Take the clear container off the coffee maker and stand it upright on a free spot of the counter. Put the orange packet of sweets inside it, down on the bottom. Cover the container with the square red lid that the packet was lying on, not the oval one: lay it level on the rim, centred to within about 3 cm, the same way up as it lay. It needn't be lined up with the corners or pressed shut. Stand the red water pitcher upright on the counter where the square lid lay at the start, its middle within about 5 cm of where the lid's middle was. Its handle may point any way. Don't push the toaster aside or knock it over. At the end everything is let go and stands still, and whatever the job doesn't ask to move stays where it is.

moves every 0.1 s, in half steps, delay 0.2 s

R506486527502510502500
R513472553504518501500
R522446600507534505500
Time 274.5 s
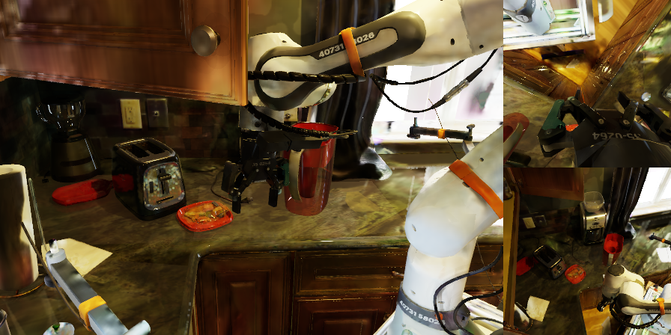C523 R501605432495598483419486444089e611514391

R532424634511546504500
R540408655513552505493
R545402660513556503493
R549400659513558502492
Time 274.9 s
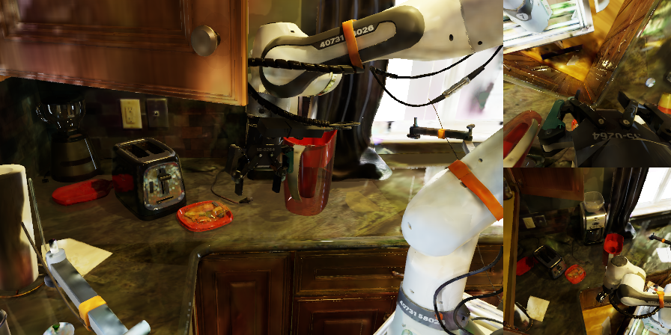C523 R503599445489599487411484457088e611514390

R549402657512558500500
R547404658510558500495
R545406658508558500500
R543408661508558498495
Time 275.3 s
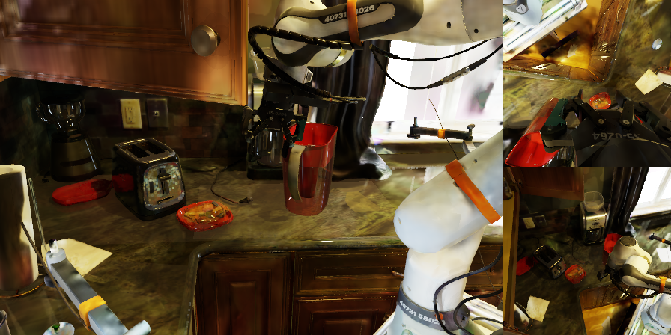C523 R510584472481598500403482486079e607514387

R542410665508558498500
R540410665506558499494
R538410668506560499500
R539410670506560501494
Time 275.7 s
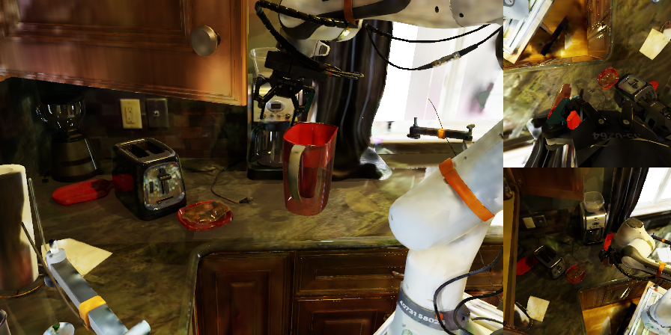C523 R516571496480597512403478513074e601512391

R539410670506560501500
R537408672506558501495
R537408672506558501500
R537410672506558501495
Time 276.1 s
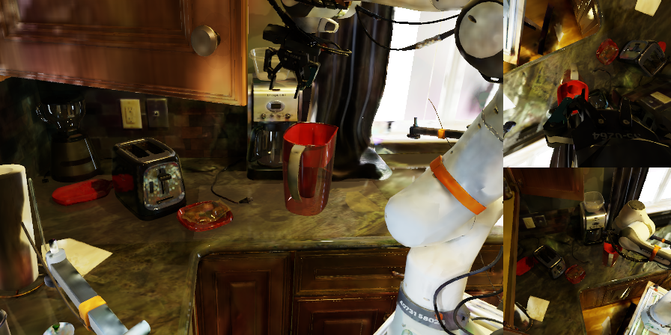C523 R521559517481596521410475536067e594510399

R540412674506558501500
R540422678504552501495
R541430681502548502500
R542448685500538502500
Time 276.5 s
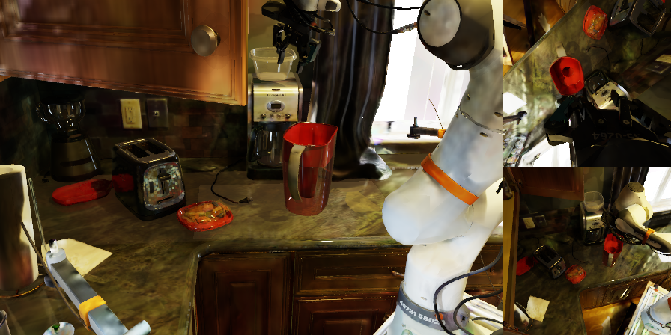C523 R528545544487594533426469560061e586509415

R541462690500530500500
R534478669498520498500
R530490647498514498500
R518492598497508496500
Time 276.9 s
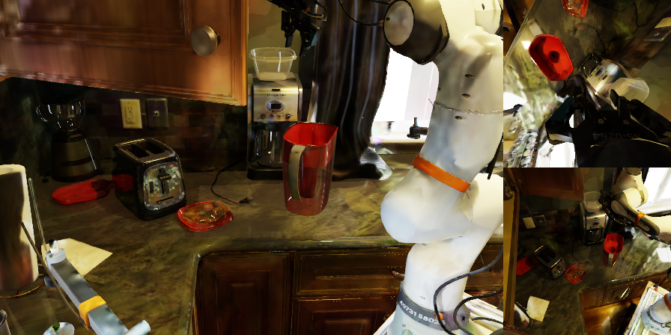C523 R533539565490593536437466569059e581511432

R510490557497506496500
R505486525
R506484509
R508486500
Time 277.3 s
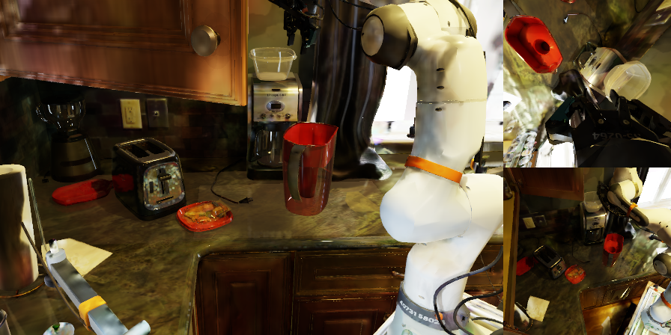C523 R535540580491593536440466572059e578517448

R508492500
R506496501
hold
R498504502
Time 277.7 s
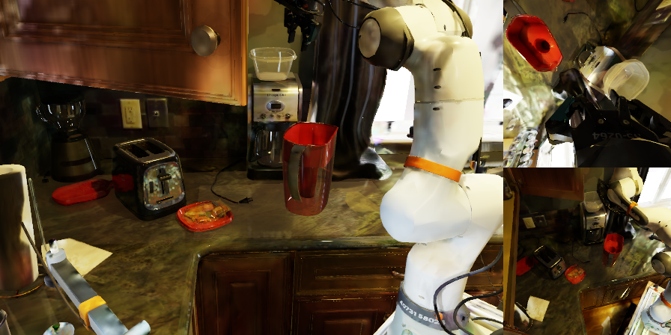C523 R536538580492593536439467572059e577518450

R498504502
hold
hold
R499498496
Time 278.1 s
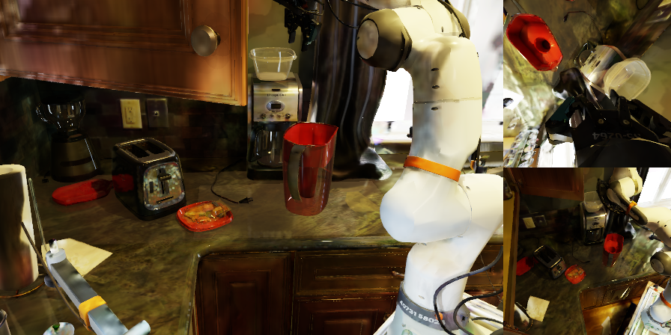C523 R536538581493593535440468573059e577519451

R499498496
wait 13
R492500520501504506500
R484498542500510512500
R476510564501514516500
R470524582500514518500
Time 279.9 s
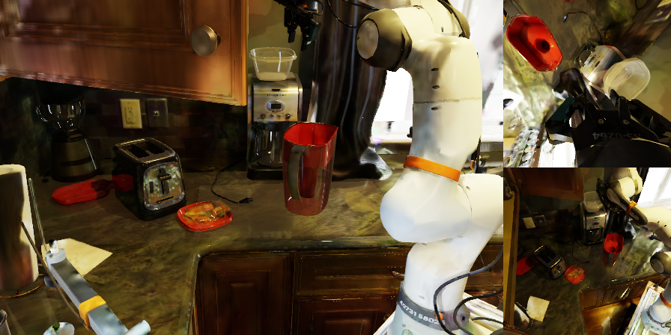C523 R536538581493593536442467574059e576520452

R469550580497508515500
R470568573494504511500
R474568561496502509500
R475558550498500509500
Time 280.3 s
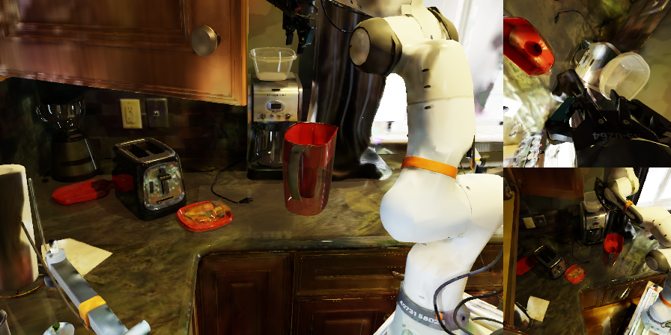C523 R534544589492593535447466578059e574524458

R476544544500500510500
R477534539504498509500
R480520533504498509500
R483510526504498509500
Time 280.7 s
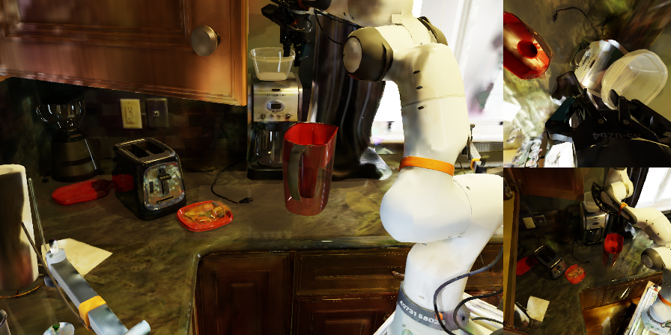C523 R533552593493594532448469579059e573528463

R484504522504498509500
R484500520504498509500
R484500520504498509460
R484500520504498509460
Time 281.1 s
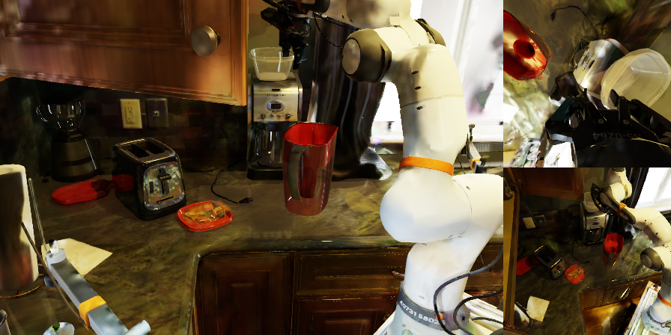C523 R532554594492594532448469579059e573529464

R489502518504498507460
R495502515503500504460
R498500509502498502465
R499498504500498500475
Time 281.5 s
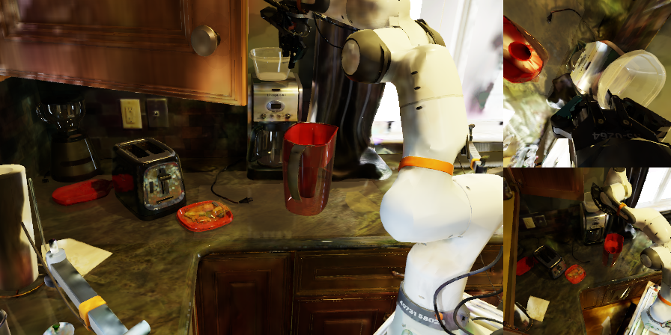C523 R531554596489594533449466579030e573529464

R498496500500498500485
R500498500500498500485
R500498498500498498485
hold
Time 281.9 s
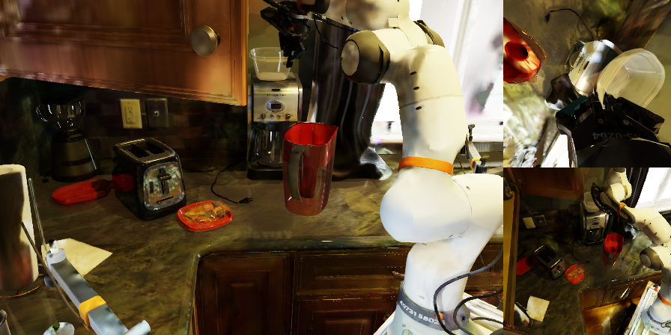C523 R530555597488593534449465579016e573529465

hold
hold
R501502496
R502482491500500500490
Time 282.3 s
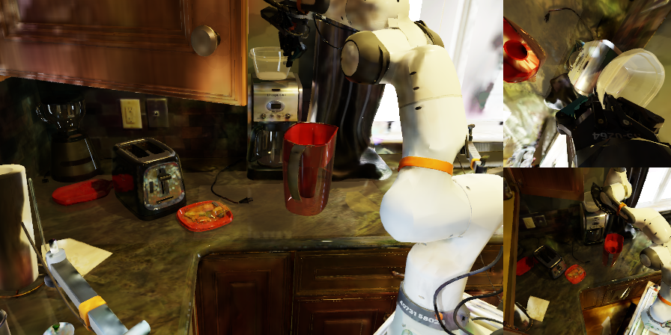C523 R530554597488593535449464578016e573530465

R502464487
R503446485502500502490
R503436483
R502454487
R500474492
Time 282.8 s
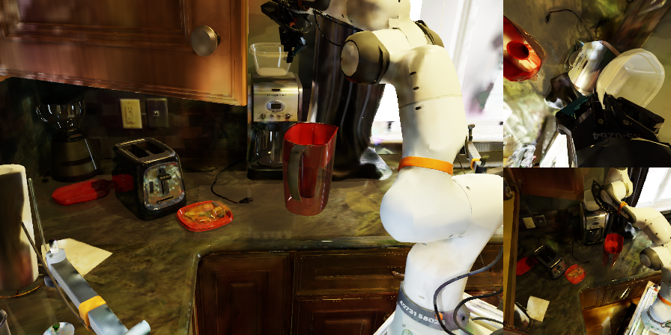C523 R531548596487593536449463578016e573530465

R500494498e500498498
R498504502e500498498
R498506502
Re501496496
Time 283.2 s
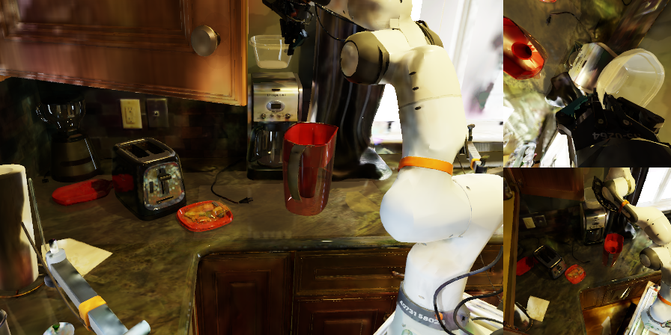C523 R531545595487593536449463578016e573530465

Re502492491
R501494496e504490489
R501494496e504490489
R501498496
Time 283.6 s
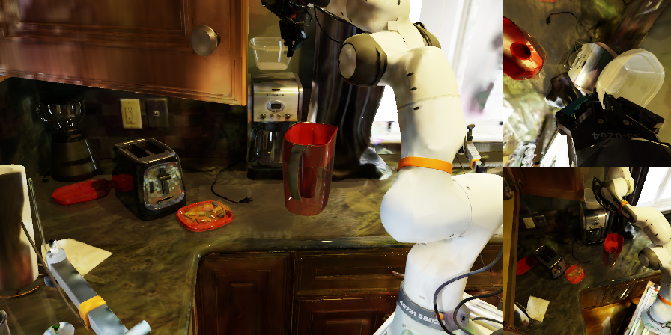C523 R530545595487593536449463578016e572531466

Re504490489
hold
hold
hold
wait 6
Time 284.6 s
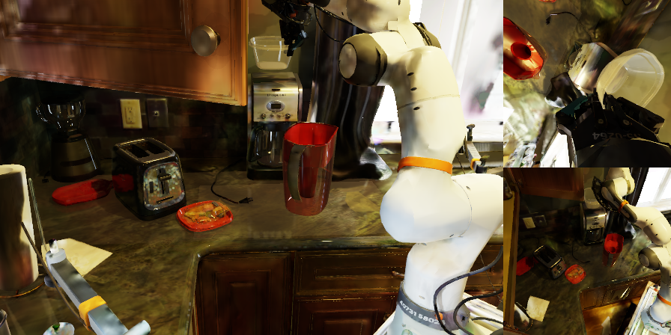C523 R531545595487593535449463578016e572531466

hold
hold
hold
R499500504
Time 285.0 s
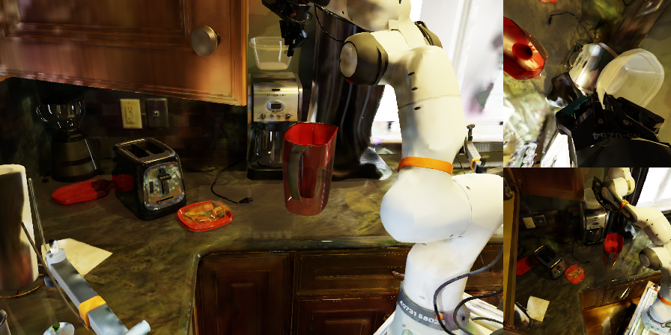C523 R531545594487593535449464578016e572530465

R499500504
R499498504e501496496
R499500476502496500490
R501500445502492500490e522434418
R500500392502484498490
R501500347500478498490
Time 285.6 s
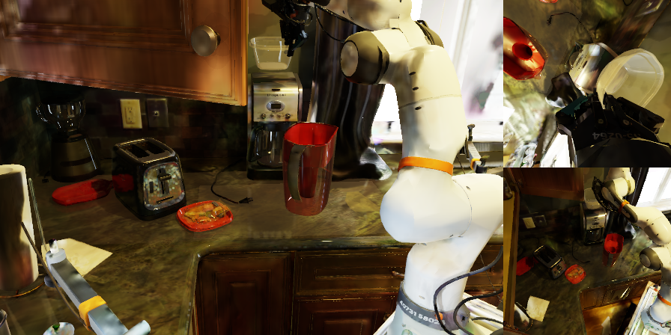C523 R531545594487593536448463577015e573528463

R498508311497474496490
R498530288493472495490
R488568282491470494490
R480596290491468494490
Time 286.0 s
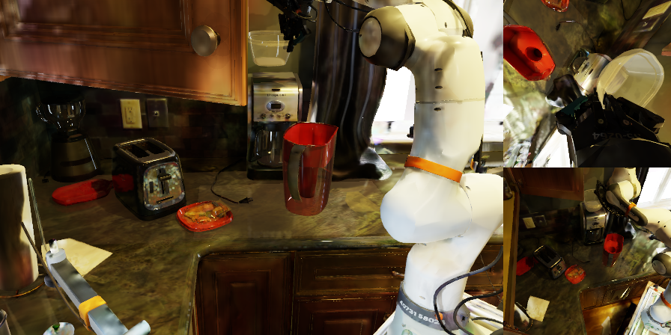C523 R528539578483591537441461570015e578517445

R465606307493468493490
R453596322497468496490
R440584339500468498490
R429578351502468500490
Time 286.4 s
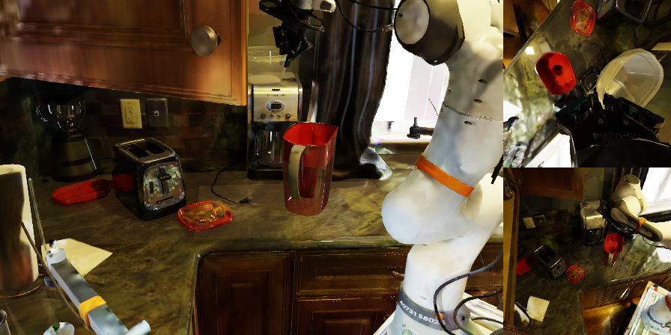C523 R523549548481594529429467562015e584509421

R419578363502468500490
R411578375502468500490
R407578382502468500490
R403578387502468500490
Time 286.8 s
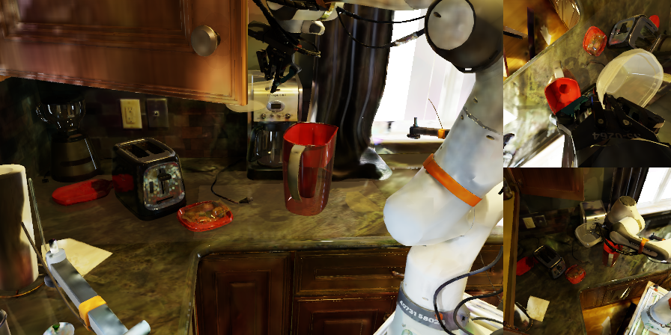C523 R511563524479595524419470550015e589508407

R402576389502468502490
R400574390502468502490
R398572390502468502490
R398570390502468502490
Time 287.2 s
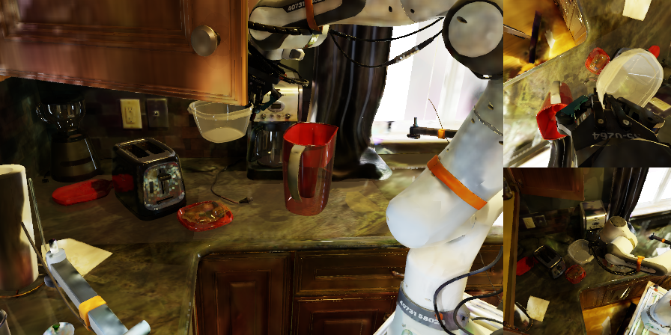C523 R496577505477595519411471536015e590509402

R394570391500468502490
R390570392500468500490
R387572395498468500490
R381574396498468500490
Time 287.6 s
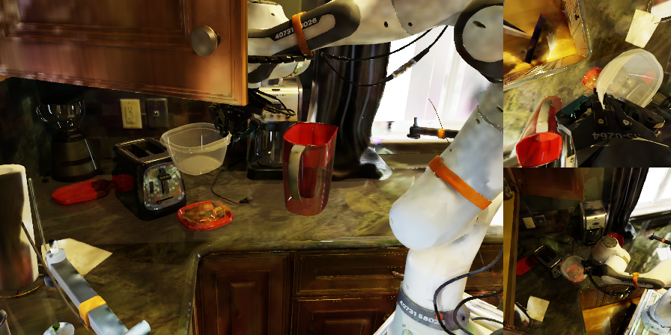C523 R481591484476596515406473519015e589509401

R384584403496472503490
R388592411496476503490
R404604430496482503490
R415610446496488503490
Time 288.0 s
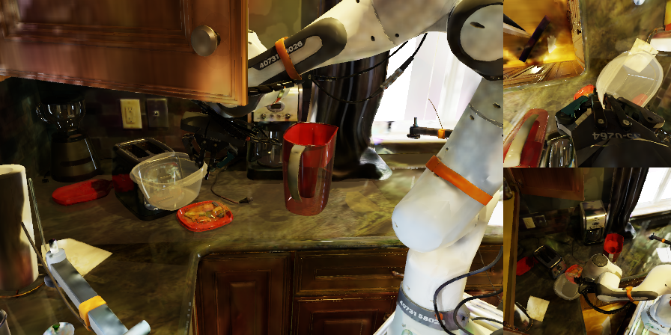C523 R469603469475596511404474506015e585509405

R430618465498494502490
R440622476
R448608484
R453592489
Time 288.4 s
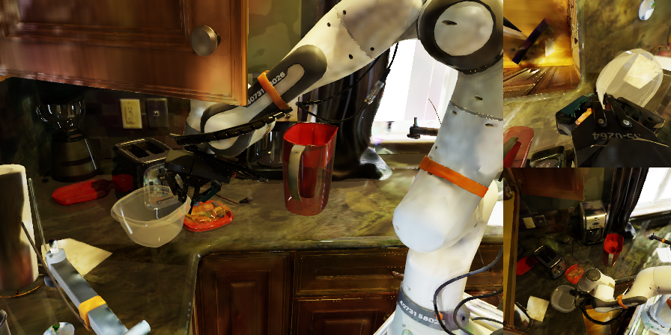C523 R460623459475596508403474499015e575510414

R458568494
R461550500
R466538503
R469534506
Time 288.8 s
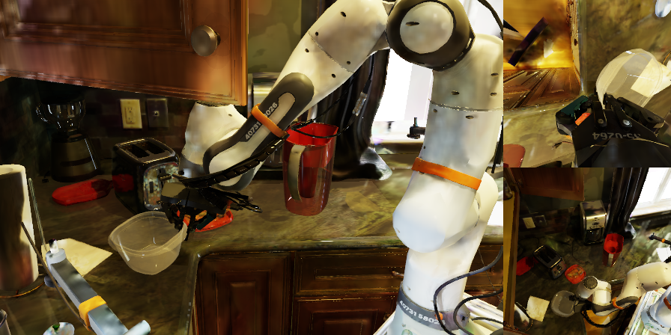C523 R458638457475597507403475499015e568512422

R471522508
R473510510
R475502509
R477500509
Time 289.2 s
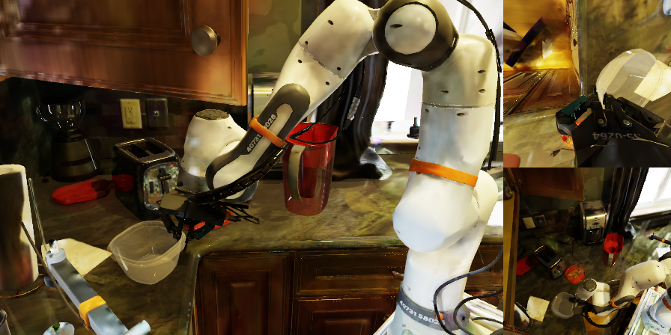C523 R457642456474596507403474499015e565513426

R479500508502500502531
R479500508502500502531
R479500506500500502531
R479498506500500502521
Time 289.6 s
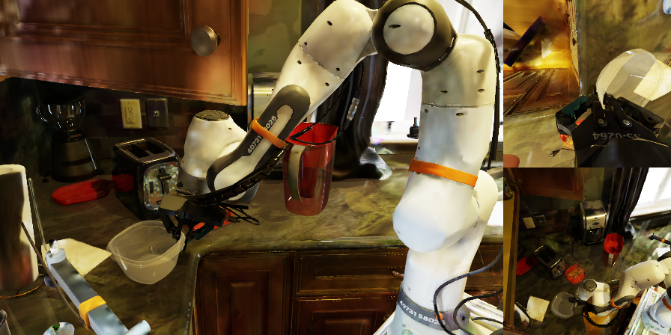C523 R457642456474596508403474499021e564513426

R482496504500500500511
R490496502
R498498498
R504498499
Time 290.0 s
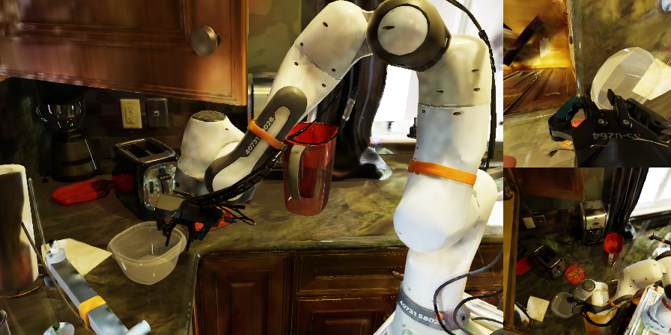C523 R453642457473596508404473499047e563514428

R506498499
R506498501
R506498501
R506498501
R506498501
R504496501
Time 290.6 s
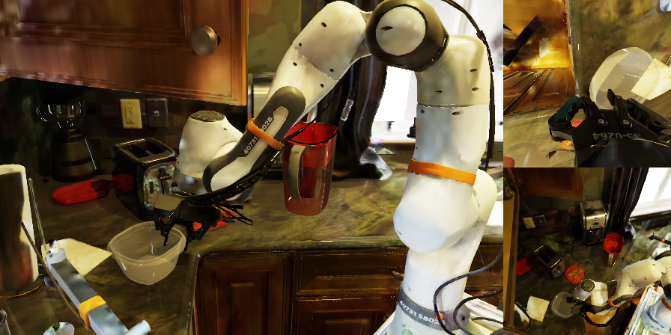C523 R453642457473596508404473499047e563514428

R504496501
R502496500
R502496500
hold
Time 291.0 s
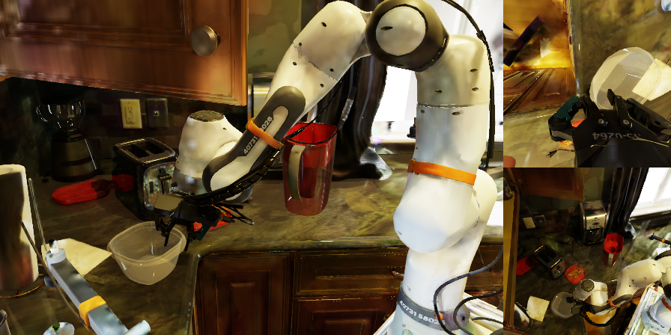C523 R454642457474596508403474499047e563514428

hold
hold
hold
hold
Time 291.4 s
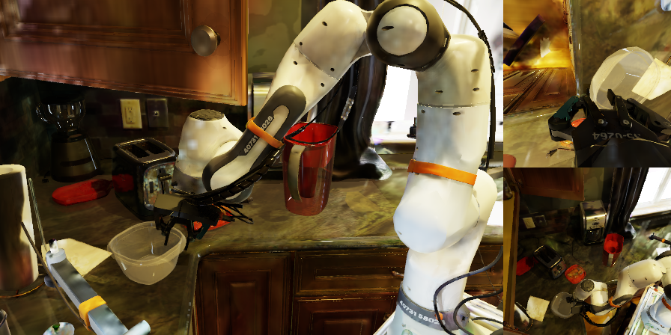C523 R454642457474596508403474499047e563514428

hold
R514476497
R525450495
R539424500496508501500
R548406506492514502500
R546424534484532501510
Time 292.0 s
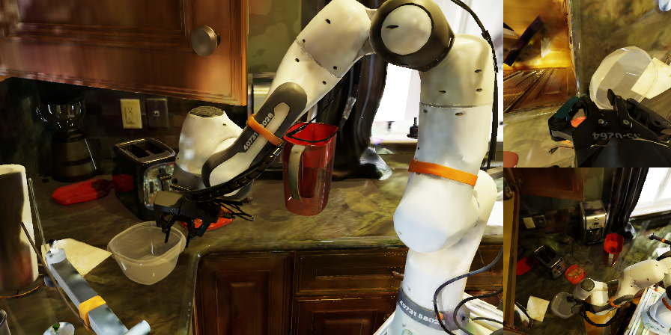C523 R454639457474596508403474500047e565513426

R540448557478546500510
R531476579469560500516
R519492592463570499508
R506498599459574500514
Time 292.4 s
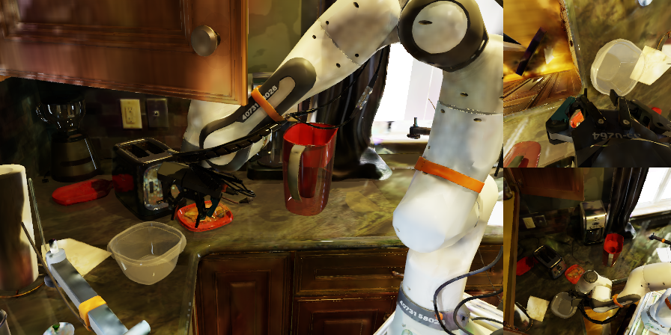C523 R461627464476597505406476523059e572510419

R494500599458576503508
R489510606456578503517
R487518615456578503511
R491540635458572504513
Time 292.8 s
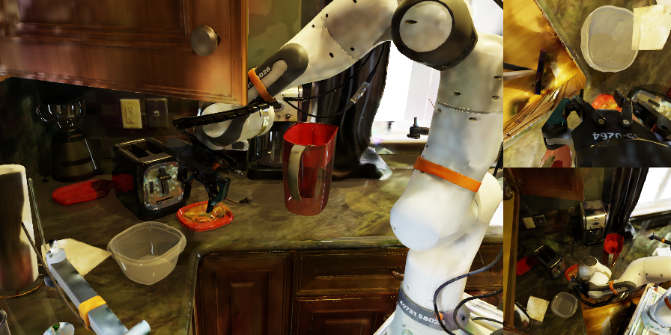C523 R465625477478597499419482556075e572511422

R492558651460566504500
R493584655468550504500
R492600653475534505500
R488600629481520506500
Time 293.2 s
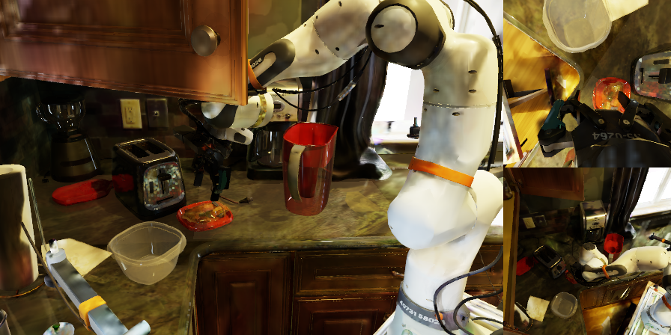C523 R468628496476597492444493583089e568514434

R485592607487510507500
R480564570491504506500
R478536541495500507500
R480518522497498507500
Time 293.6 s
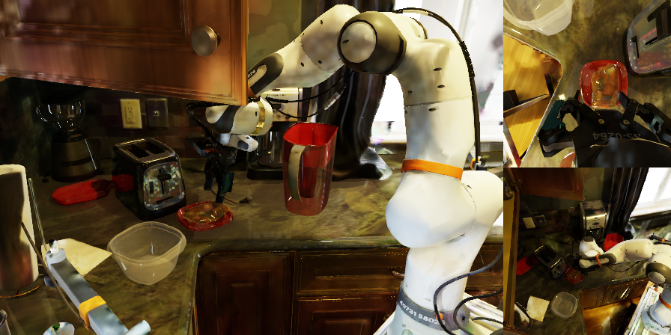C523 R471641514475596487455500589089e563522448

R484508513499498506500
R488506511
R489510508
R489510508
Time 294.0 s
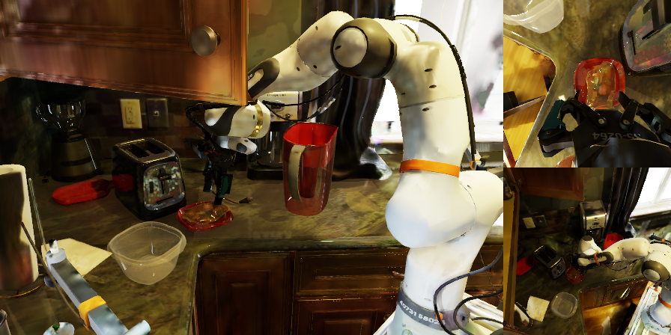C523 R469643517474596487455500589089e561524452

R491510506
R493508506
R495504503
R496500503
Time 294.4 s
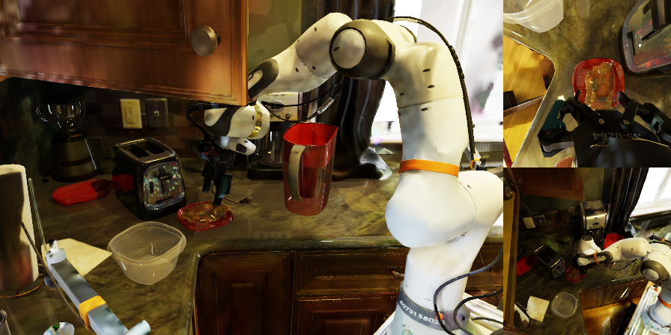C523 R468644518474595486454500589089e561525453

hold
hold
hold
hold
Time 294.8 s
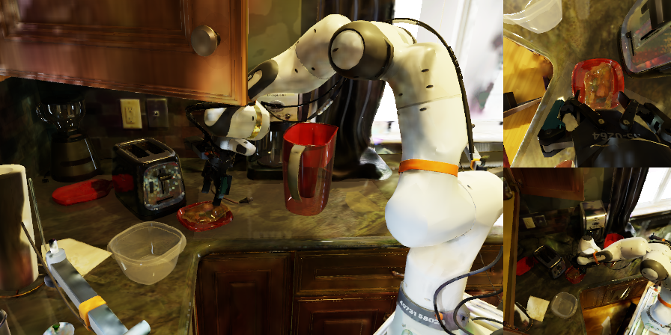C523 R468644518472595486454500589089e560526454

hold
hold
R504500497
R504500497
R504500497
R504500497
R504500497
R504500497
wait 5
R495522503500498498500
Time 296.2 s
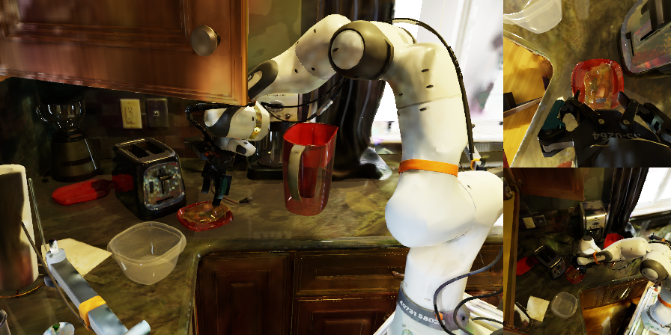C523 R468645518472595486455500589089e560526454

R487550507500496498500
R482570504
R474586503
R471586500
R472578502
R476554505502494500500
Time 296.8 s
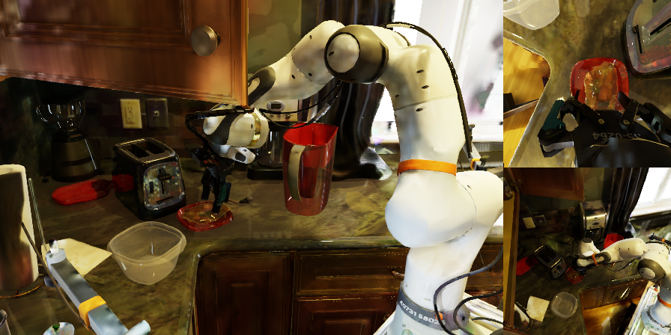C523 R467652517472595485455501589089e559528456

R482532510502494500500
R484516513502494500500
R485510515
R487508515502496498460
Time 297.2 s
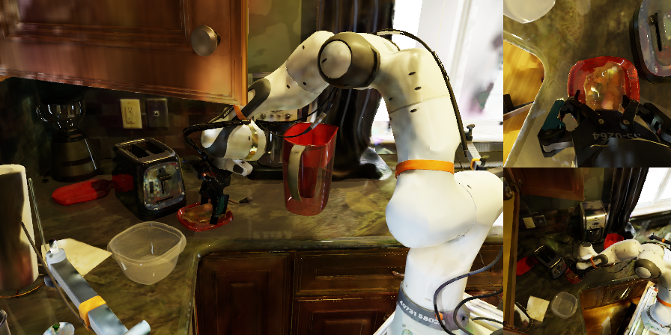C523 R465659516472595485455501589089e556532459

R488510513502496498460
R490512510502496498460
R495516503499496496460
R500522500499496496460
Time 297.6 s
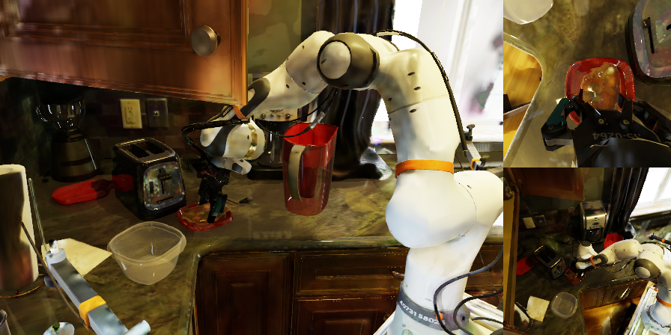C523 R464657518471595486454499589067e556532459

R502522500499496496460
R502522500499496496460
R502522500
R502522500
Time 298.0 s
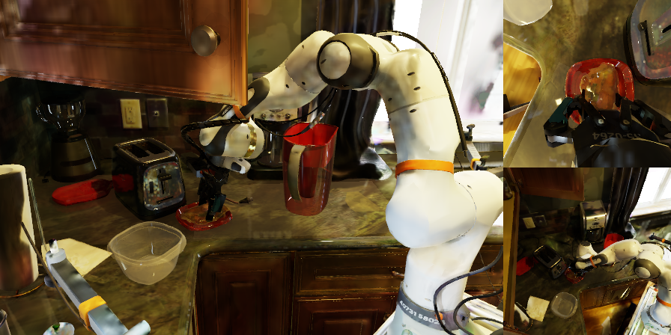C523 R463657518471595486454499589066e556532459

R502522500
R502522500
R502522500
R502522500
R502522500
R502522500
R502522500
R502522500
R502522500
R502522500
R499496496
R498472492
R494446481
R490420471499498494490
R483388444500498490490
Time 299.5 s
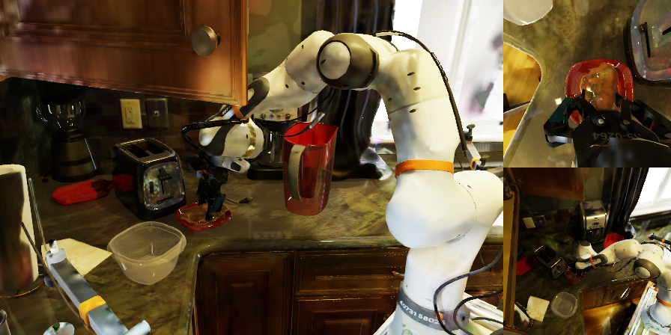C523 R463657517471595486453499588066e556532459

R477364419503500487490
R469358390505500485490
R468360372507500484490
R468392353509500482490
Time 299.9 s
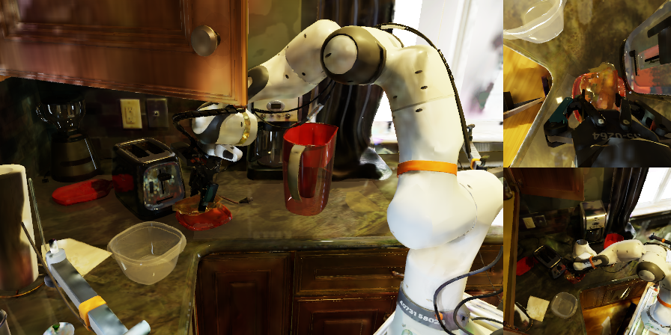C523 R457644511474595486451499587066e556527453

R470422343510500480490
R471462337510500478490
R468488335510500478490
R467502339510500478490
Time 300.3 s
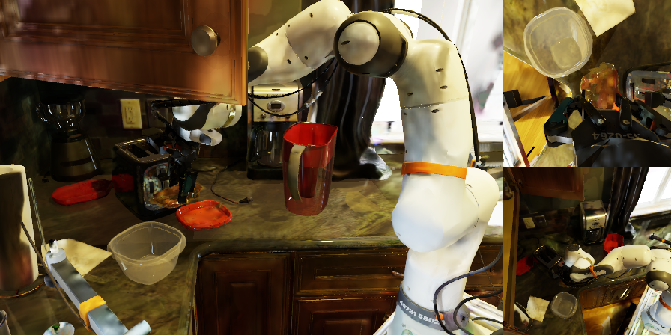C523 R447628490480597489448499586066e556521441

R464508346512500477490
R470506371511500482490
R471504396509502484490
R483500444506504489490
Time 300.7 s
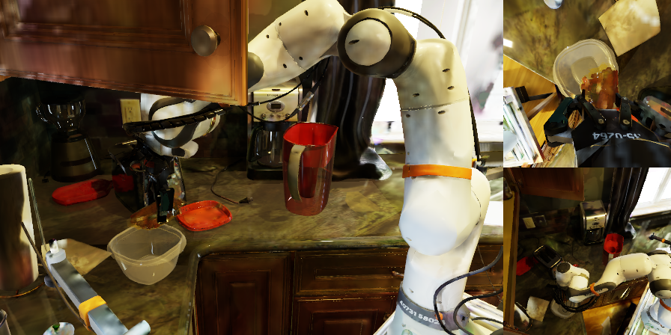C523 R440629464490599494446500584066e553520435

R490496482502504491490
R499494504501506494490
R502492512501506496490
R504492511501504496490
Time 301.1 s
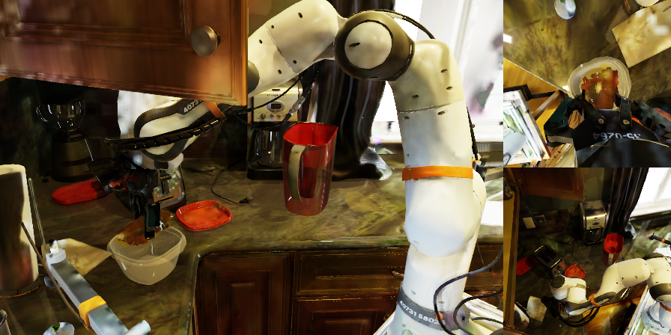C523 R437630453494600496445500583066e550521432

R506492509
R504492507
R503494504
hold
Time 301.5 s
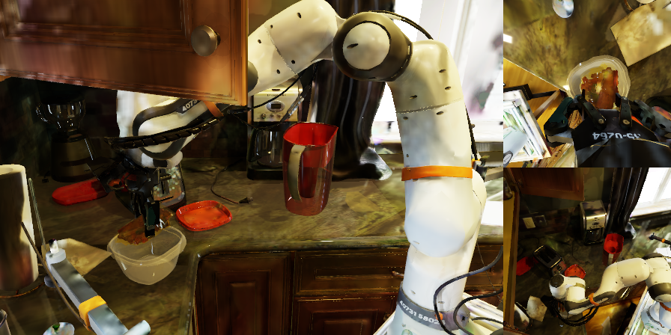C523 R437630454495600497446500584066e550521433

hold
hold
hold
R495524497500498502490
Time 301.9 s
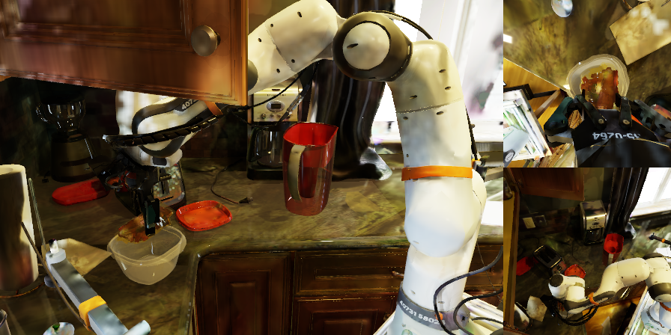C523 R437629454496600497446501584066e549522433

R491546496501494504490
R489568494501494506490
R485582495502494508490
R489584494502496508490
R491580494501498506490
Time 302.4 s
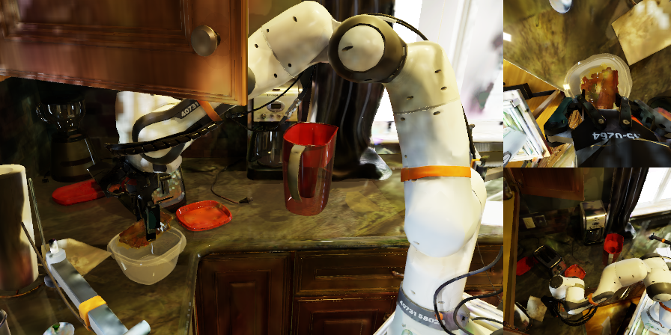C523 R437634454497600497445501584066e548523434

R493566495501498506490
R495552497501500506490
R496544499501500506490
R496540499503500505490
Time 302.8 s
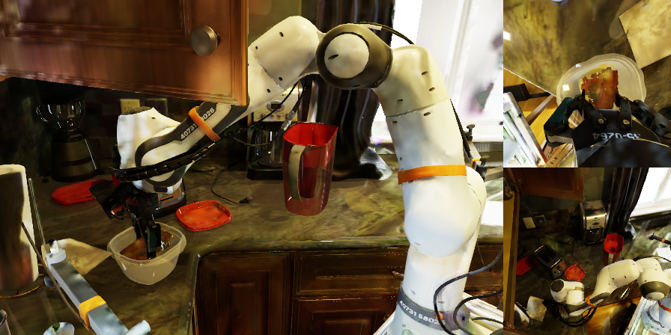C523 R436647454496600496444501583066e543527437

R496528499503500505490
R497518496504500507490
R497508496504500507490
R498502498503500505490
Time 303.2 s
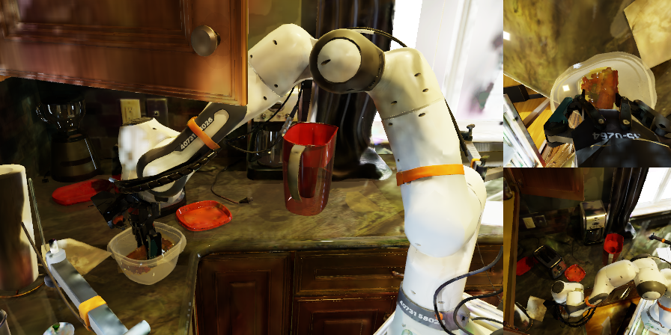C523 R436651454497600496444501583066e542529438

R500500498503500505514
R500500498503500505510
R502500498503500505510
R504500497
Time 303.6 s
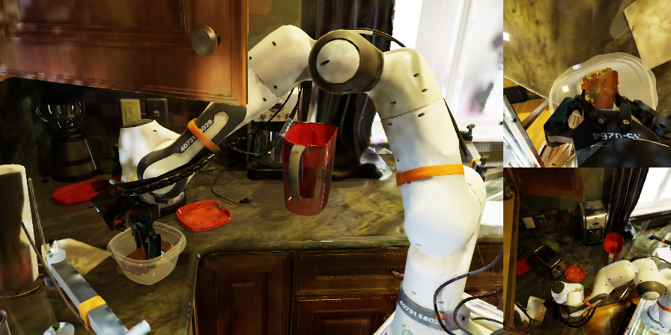C523 R435652454495600496444500583069e541529438

R508496498
R506494501
R506494501
R502498502
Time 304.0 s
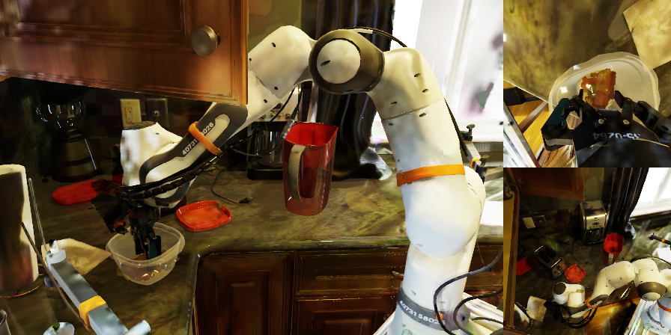C523 R435652453493600497444498583076e541529438

hold
hold
hold
hold
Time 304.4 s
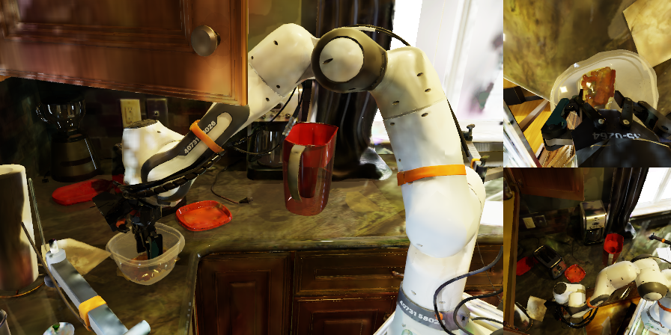C523 R436652454493600498444498583076e542528437

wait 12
R496498501
R496498501
R498472500
R498446500
R502414498
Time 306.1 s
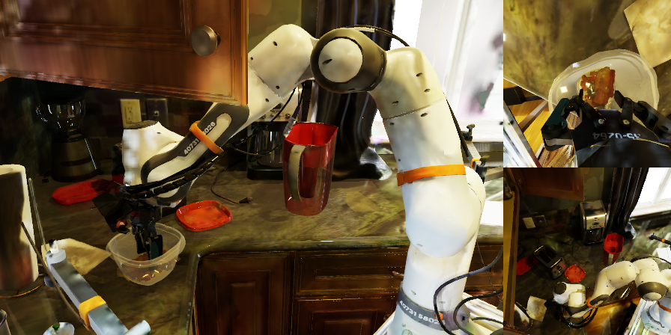C523 R436652454493600498444498583076e542528437

R509386494
R522370498
R531364502497498495500
R560386533498498492493
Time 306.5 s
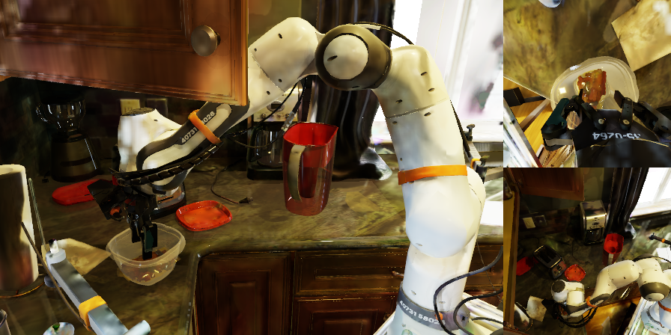C523 R433640455491600499445496584076e545525435

R581412559498498490493
R605448587498498488487
R621474604498498488493
R631496610498498488487
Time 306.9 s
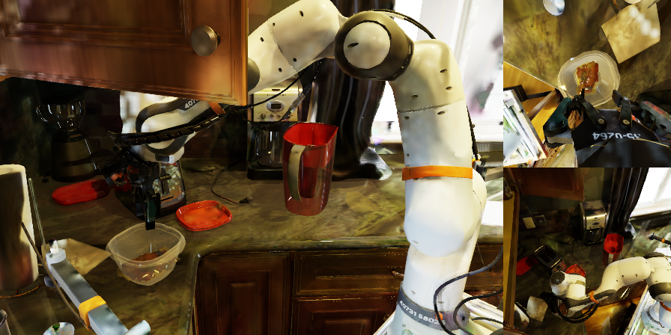C523 R437626461492600500446496584068e551521433

R635506609498500488493
R631524600496498491491
R627538592496498493500
R615560583497498495500
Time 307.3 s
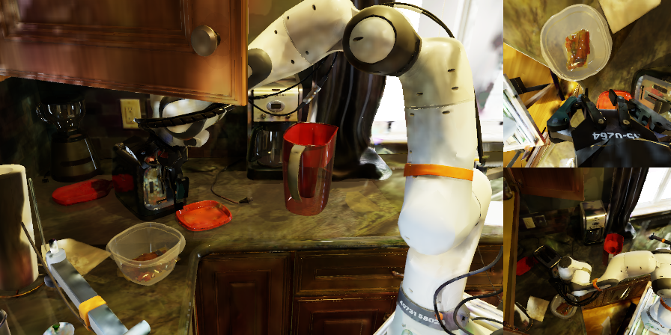C523 R454627484498600502447497585053e557518435

R601576575
R579576557
R562574544
R537548521498494500500
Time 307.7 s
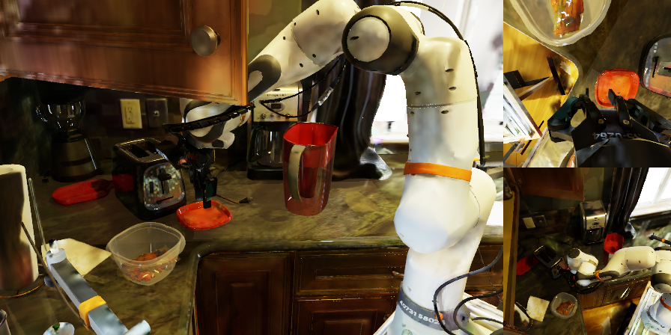C523 R470636498500600501448499586050e560519439

R520526506498494500500
R509506496
R507498494
R507496494
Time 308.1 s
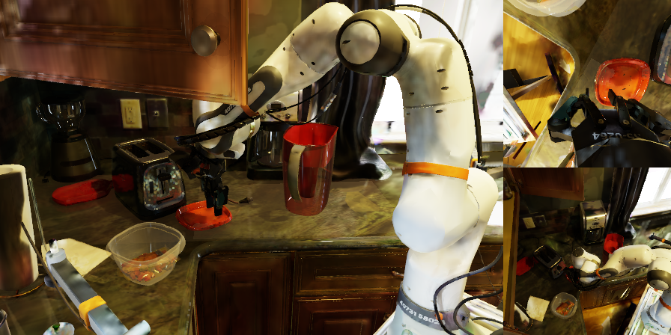C523 R473643502500600500448500586050e559520442

R509496494
R509496494
R509496494
R507496494
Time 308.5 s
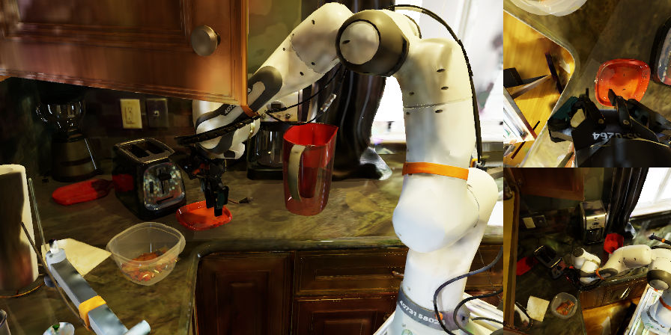C523 R473643502500600500447500585050e559520442

R507494496
R505496497
R502498498
hold
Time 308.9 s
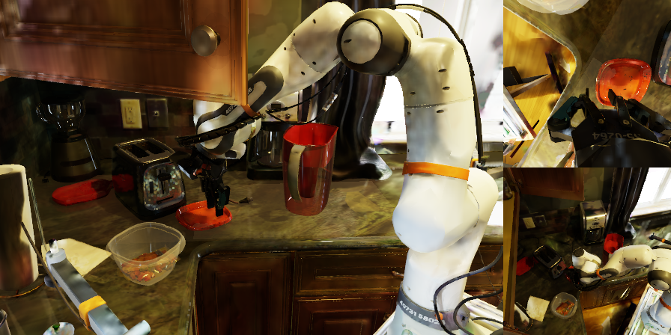C523 R474643501500600500446500584050e560519441

hold
hold
hold
hold
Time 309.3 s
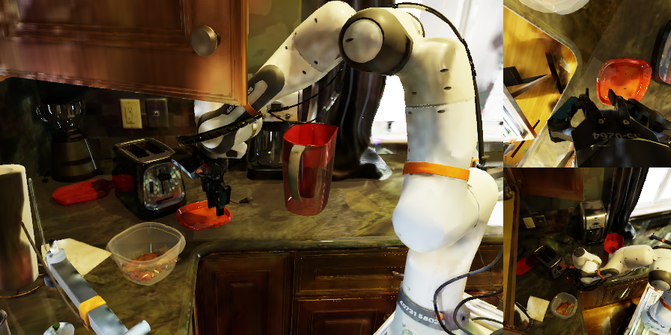C523 R475642501500600500446500584050e560519441

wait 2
R491524498500502500500
R485546495500506500500
R485562497
R487572498
R490570500
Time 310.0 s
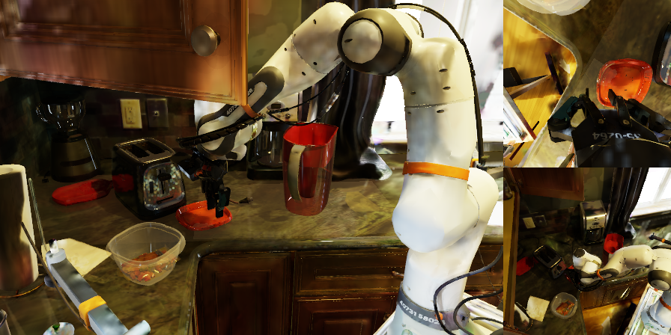C523 R474646500499600500447500585050e559520442

R493564504
R495544505
R495526507
R498512509505502497500
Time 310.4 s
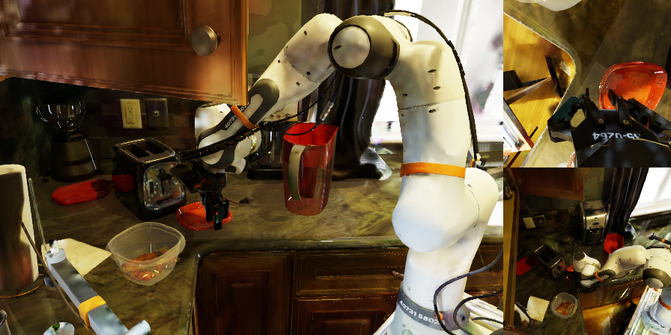C523 R473655499498600498448501585050e556523445

R498506511505502497500
R498504511505502497460
R500506508505502495460
R500506508505502495460
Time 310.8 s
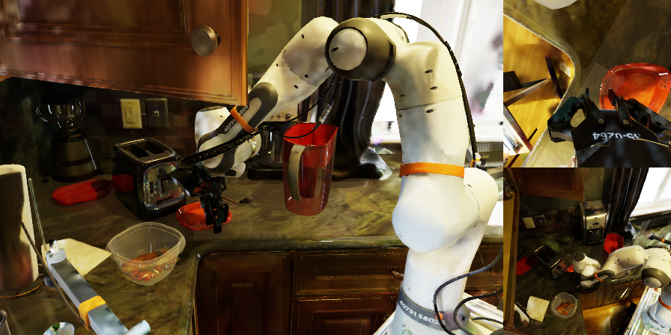C523 R473656499498600498448501585048e555524446

R497504507504500497464
R497504505502500498474
R497502505500500500484
R499502504500500500491
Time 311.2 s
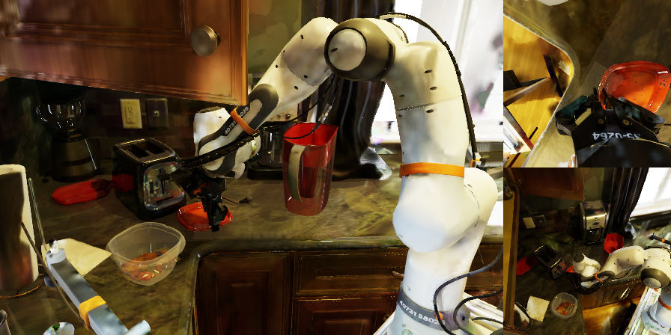C523 R473656500500600500448500586010e555524446

R498502502500500500491
R500502500500500500491
hold
hold
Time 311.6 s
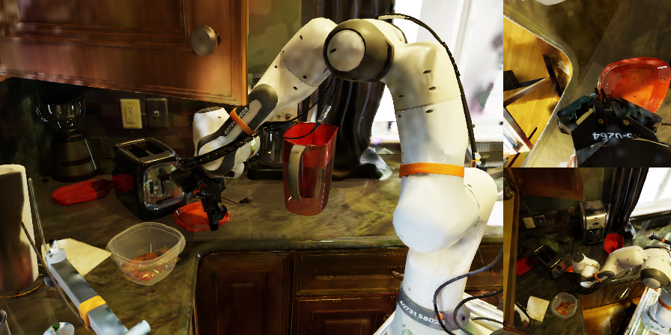C523 R472656500499600500448500586009e555524446

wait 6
R499482494
R498462490
R494440483
R495420475
R493394455
R487374437
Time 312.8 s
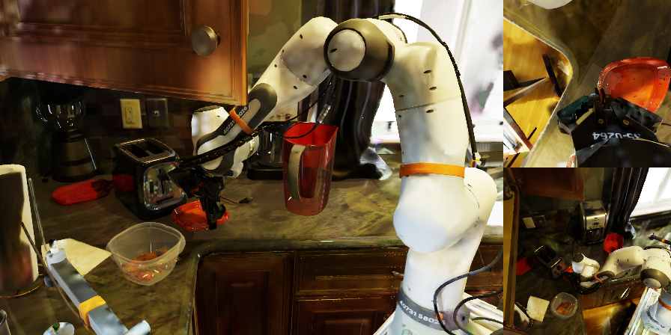C523 R471654500499600501448499585009e555523445

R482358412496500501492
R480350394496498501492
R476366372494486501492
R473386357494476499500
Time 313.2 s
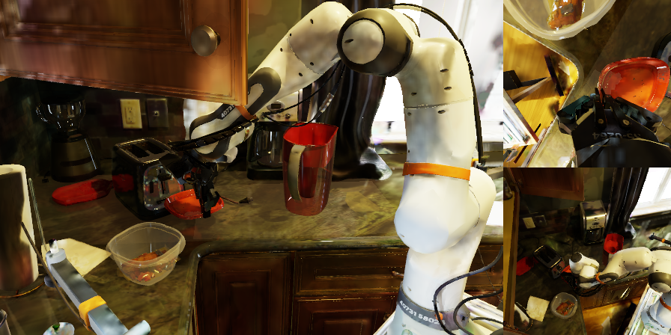C523 R467640493499600502447498585006e559519438

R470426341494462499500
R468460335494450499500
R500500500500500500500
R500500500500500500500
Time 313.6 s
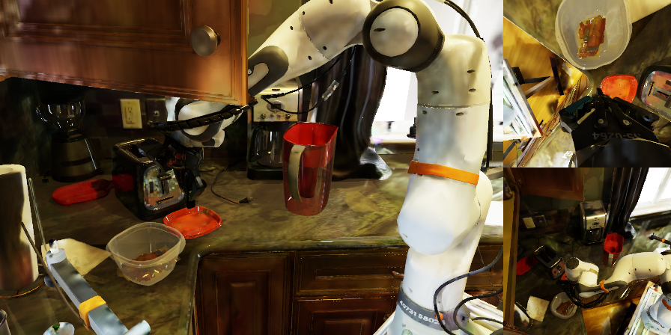C523 R459624471498600503434497575001e563514429

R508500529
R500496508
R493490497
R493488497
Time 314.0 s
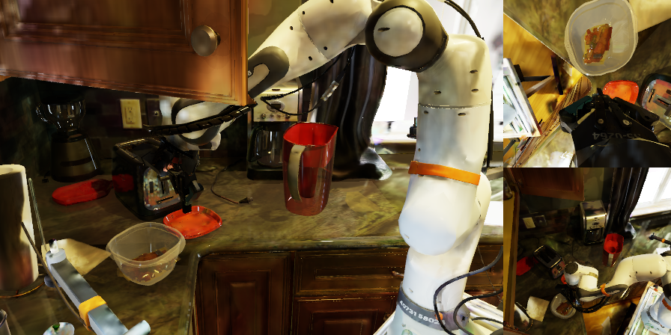C523 R459626471499600503436497577001e563514428

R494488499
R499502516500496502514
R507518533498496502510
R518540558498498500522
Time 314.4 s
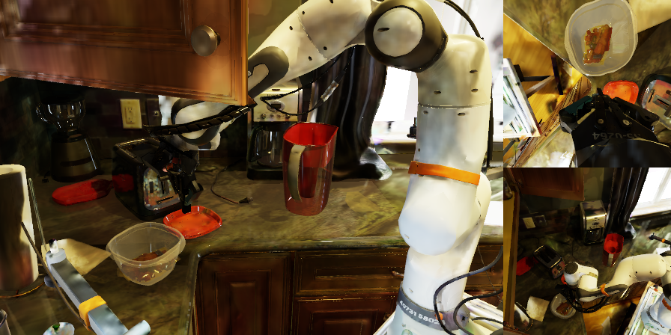C523 R459625471499600503436497576002e563514428

R526556576496500499512
R530568586496500499526
R530572588496500499516
R525564581496500501525
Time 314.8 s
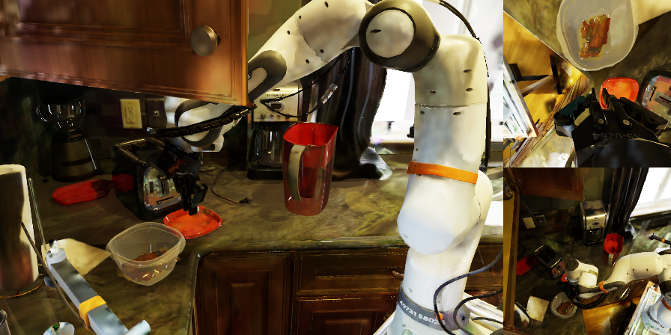C523 R461630478499600502436498576025e562515431

R521554571496498501516
R510532547498498500507
R504514528
R498502513
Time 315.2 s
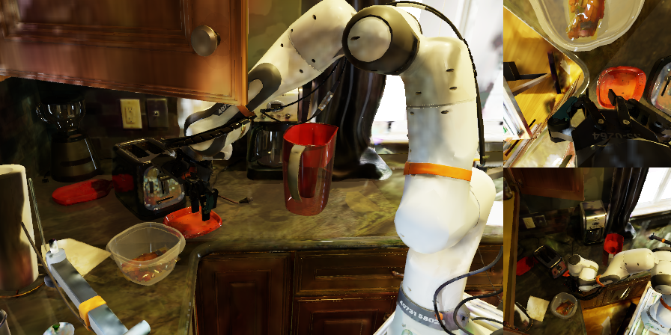C523 R466640489499600500436499577051e559518438

R497496507
R499496504
R501496504
hold
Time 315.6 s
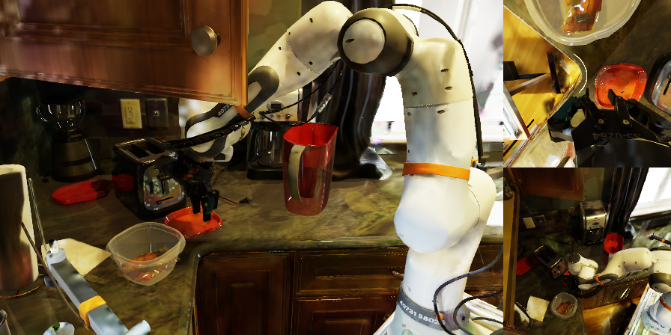C523 R466641491499600500436499577050e558520439

hold
hold
hold
hold
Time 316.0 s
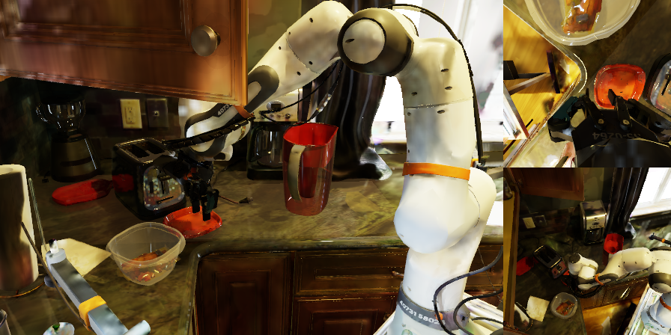C523 R465641492499600500436499576050e558520439

hold
hold
hold
hold
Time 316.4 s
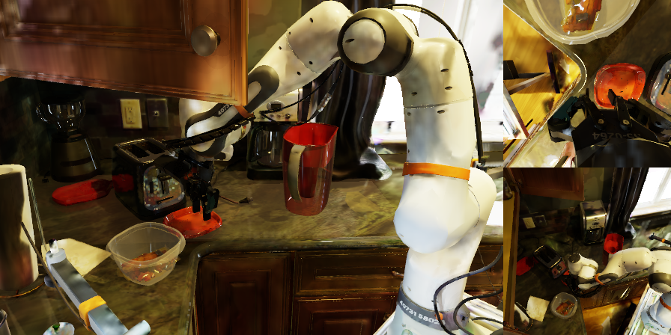C523 R466641492499600500436499576050e558520440

hold
R509524502
R518548509498502498500
R518568509
R512582508
R505580503
R500572500
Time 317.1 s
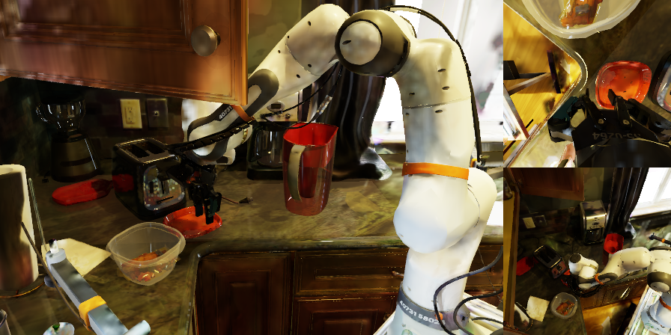C523 R468646493500600499436501577050e557521441

R500548498
R500528500
R500512500
R500504500
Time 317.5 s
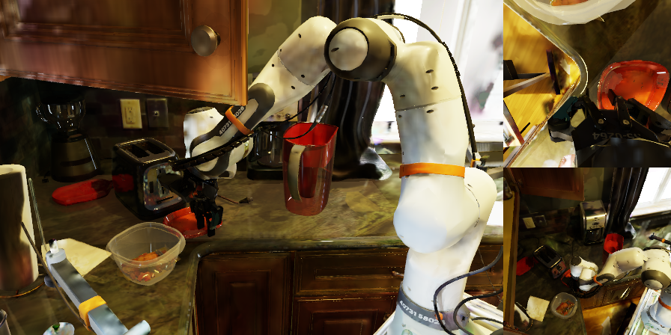C523 R468655493500600498436501576050e554524445

R500504500502502500460
R500504500502502500460
R500504500502502500460
R500504500502502500464
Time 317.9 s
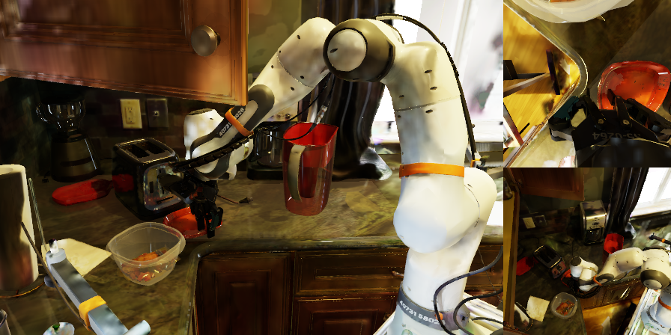C523 R468656493500600498435501576042e554524445

R500504498502502500475
R499504496502502500485
R501504496500500500490
R501504496500500500491
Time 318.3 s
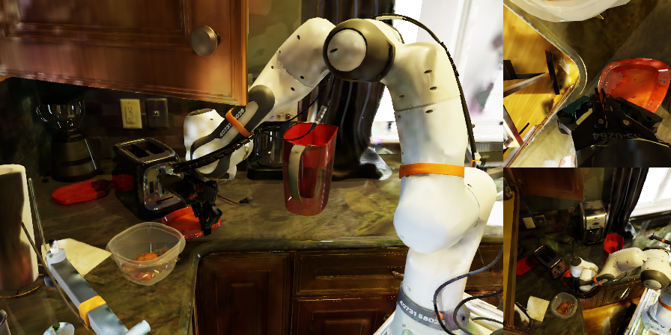C523 R468656493500600499436500577010e554524445

R504502497500500498491
R504502497
R504502497
R504502497
R504502497
R504502497
R504502497
R504502497
R504502497
R504502497
R504502497
R504502497
R504502497
R503482493
R500462488
R498440480
R497420476
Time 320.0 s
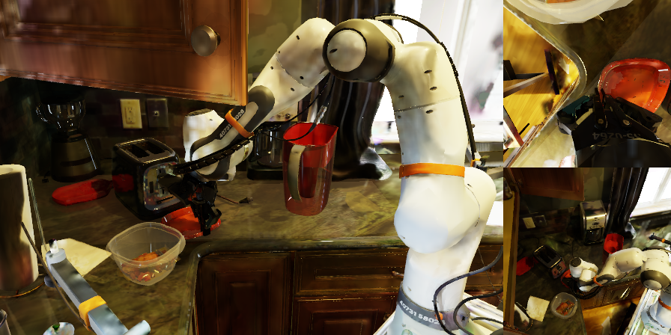C523 R467656493500600500436500577009e554524444

R492392463
R488374449
R482366434
R480364424
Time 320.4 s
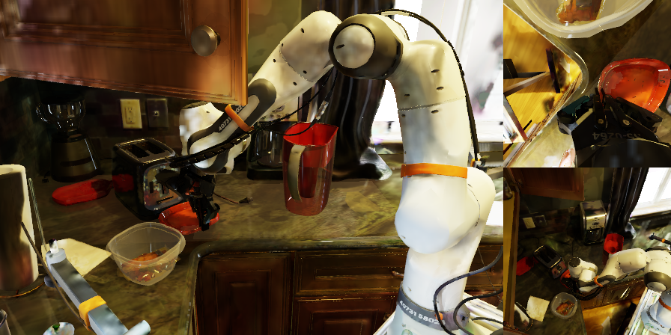C523 R467648490501600501435500576009e556521441

R478374411495494503491
R474388401495488503491
R470414384495478503491
R468438372494470501491
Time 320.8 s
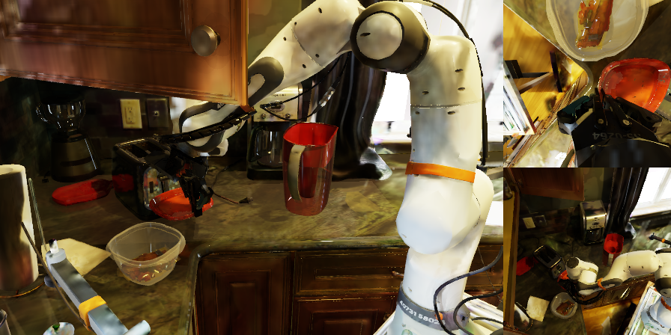C523 R463632480501600502434499575009e561516433

R466464362494460501491
R467480358494454501491
R472488373494456501491
R475490389494460501491
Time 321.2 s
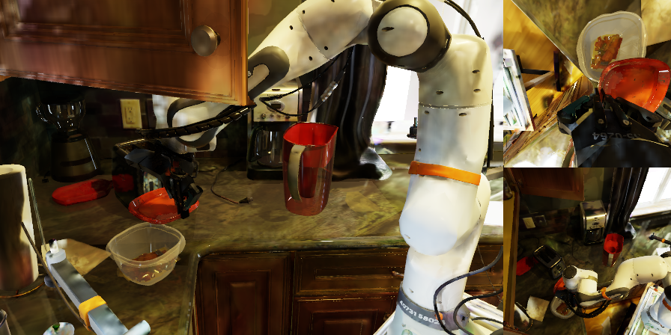C523 R457625462501600502424499565009e563514426

R484486432494472501491
R489484467495482503491
R494482491495490503491
R496482501496494503491
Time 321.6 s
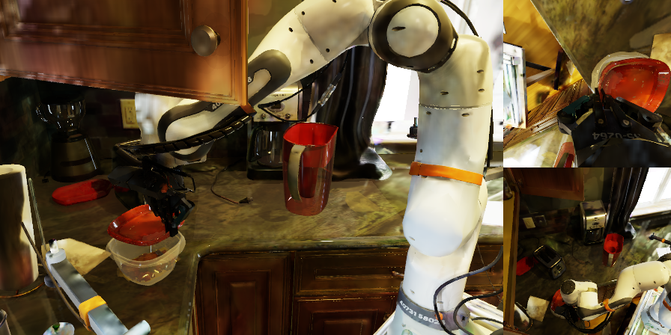C523 R454626446501600501414500551009e562514424

R496482501496496503491
R496482501496496503491
R496482499496496503491
R495484497
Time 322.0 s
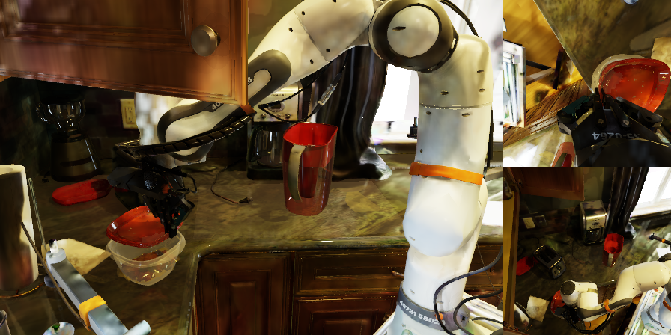C523 R454626446501600501413500549009e562514423

R495488495
R497492495
R499498496
hold
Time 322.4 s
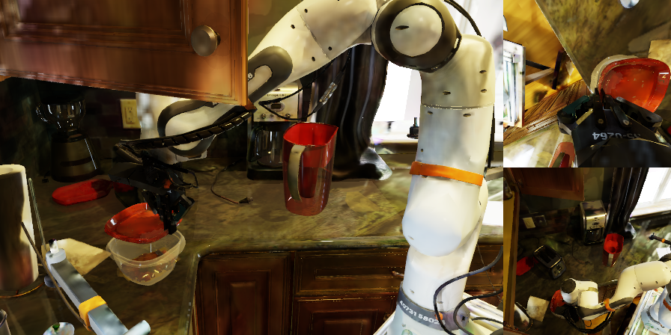C523 R453624446500600500412499548009e563513423

hold
hold
hold
hold
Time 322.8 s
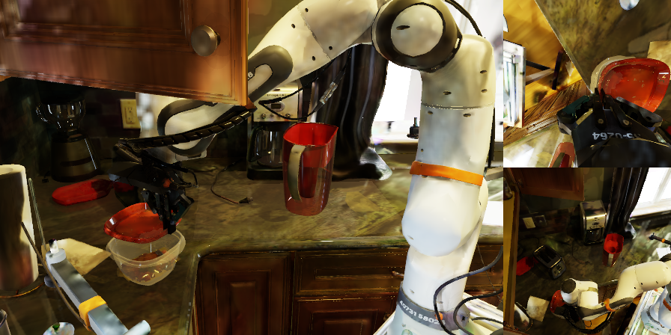C523 R454624445500600500412500548009e563513423

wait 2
R496520501498502500491
R496542499
R494554499498504502491
R492560500
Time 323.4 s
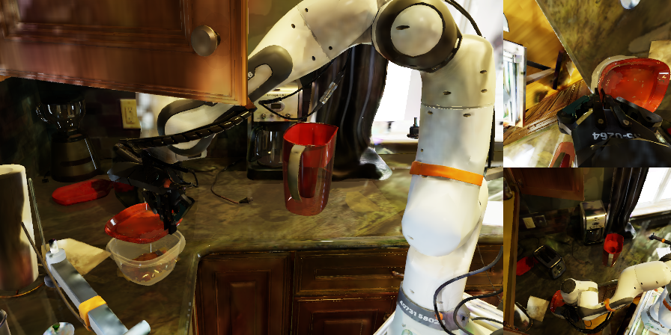C523 R454624445500600500412500548009e563513423

R492560502501504506491
R493556504503504505491
R495540505505504505491
R495526507505502505491
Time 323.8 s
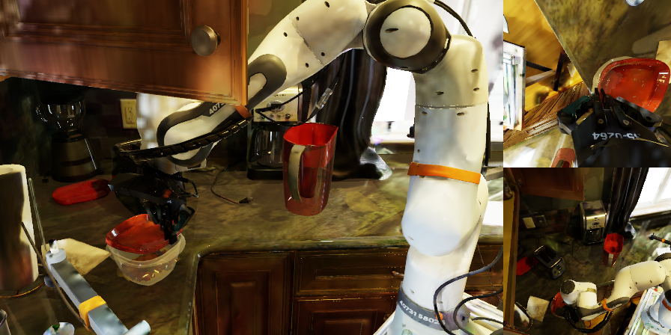C523 R454631444501600497412503548009e560515425

R496516509507502505491
R496512511507502505491
R496512511507502505518
R496512509507502505518
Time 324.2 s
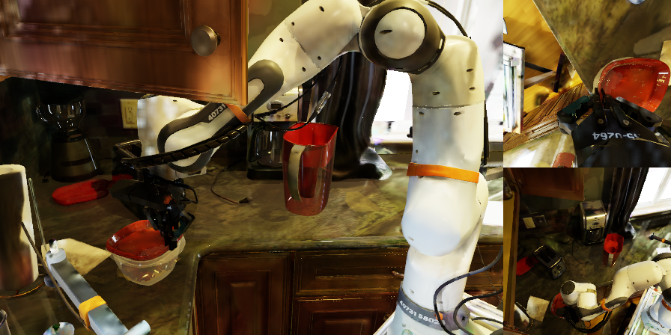C523 R454634444501600496412503548009e559516427

R498510509507502505517
R499508506505502503507
R501504504
hold
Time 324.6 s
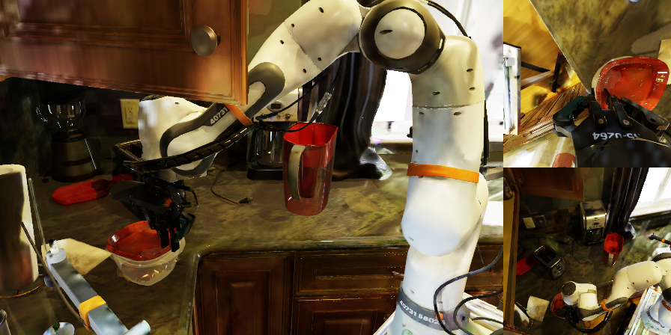C523 R453635445499600498413500549027e559516427

hold
hold
hold
hold
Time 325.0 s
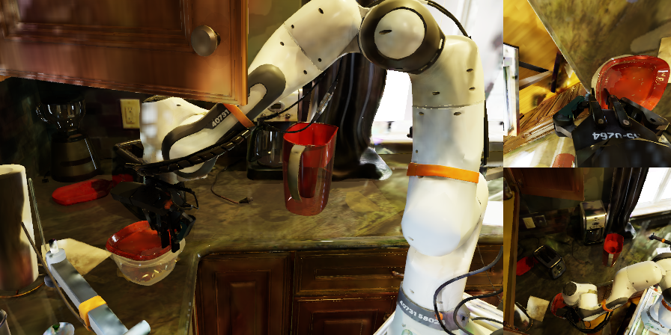C523 R453635446499600499413499549027e559516427

hold
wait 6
R502472502
R502444502
R516418509502500498500
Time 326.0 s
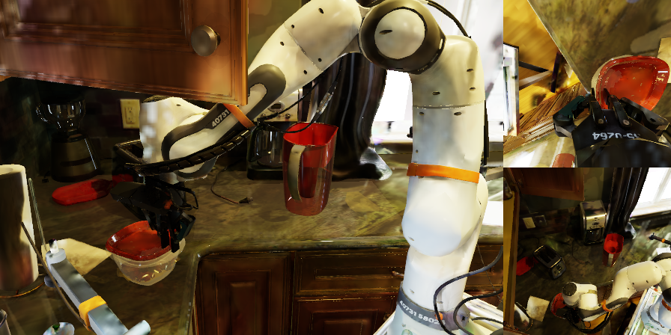C523 R453635445498600499413499549027e559515426

R532402518501500496500
R568400541505498493500
R600404561504496491500
R628412578506496489507
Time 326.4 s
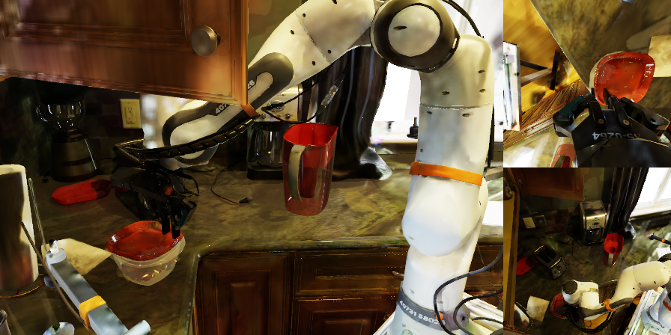C523 R454625448498600503413497550027e564513423

R644420587508496488507
R652424585508494488508
R654426583508494488500
R654426583510494488505
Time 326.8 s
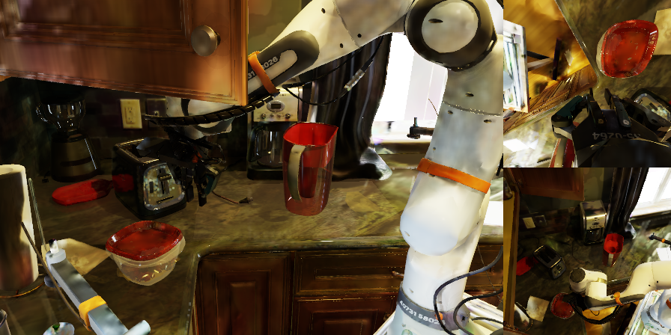C523 R470612462502599510413497549034e576510415

R652424585512494487500
R651426588514492487505
R651428590514492487500
R651436592514492487506
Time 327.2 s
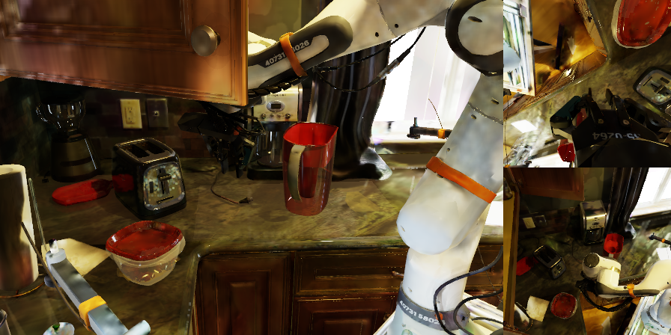C523 R491600476506598517413497549039e588508406

R654444593513492485500
R654456595513492485505
R655464597511492485500
R655474599511492485500
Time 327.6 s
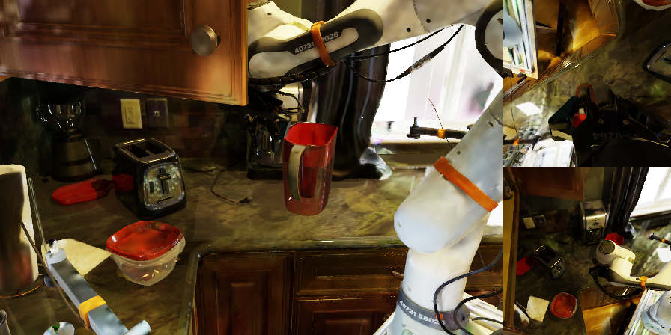C523 R515588494511596526412497548046e598510398

R653482601512492487500
R648492603512492489500
R642502604510492490500
R620508590508492490500
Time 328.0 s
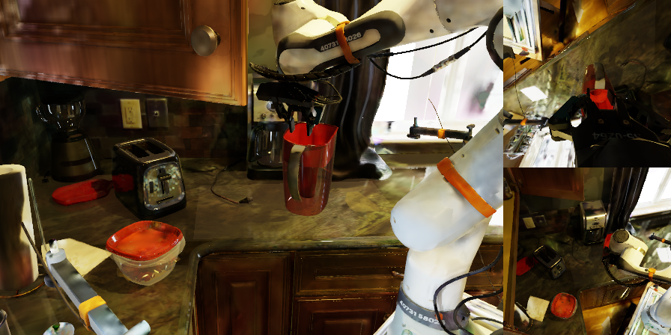C523 R536584508516594532412499547047e602511394

R602510577508492490500
R561506551505492493500
R530504529503492493500
R509502516501492496500
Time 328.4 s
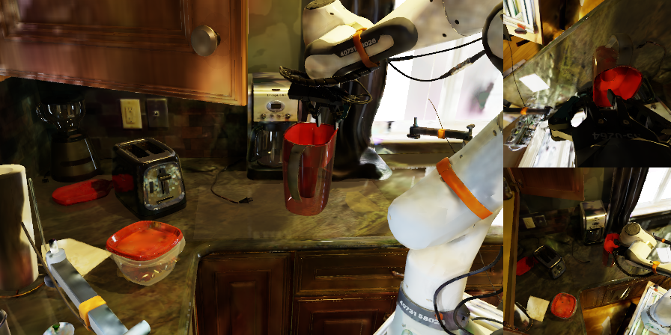C523 R554585520518592536412499547047e603512393

R502502512501492496500
R504502511501494496500
R504502509499494496500
R504502509499496496500
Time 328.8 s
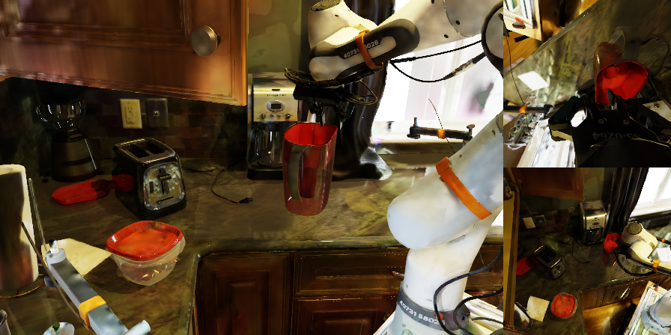C523 R556585522518591537411499546047e603512393

R504502507
R499502506
R497500505
R496500503
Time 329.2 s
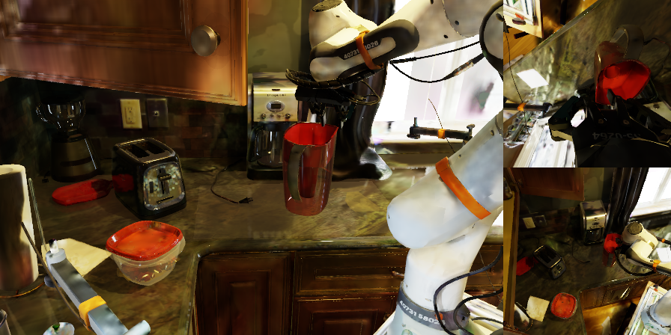C523 R557585523518591537410500544047e602512393

hold
R498496502
R498494502
R498496502
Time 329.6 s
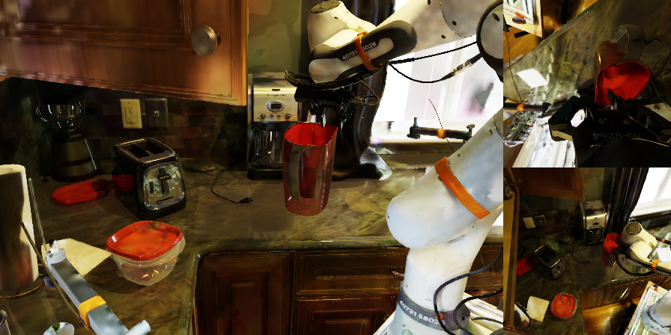C523 R557586523519591537410501544047e601511393

R500498500
hold
hold
hold
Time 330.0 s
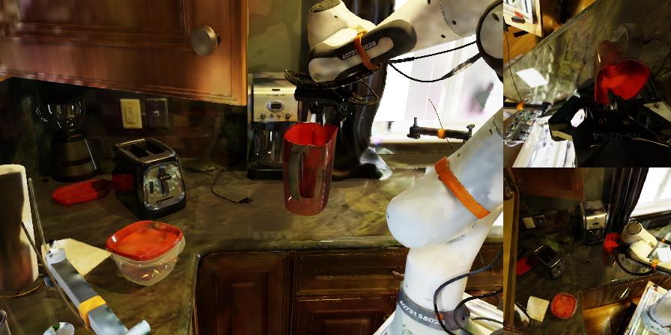C523 R557585523519591538410501544047e601511394

R504520507
R506538517500498500500
R510560527
R513576534500496500500
R517576531
R515568525
R512556520
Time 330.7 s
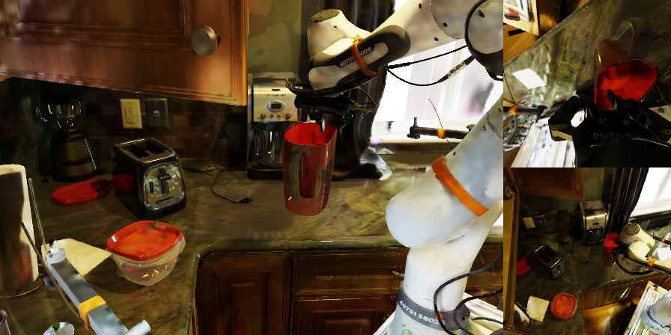C523 R558592527519591537410501543047e599510397

R509548516
R508532509
R507520503
R504510499
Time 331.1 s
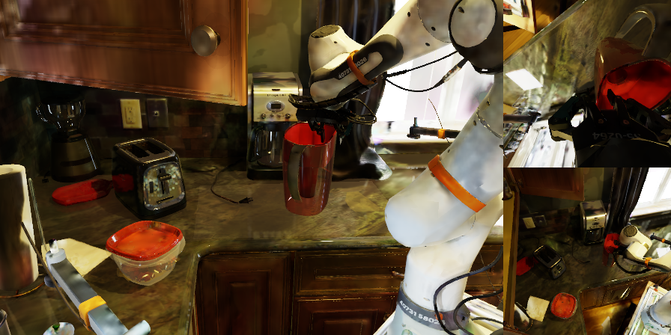C523 R559601531519591536409502542047e596509402

R504504497
R504502497504500501460
R503504495504500501460
R501502494502500502460
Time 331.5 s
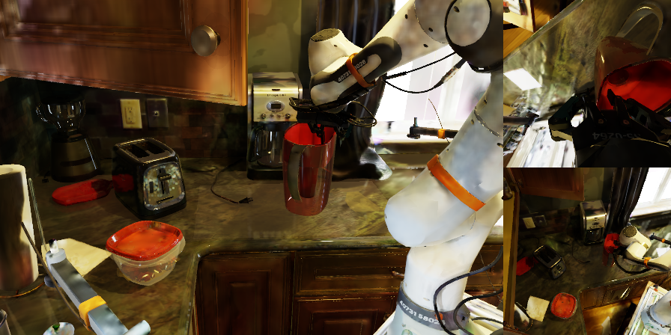C523 R560602532519591537409502542045e596509403

R500500492502500502468
R499496494500500502478
R499496494500500502488
R497496496500500500494
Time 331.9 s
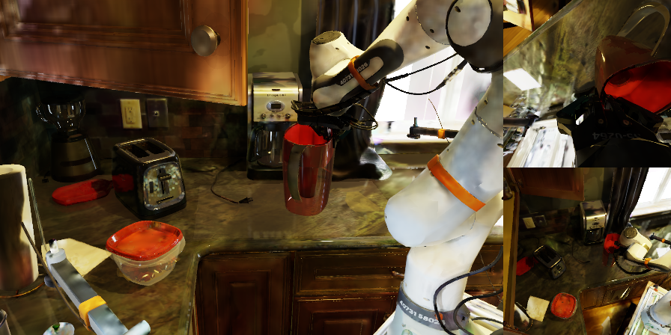C523 R560603531518591538409501542006e596509403

R498496498500500500494
R496496501500500500494
R498496500
R498496500
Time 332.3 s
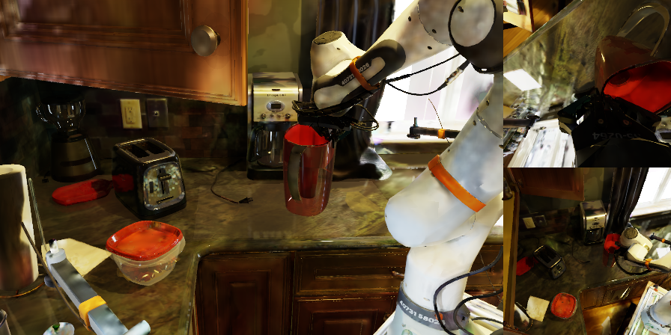C523 R560603531518591538409500542006e597509402

R498496500
R498496502
R500478502
R500458502
R500440502
R501426504
R501436504
R498454502
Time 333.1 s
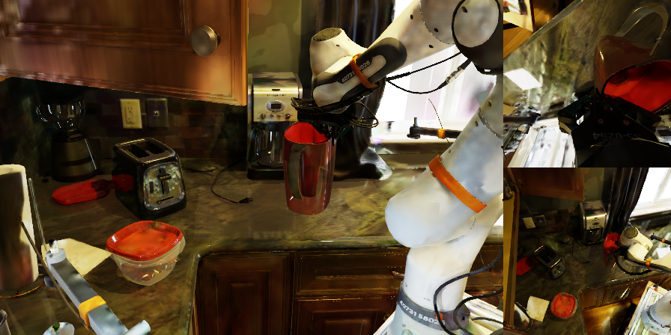C523 R560600530519591538409501542006e597509401

R498474500
R496484501
R494488501
R495488503
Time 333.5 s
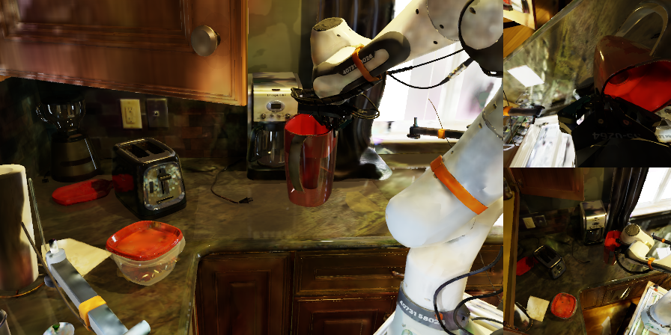C523 R560594531519590539410501543006e599510399

R496490503
R496494503
hold
hold
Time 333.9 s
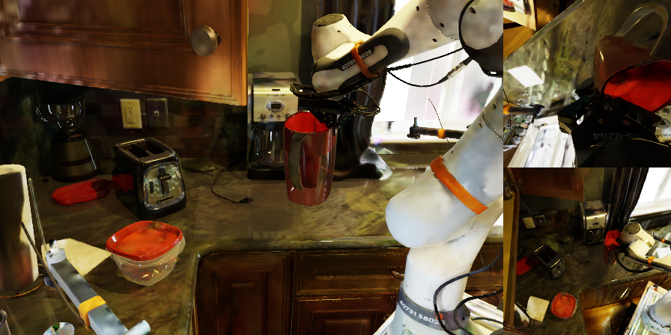C523 R560593531518591538409500542006e599510399

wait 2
R472504493500498500494
R446502486500496500494
R412500481500494500494
R391500477500494500494
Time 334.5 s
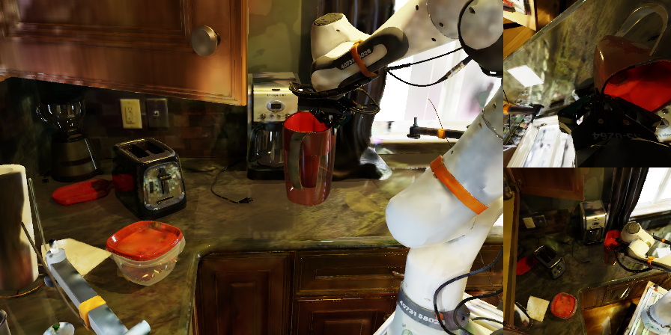C523 R558593530518591538409501541006e598510400

R381500479500494500494
R380502482502494500494
R383504485502494502494
R383504485500496502494
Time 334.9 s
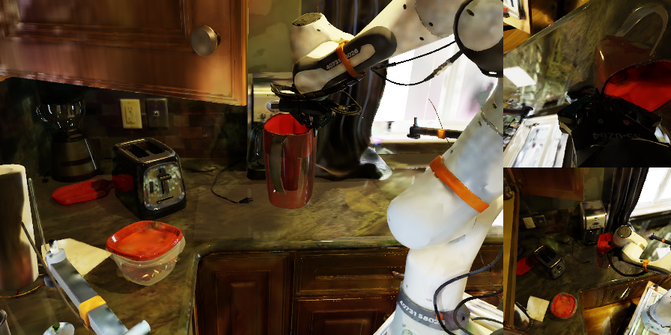C523 R540593525515591539406501534006e595509402

R385504487500496502494
R383504487500496500494
R383504487500496500494
R381506488500496500494
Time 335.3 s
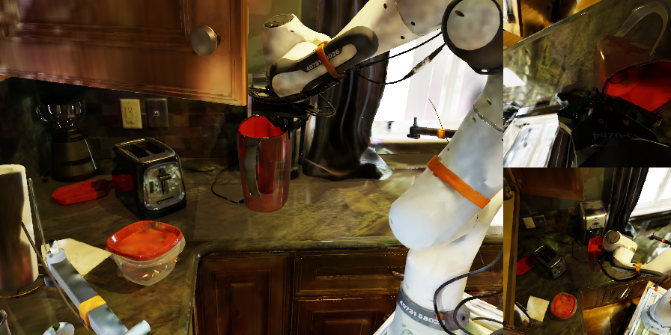C523 R524593522513591540404501530006e591508407

R381506488500496500494
R382508490500496500494
R382508491500496500494
R382510491502496500494
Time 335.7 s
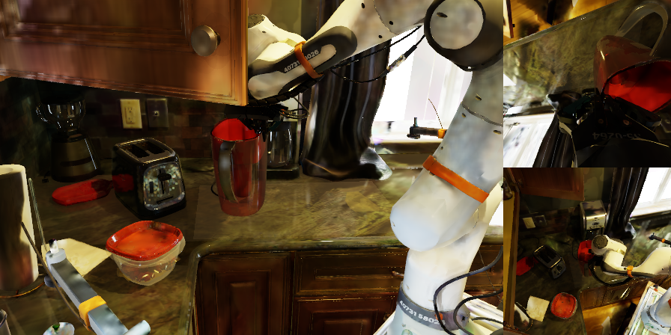C523 R504594518511591540403501523006e584508413

R399514496502498500494
R417518503504498499494
R449524510
R475528517506502499494
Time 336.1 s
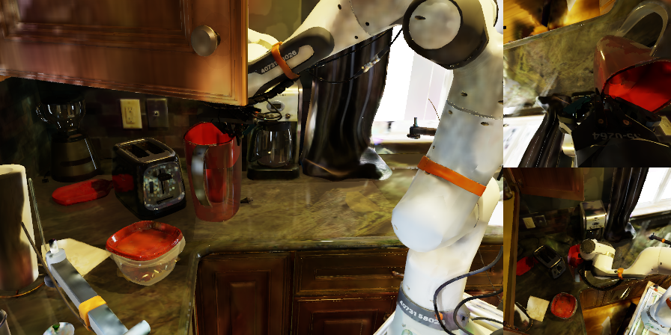C523 R488596514508592539402500519006e578509419

R494530520508504498494
R502532520508504498494
R502520518508504500494
R499512516509502502494
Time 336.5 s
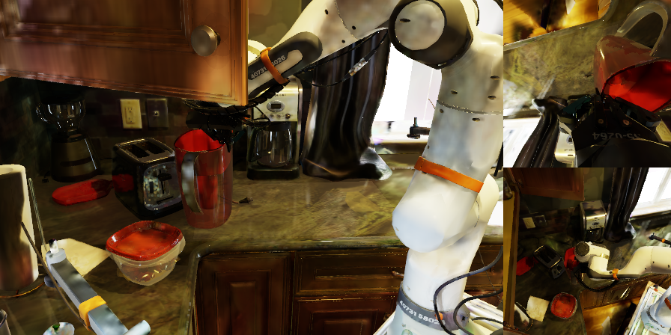C523 R483600514509592537402502519006e574510423

R499506516509502502494
R499506516509502502494
R499506516509502502534
R499506516509502502534
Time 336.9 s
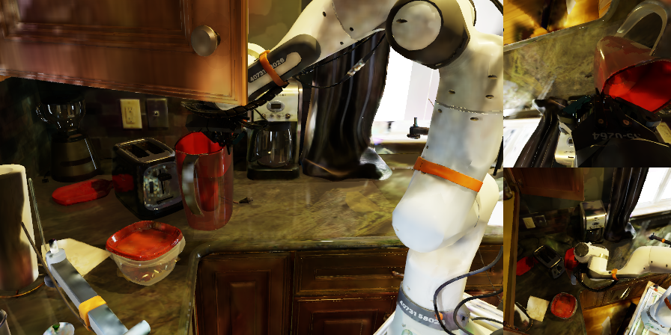C523 R483602514509592537402502519006e574511424

R500506512508502500531
R506510507504500499522
R509514502502500498512
R508516498
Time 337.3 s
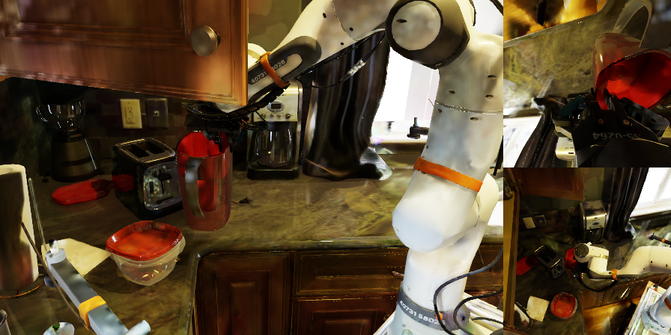C523 R482600516508591541402500520033e574511424

R508514498
R506510499
R504504499
hold
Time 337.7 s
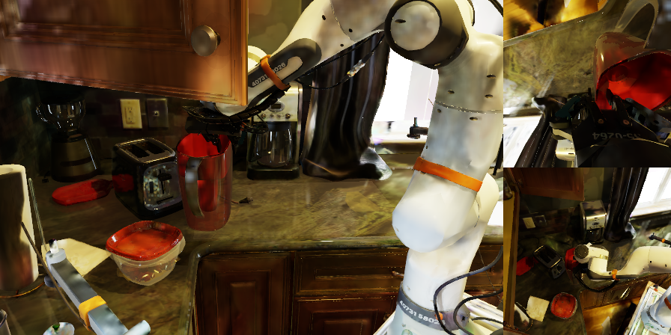C523 R483602516509591541402501520041e573511424

hold
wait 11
R498478490
R496458480
R498436468
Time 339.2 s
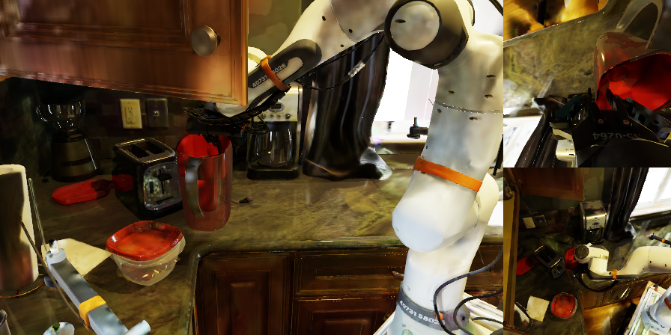C523 R483602516509591541402501520041e574510424

R499422457
R513418442496502499513
R523418432491500498513
R544422415491500498533
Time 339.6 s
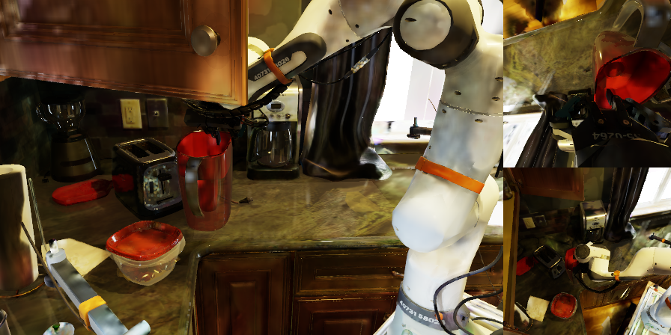C523 R483592513508589544402499520044e577510419

R562424406491500498523
R569438406491500498535
R567450411491498498525
R550474433491498498516
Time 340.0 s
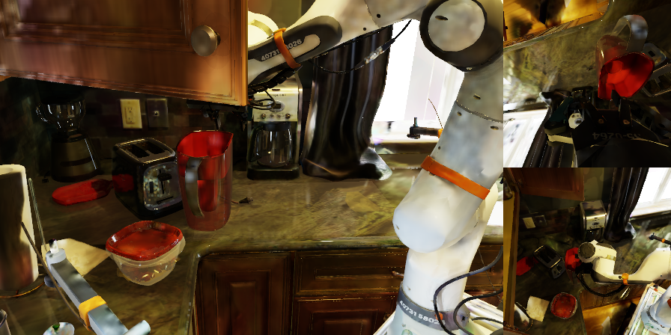C523 R487581506508589544402498521069e583509412

R531492453489498498506
R516506468489498496500
R508514478487498497500
R502514481487498497500
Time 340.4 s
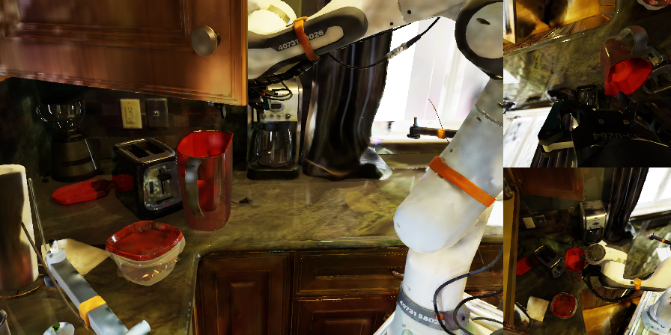C523 R494575498508589546402498521089e590509404

R502512481487498498500
R499506486491498498500
R498502490494500499500
R497500496
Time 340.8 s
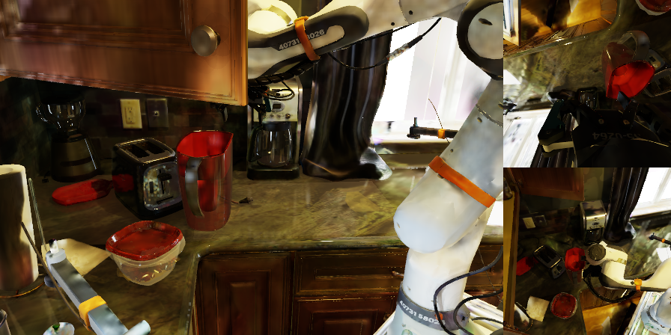C523 R495576497509590543402500520089e590509403

R496498499
R496496503
R495496503
R496498503
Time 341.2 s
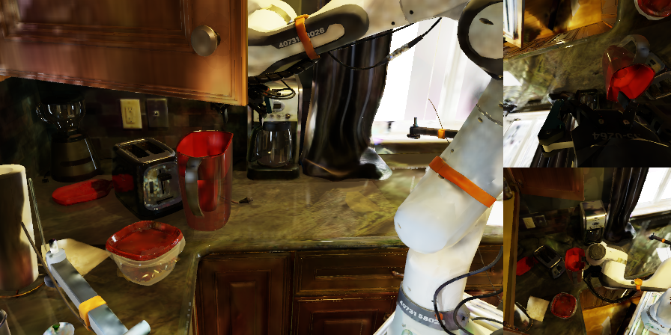C523 R495577495509591541402500520089e591509403

R496500503
hold
hold
hold
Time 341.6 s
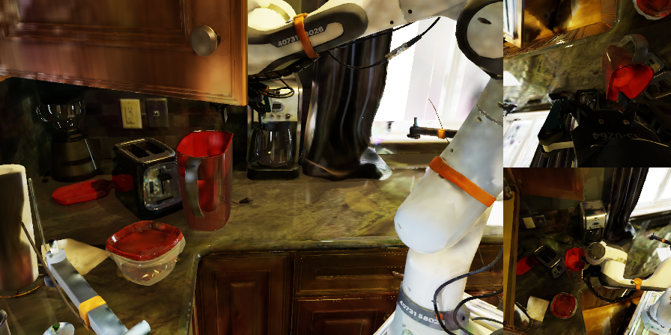C523 R495576496509591541402500520089e590509404

hold
hold
hold
hold
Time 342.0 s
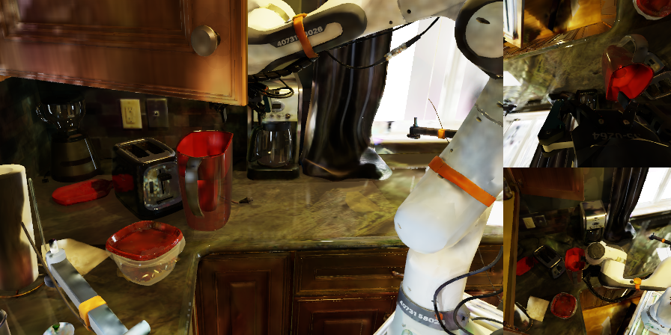C523 R494577496509591541402501520089e590509404

hold
hold
hold
hold
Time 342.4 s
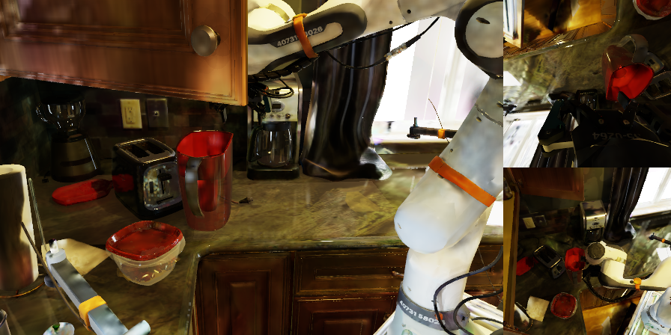C523 R494577496509591541402500520089e590509404

hold
hold
hold
hold
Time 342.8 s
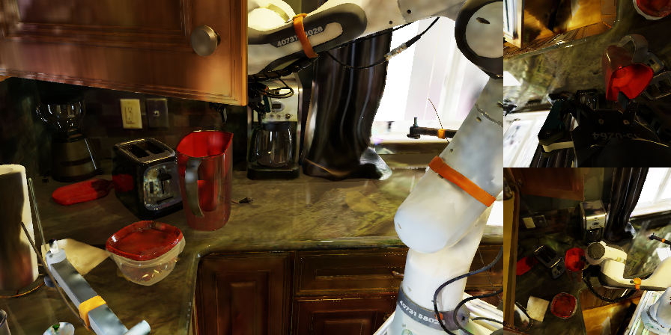C523 R494577496509591541402500520089e590509404

done
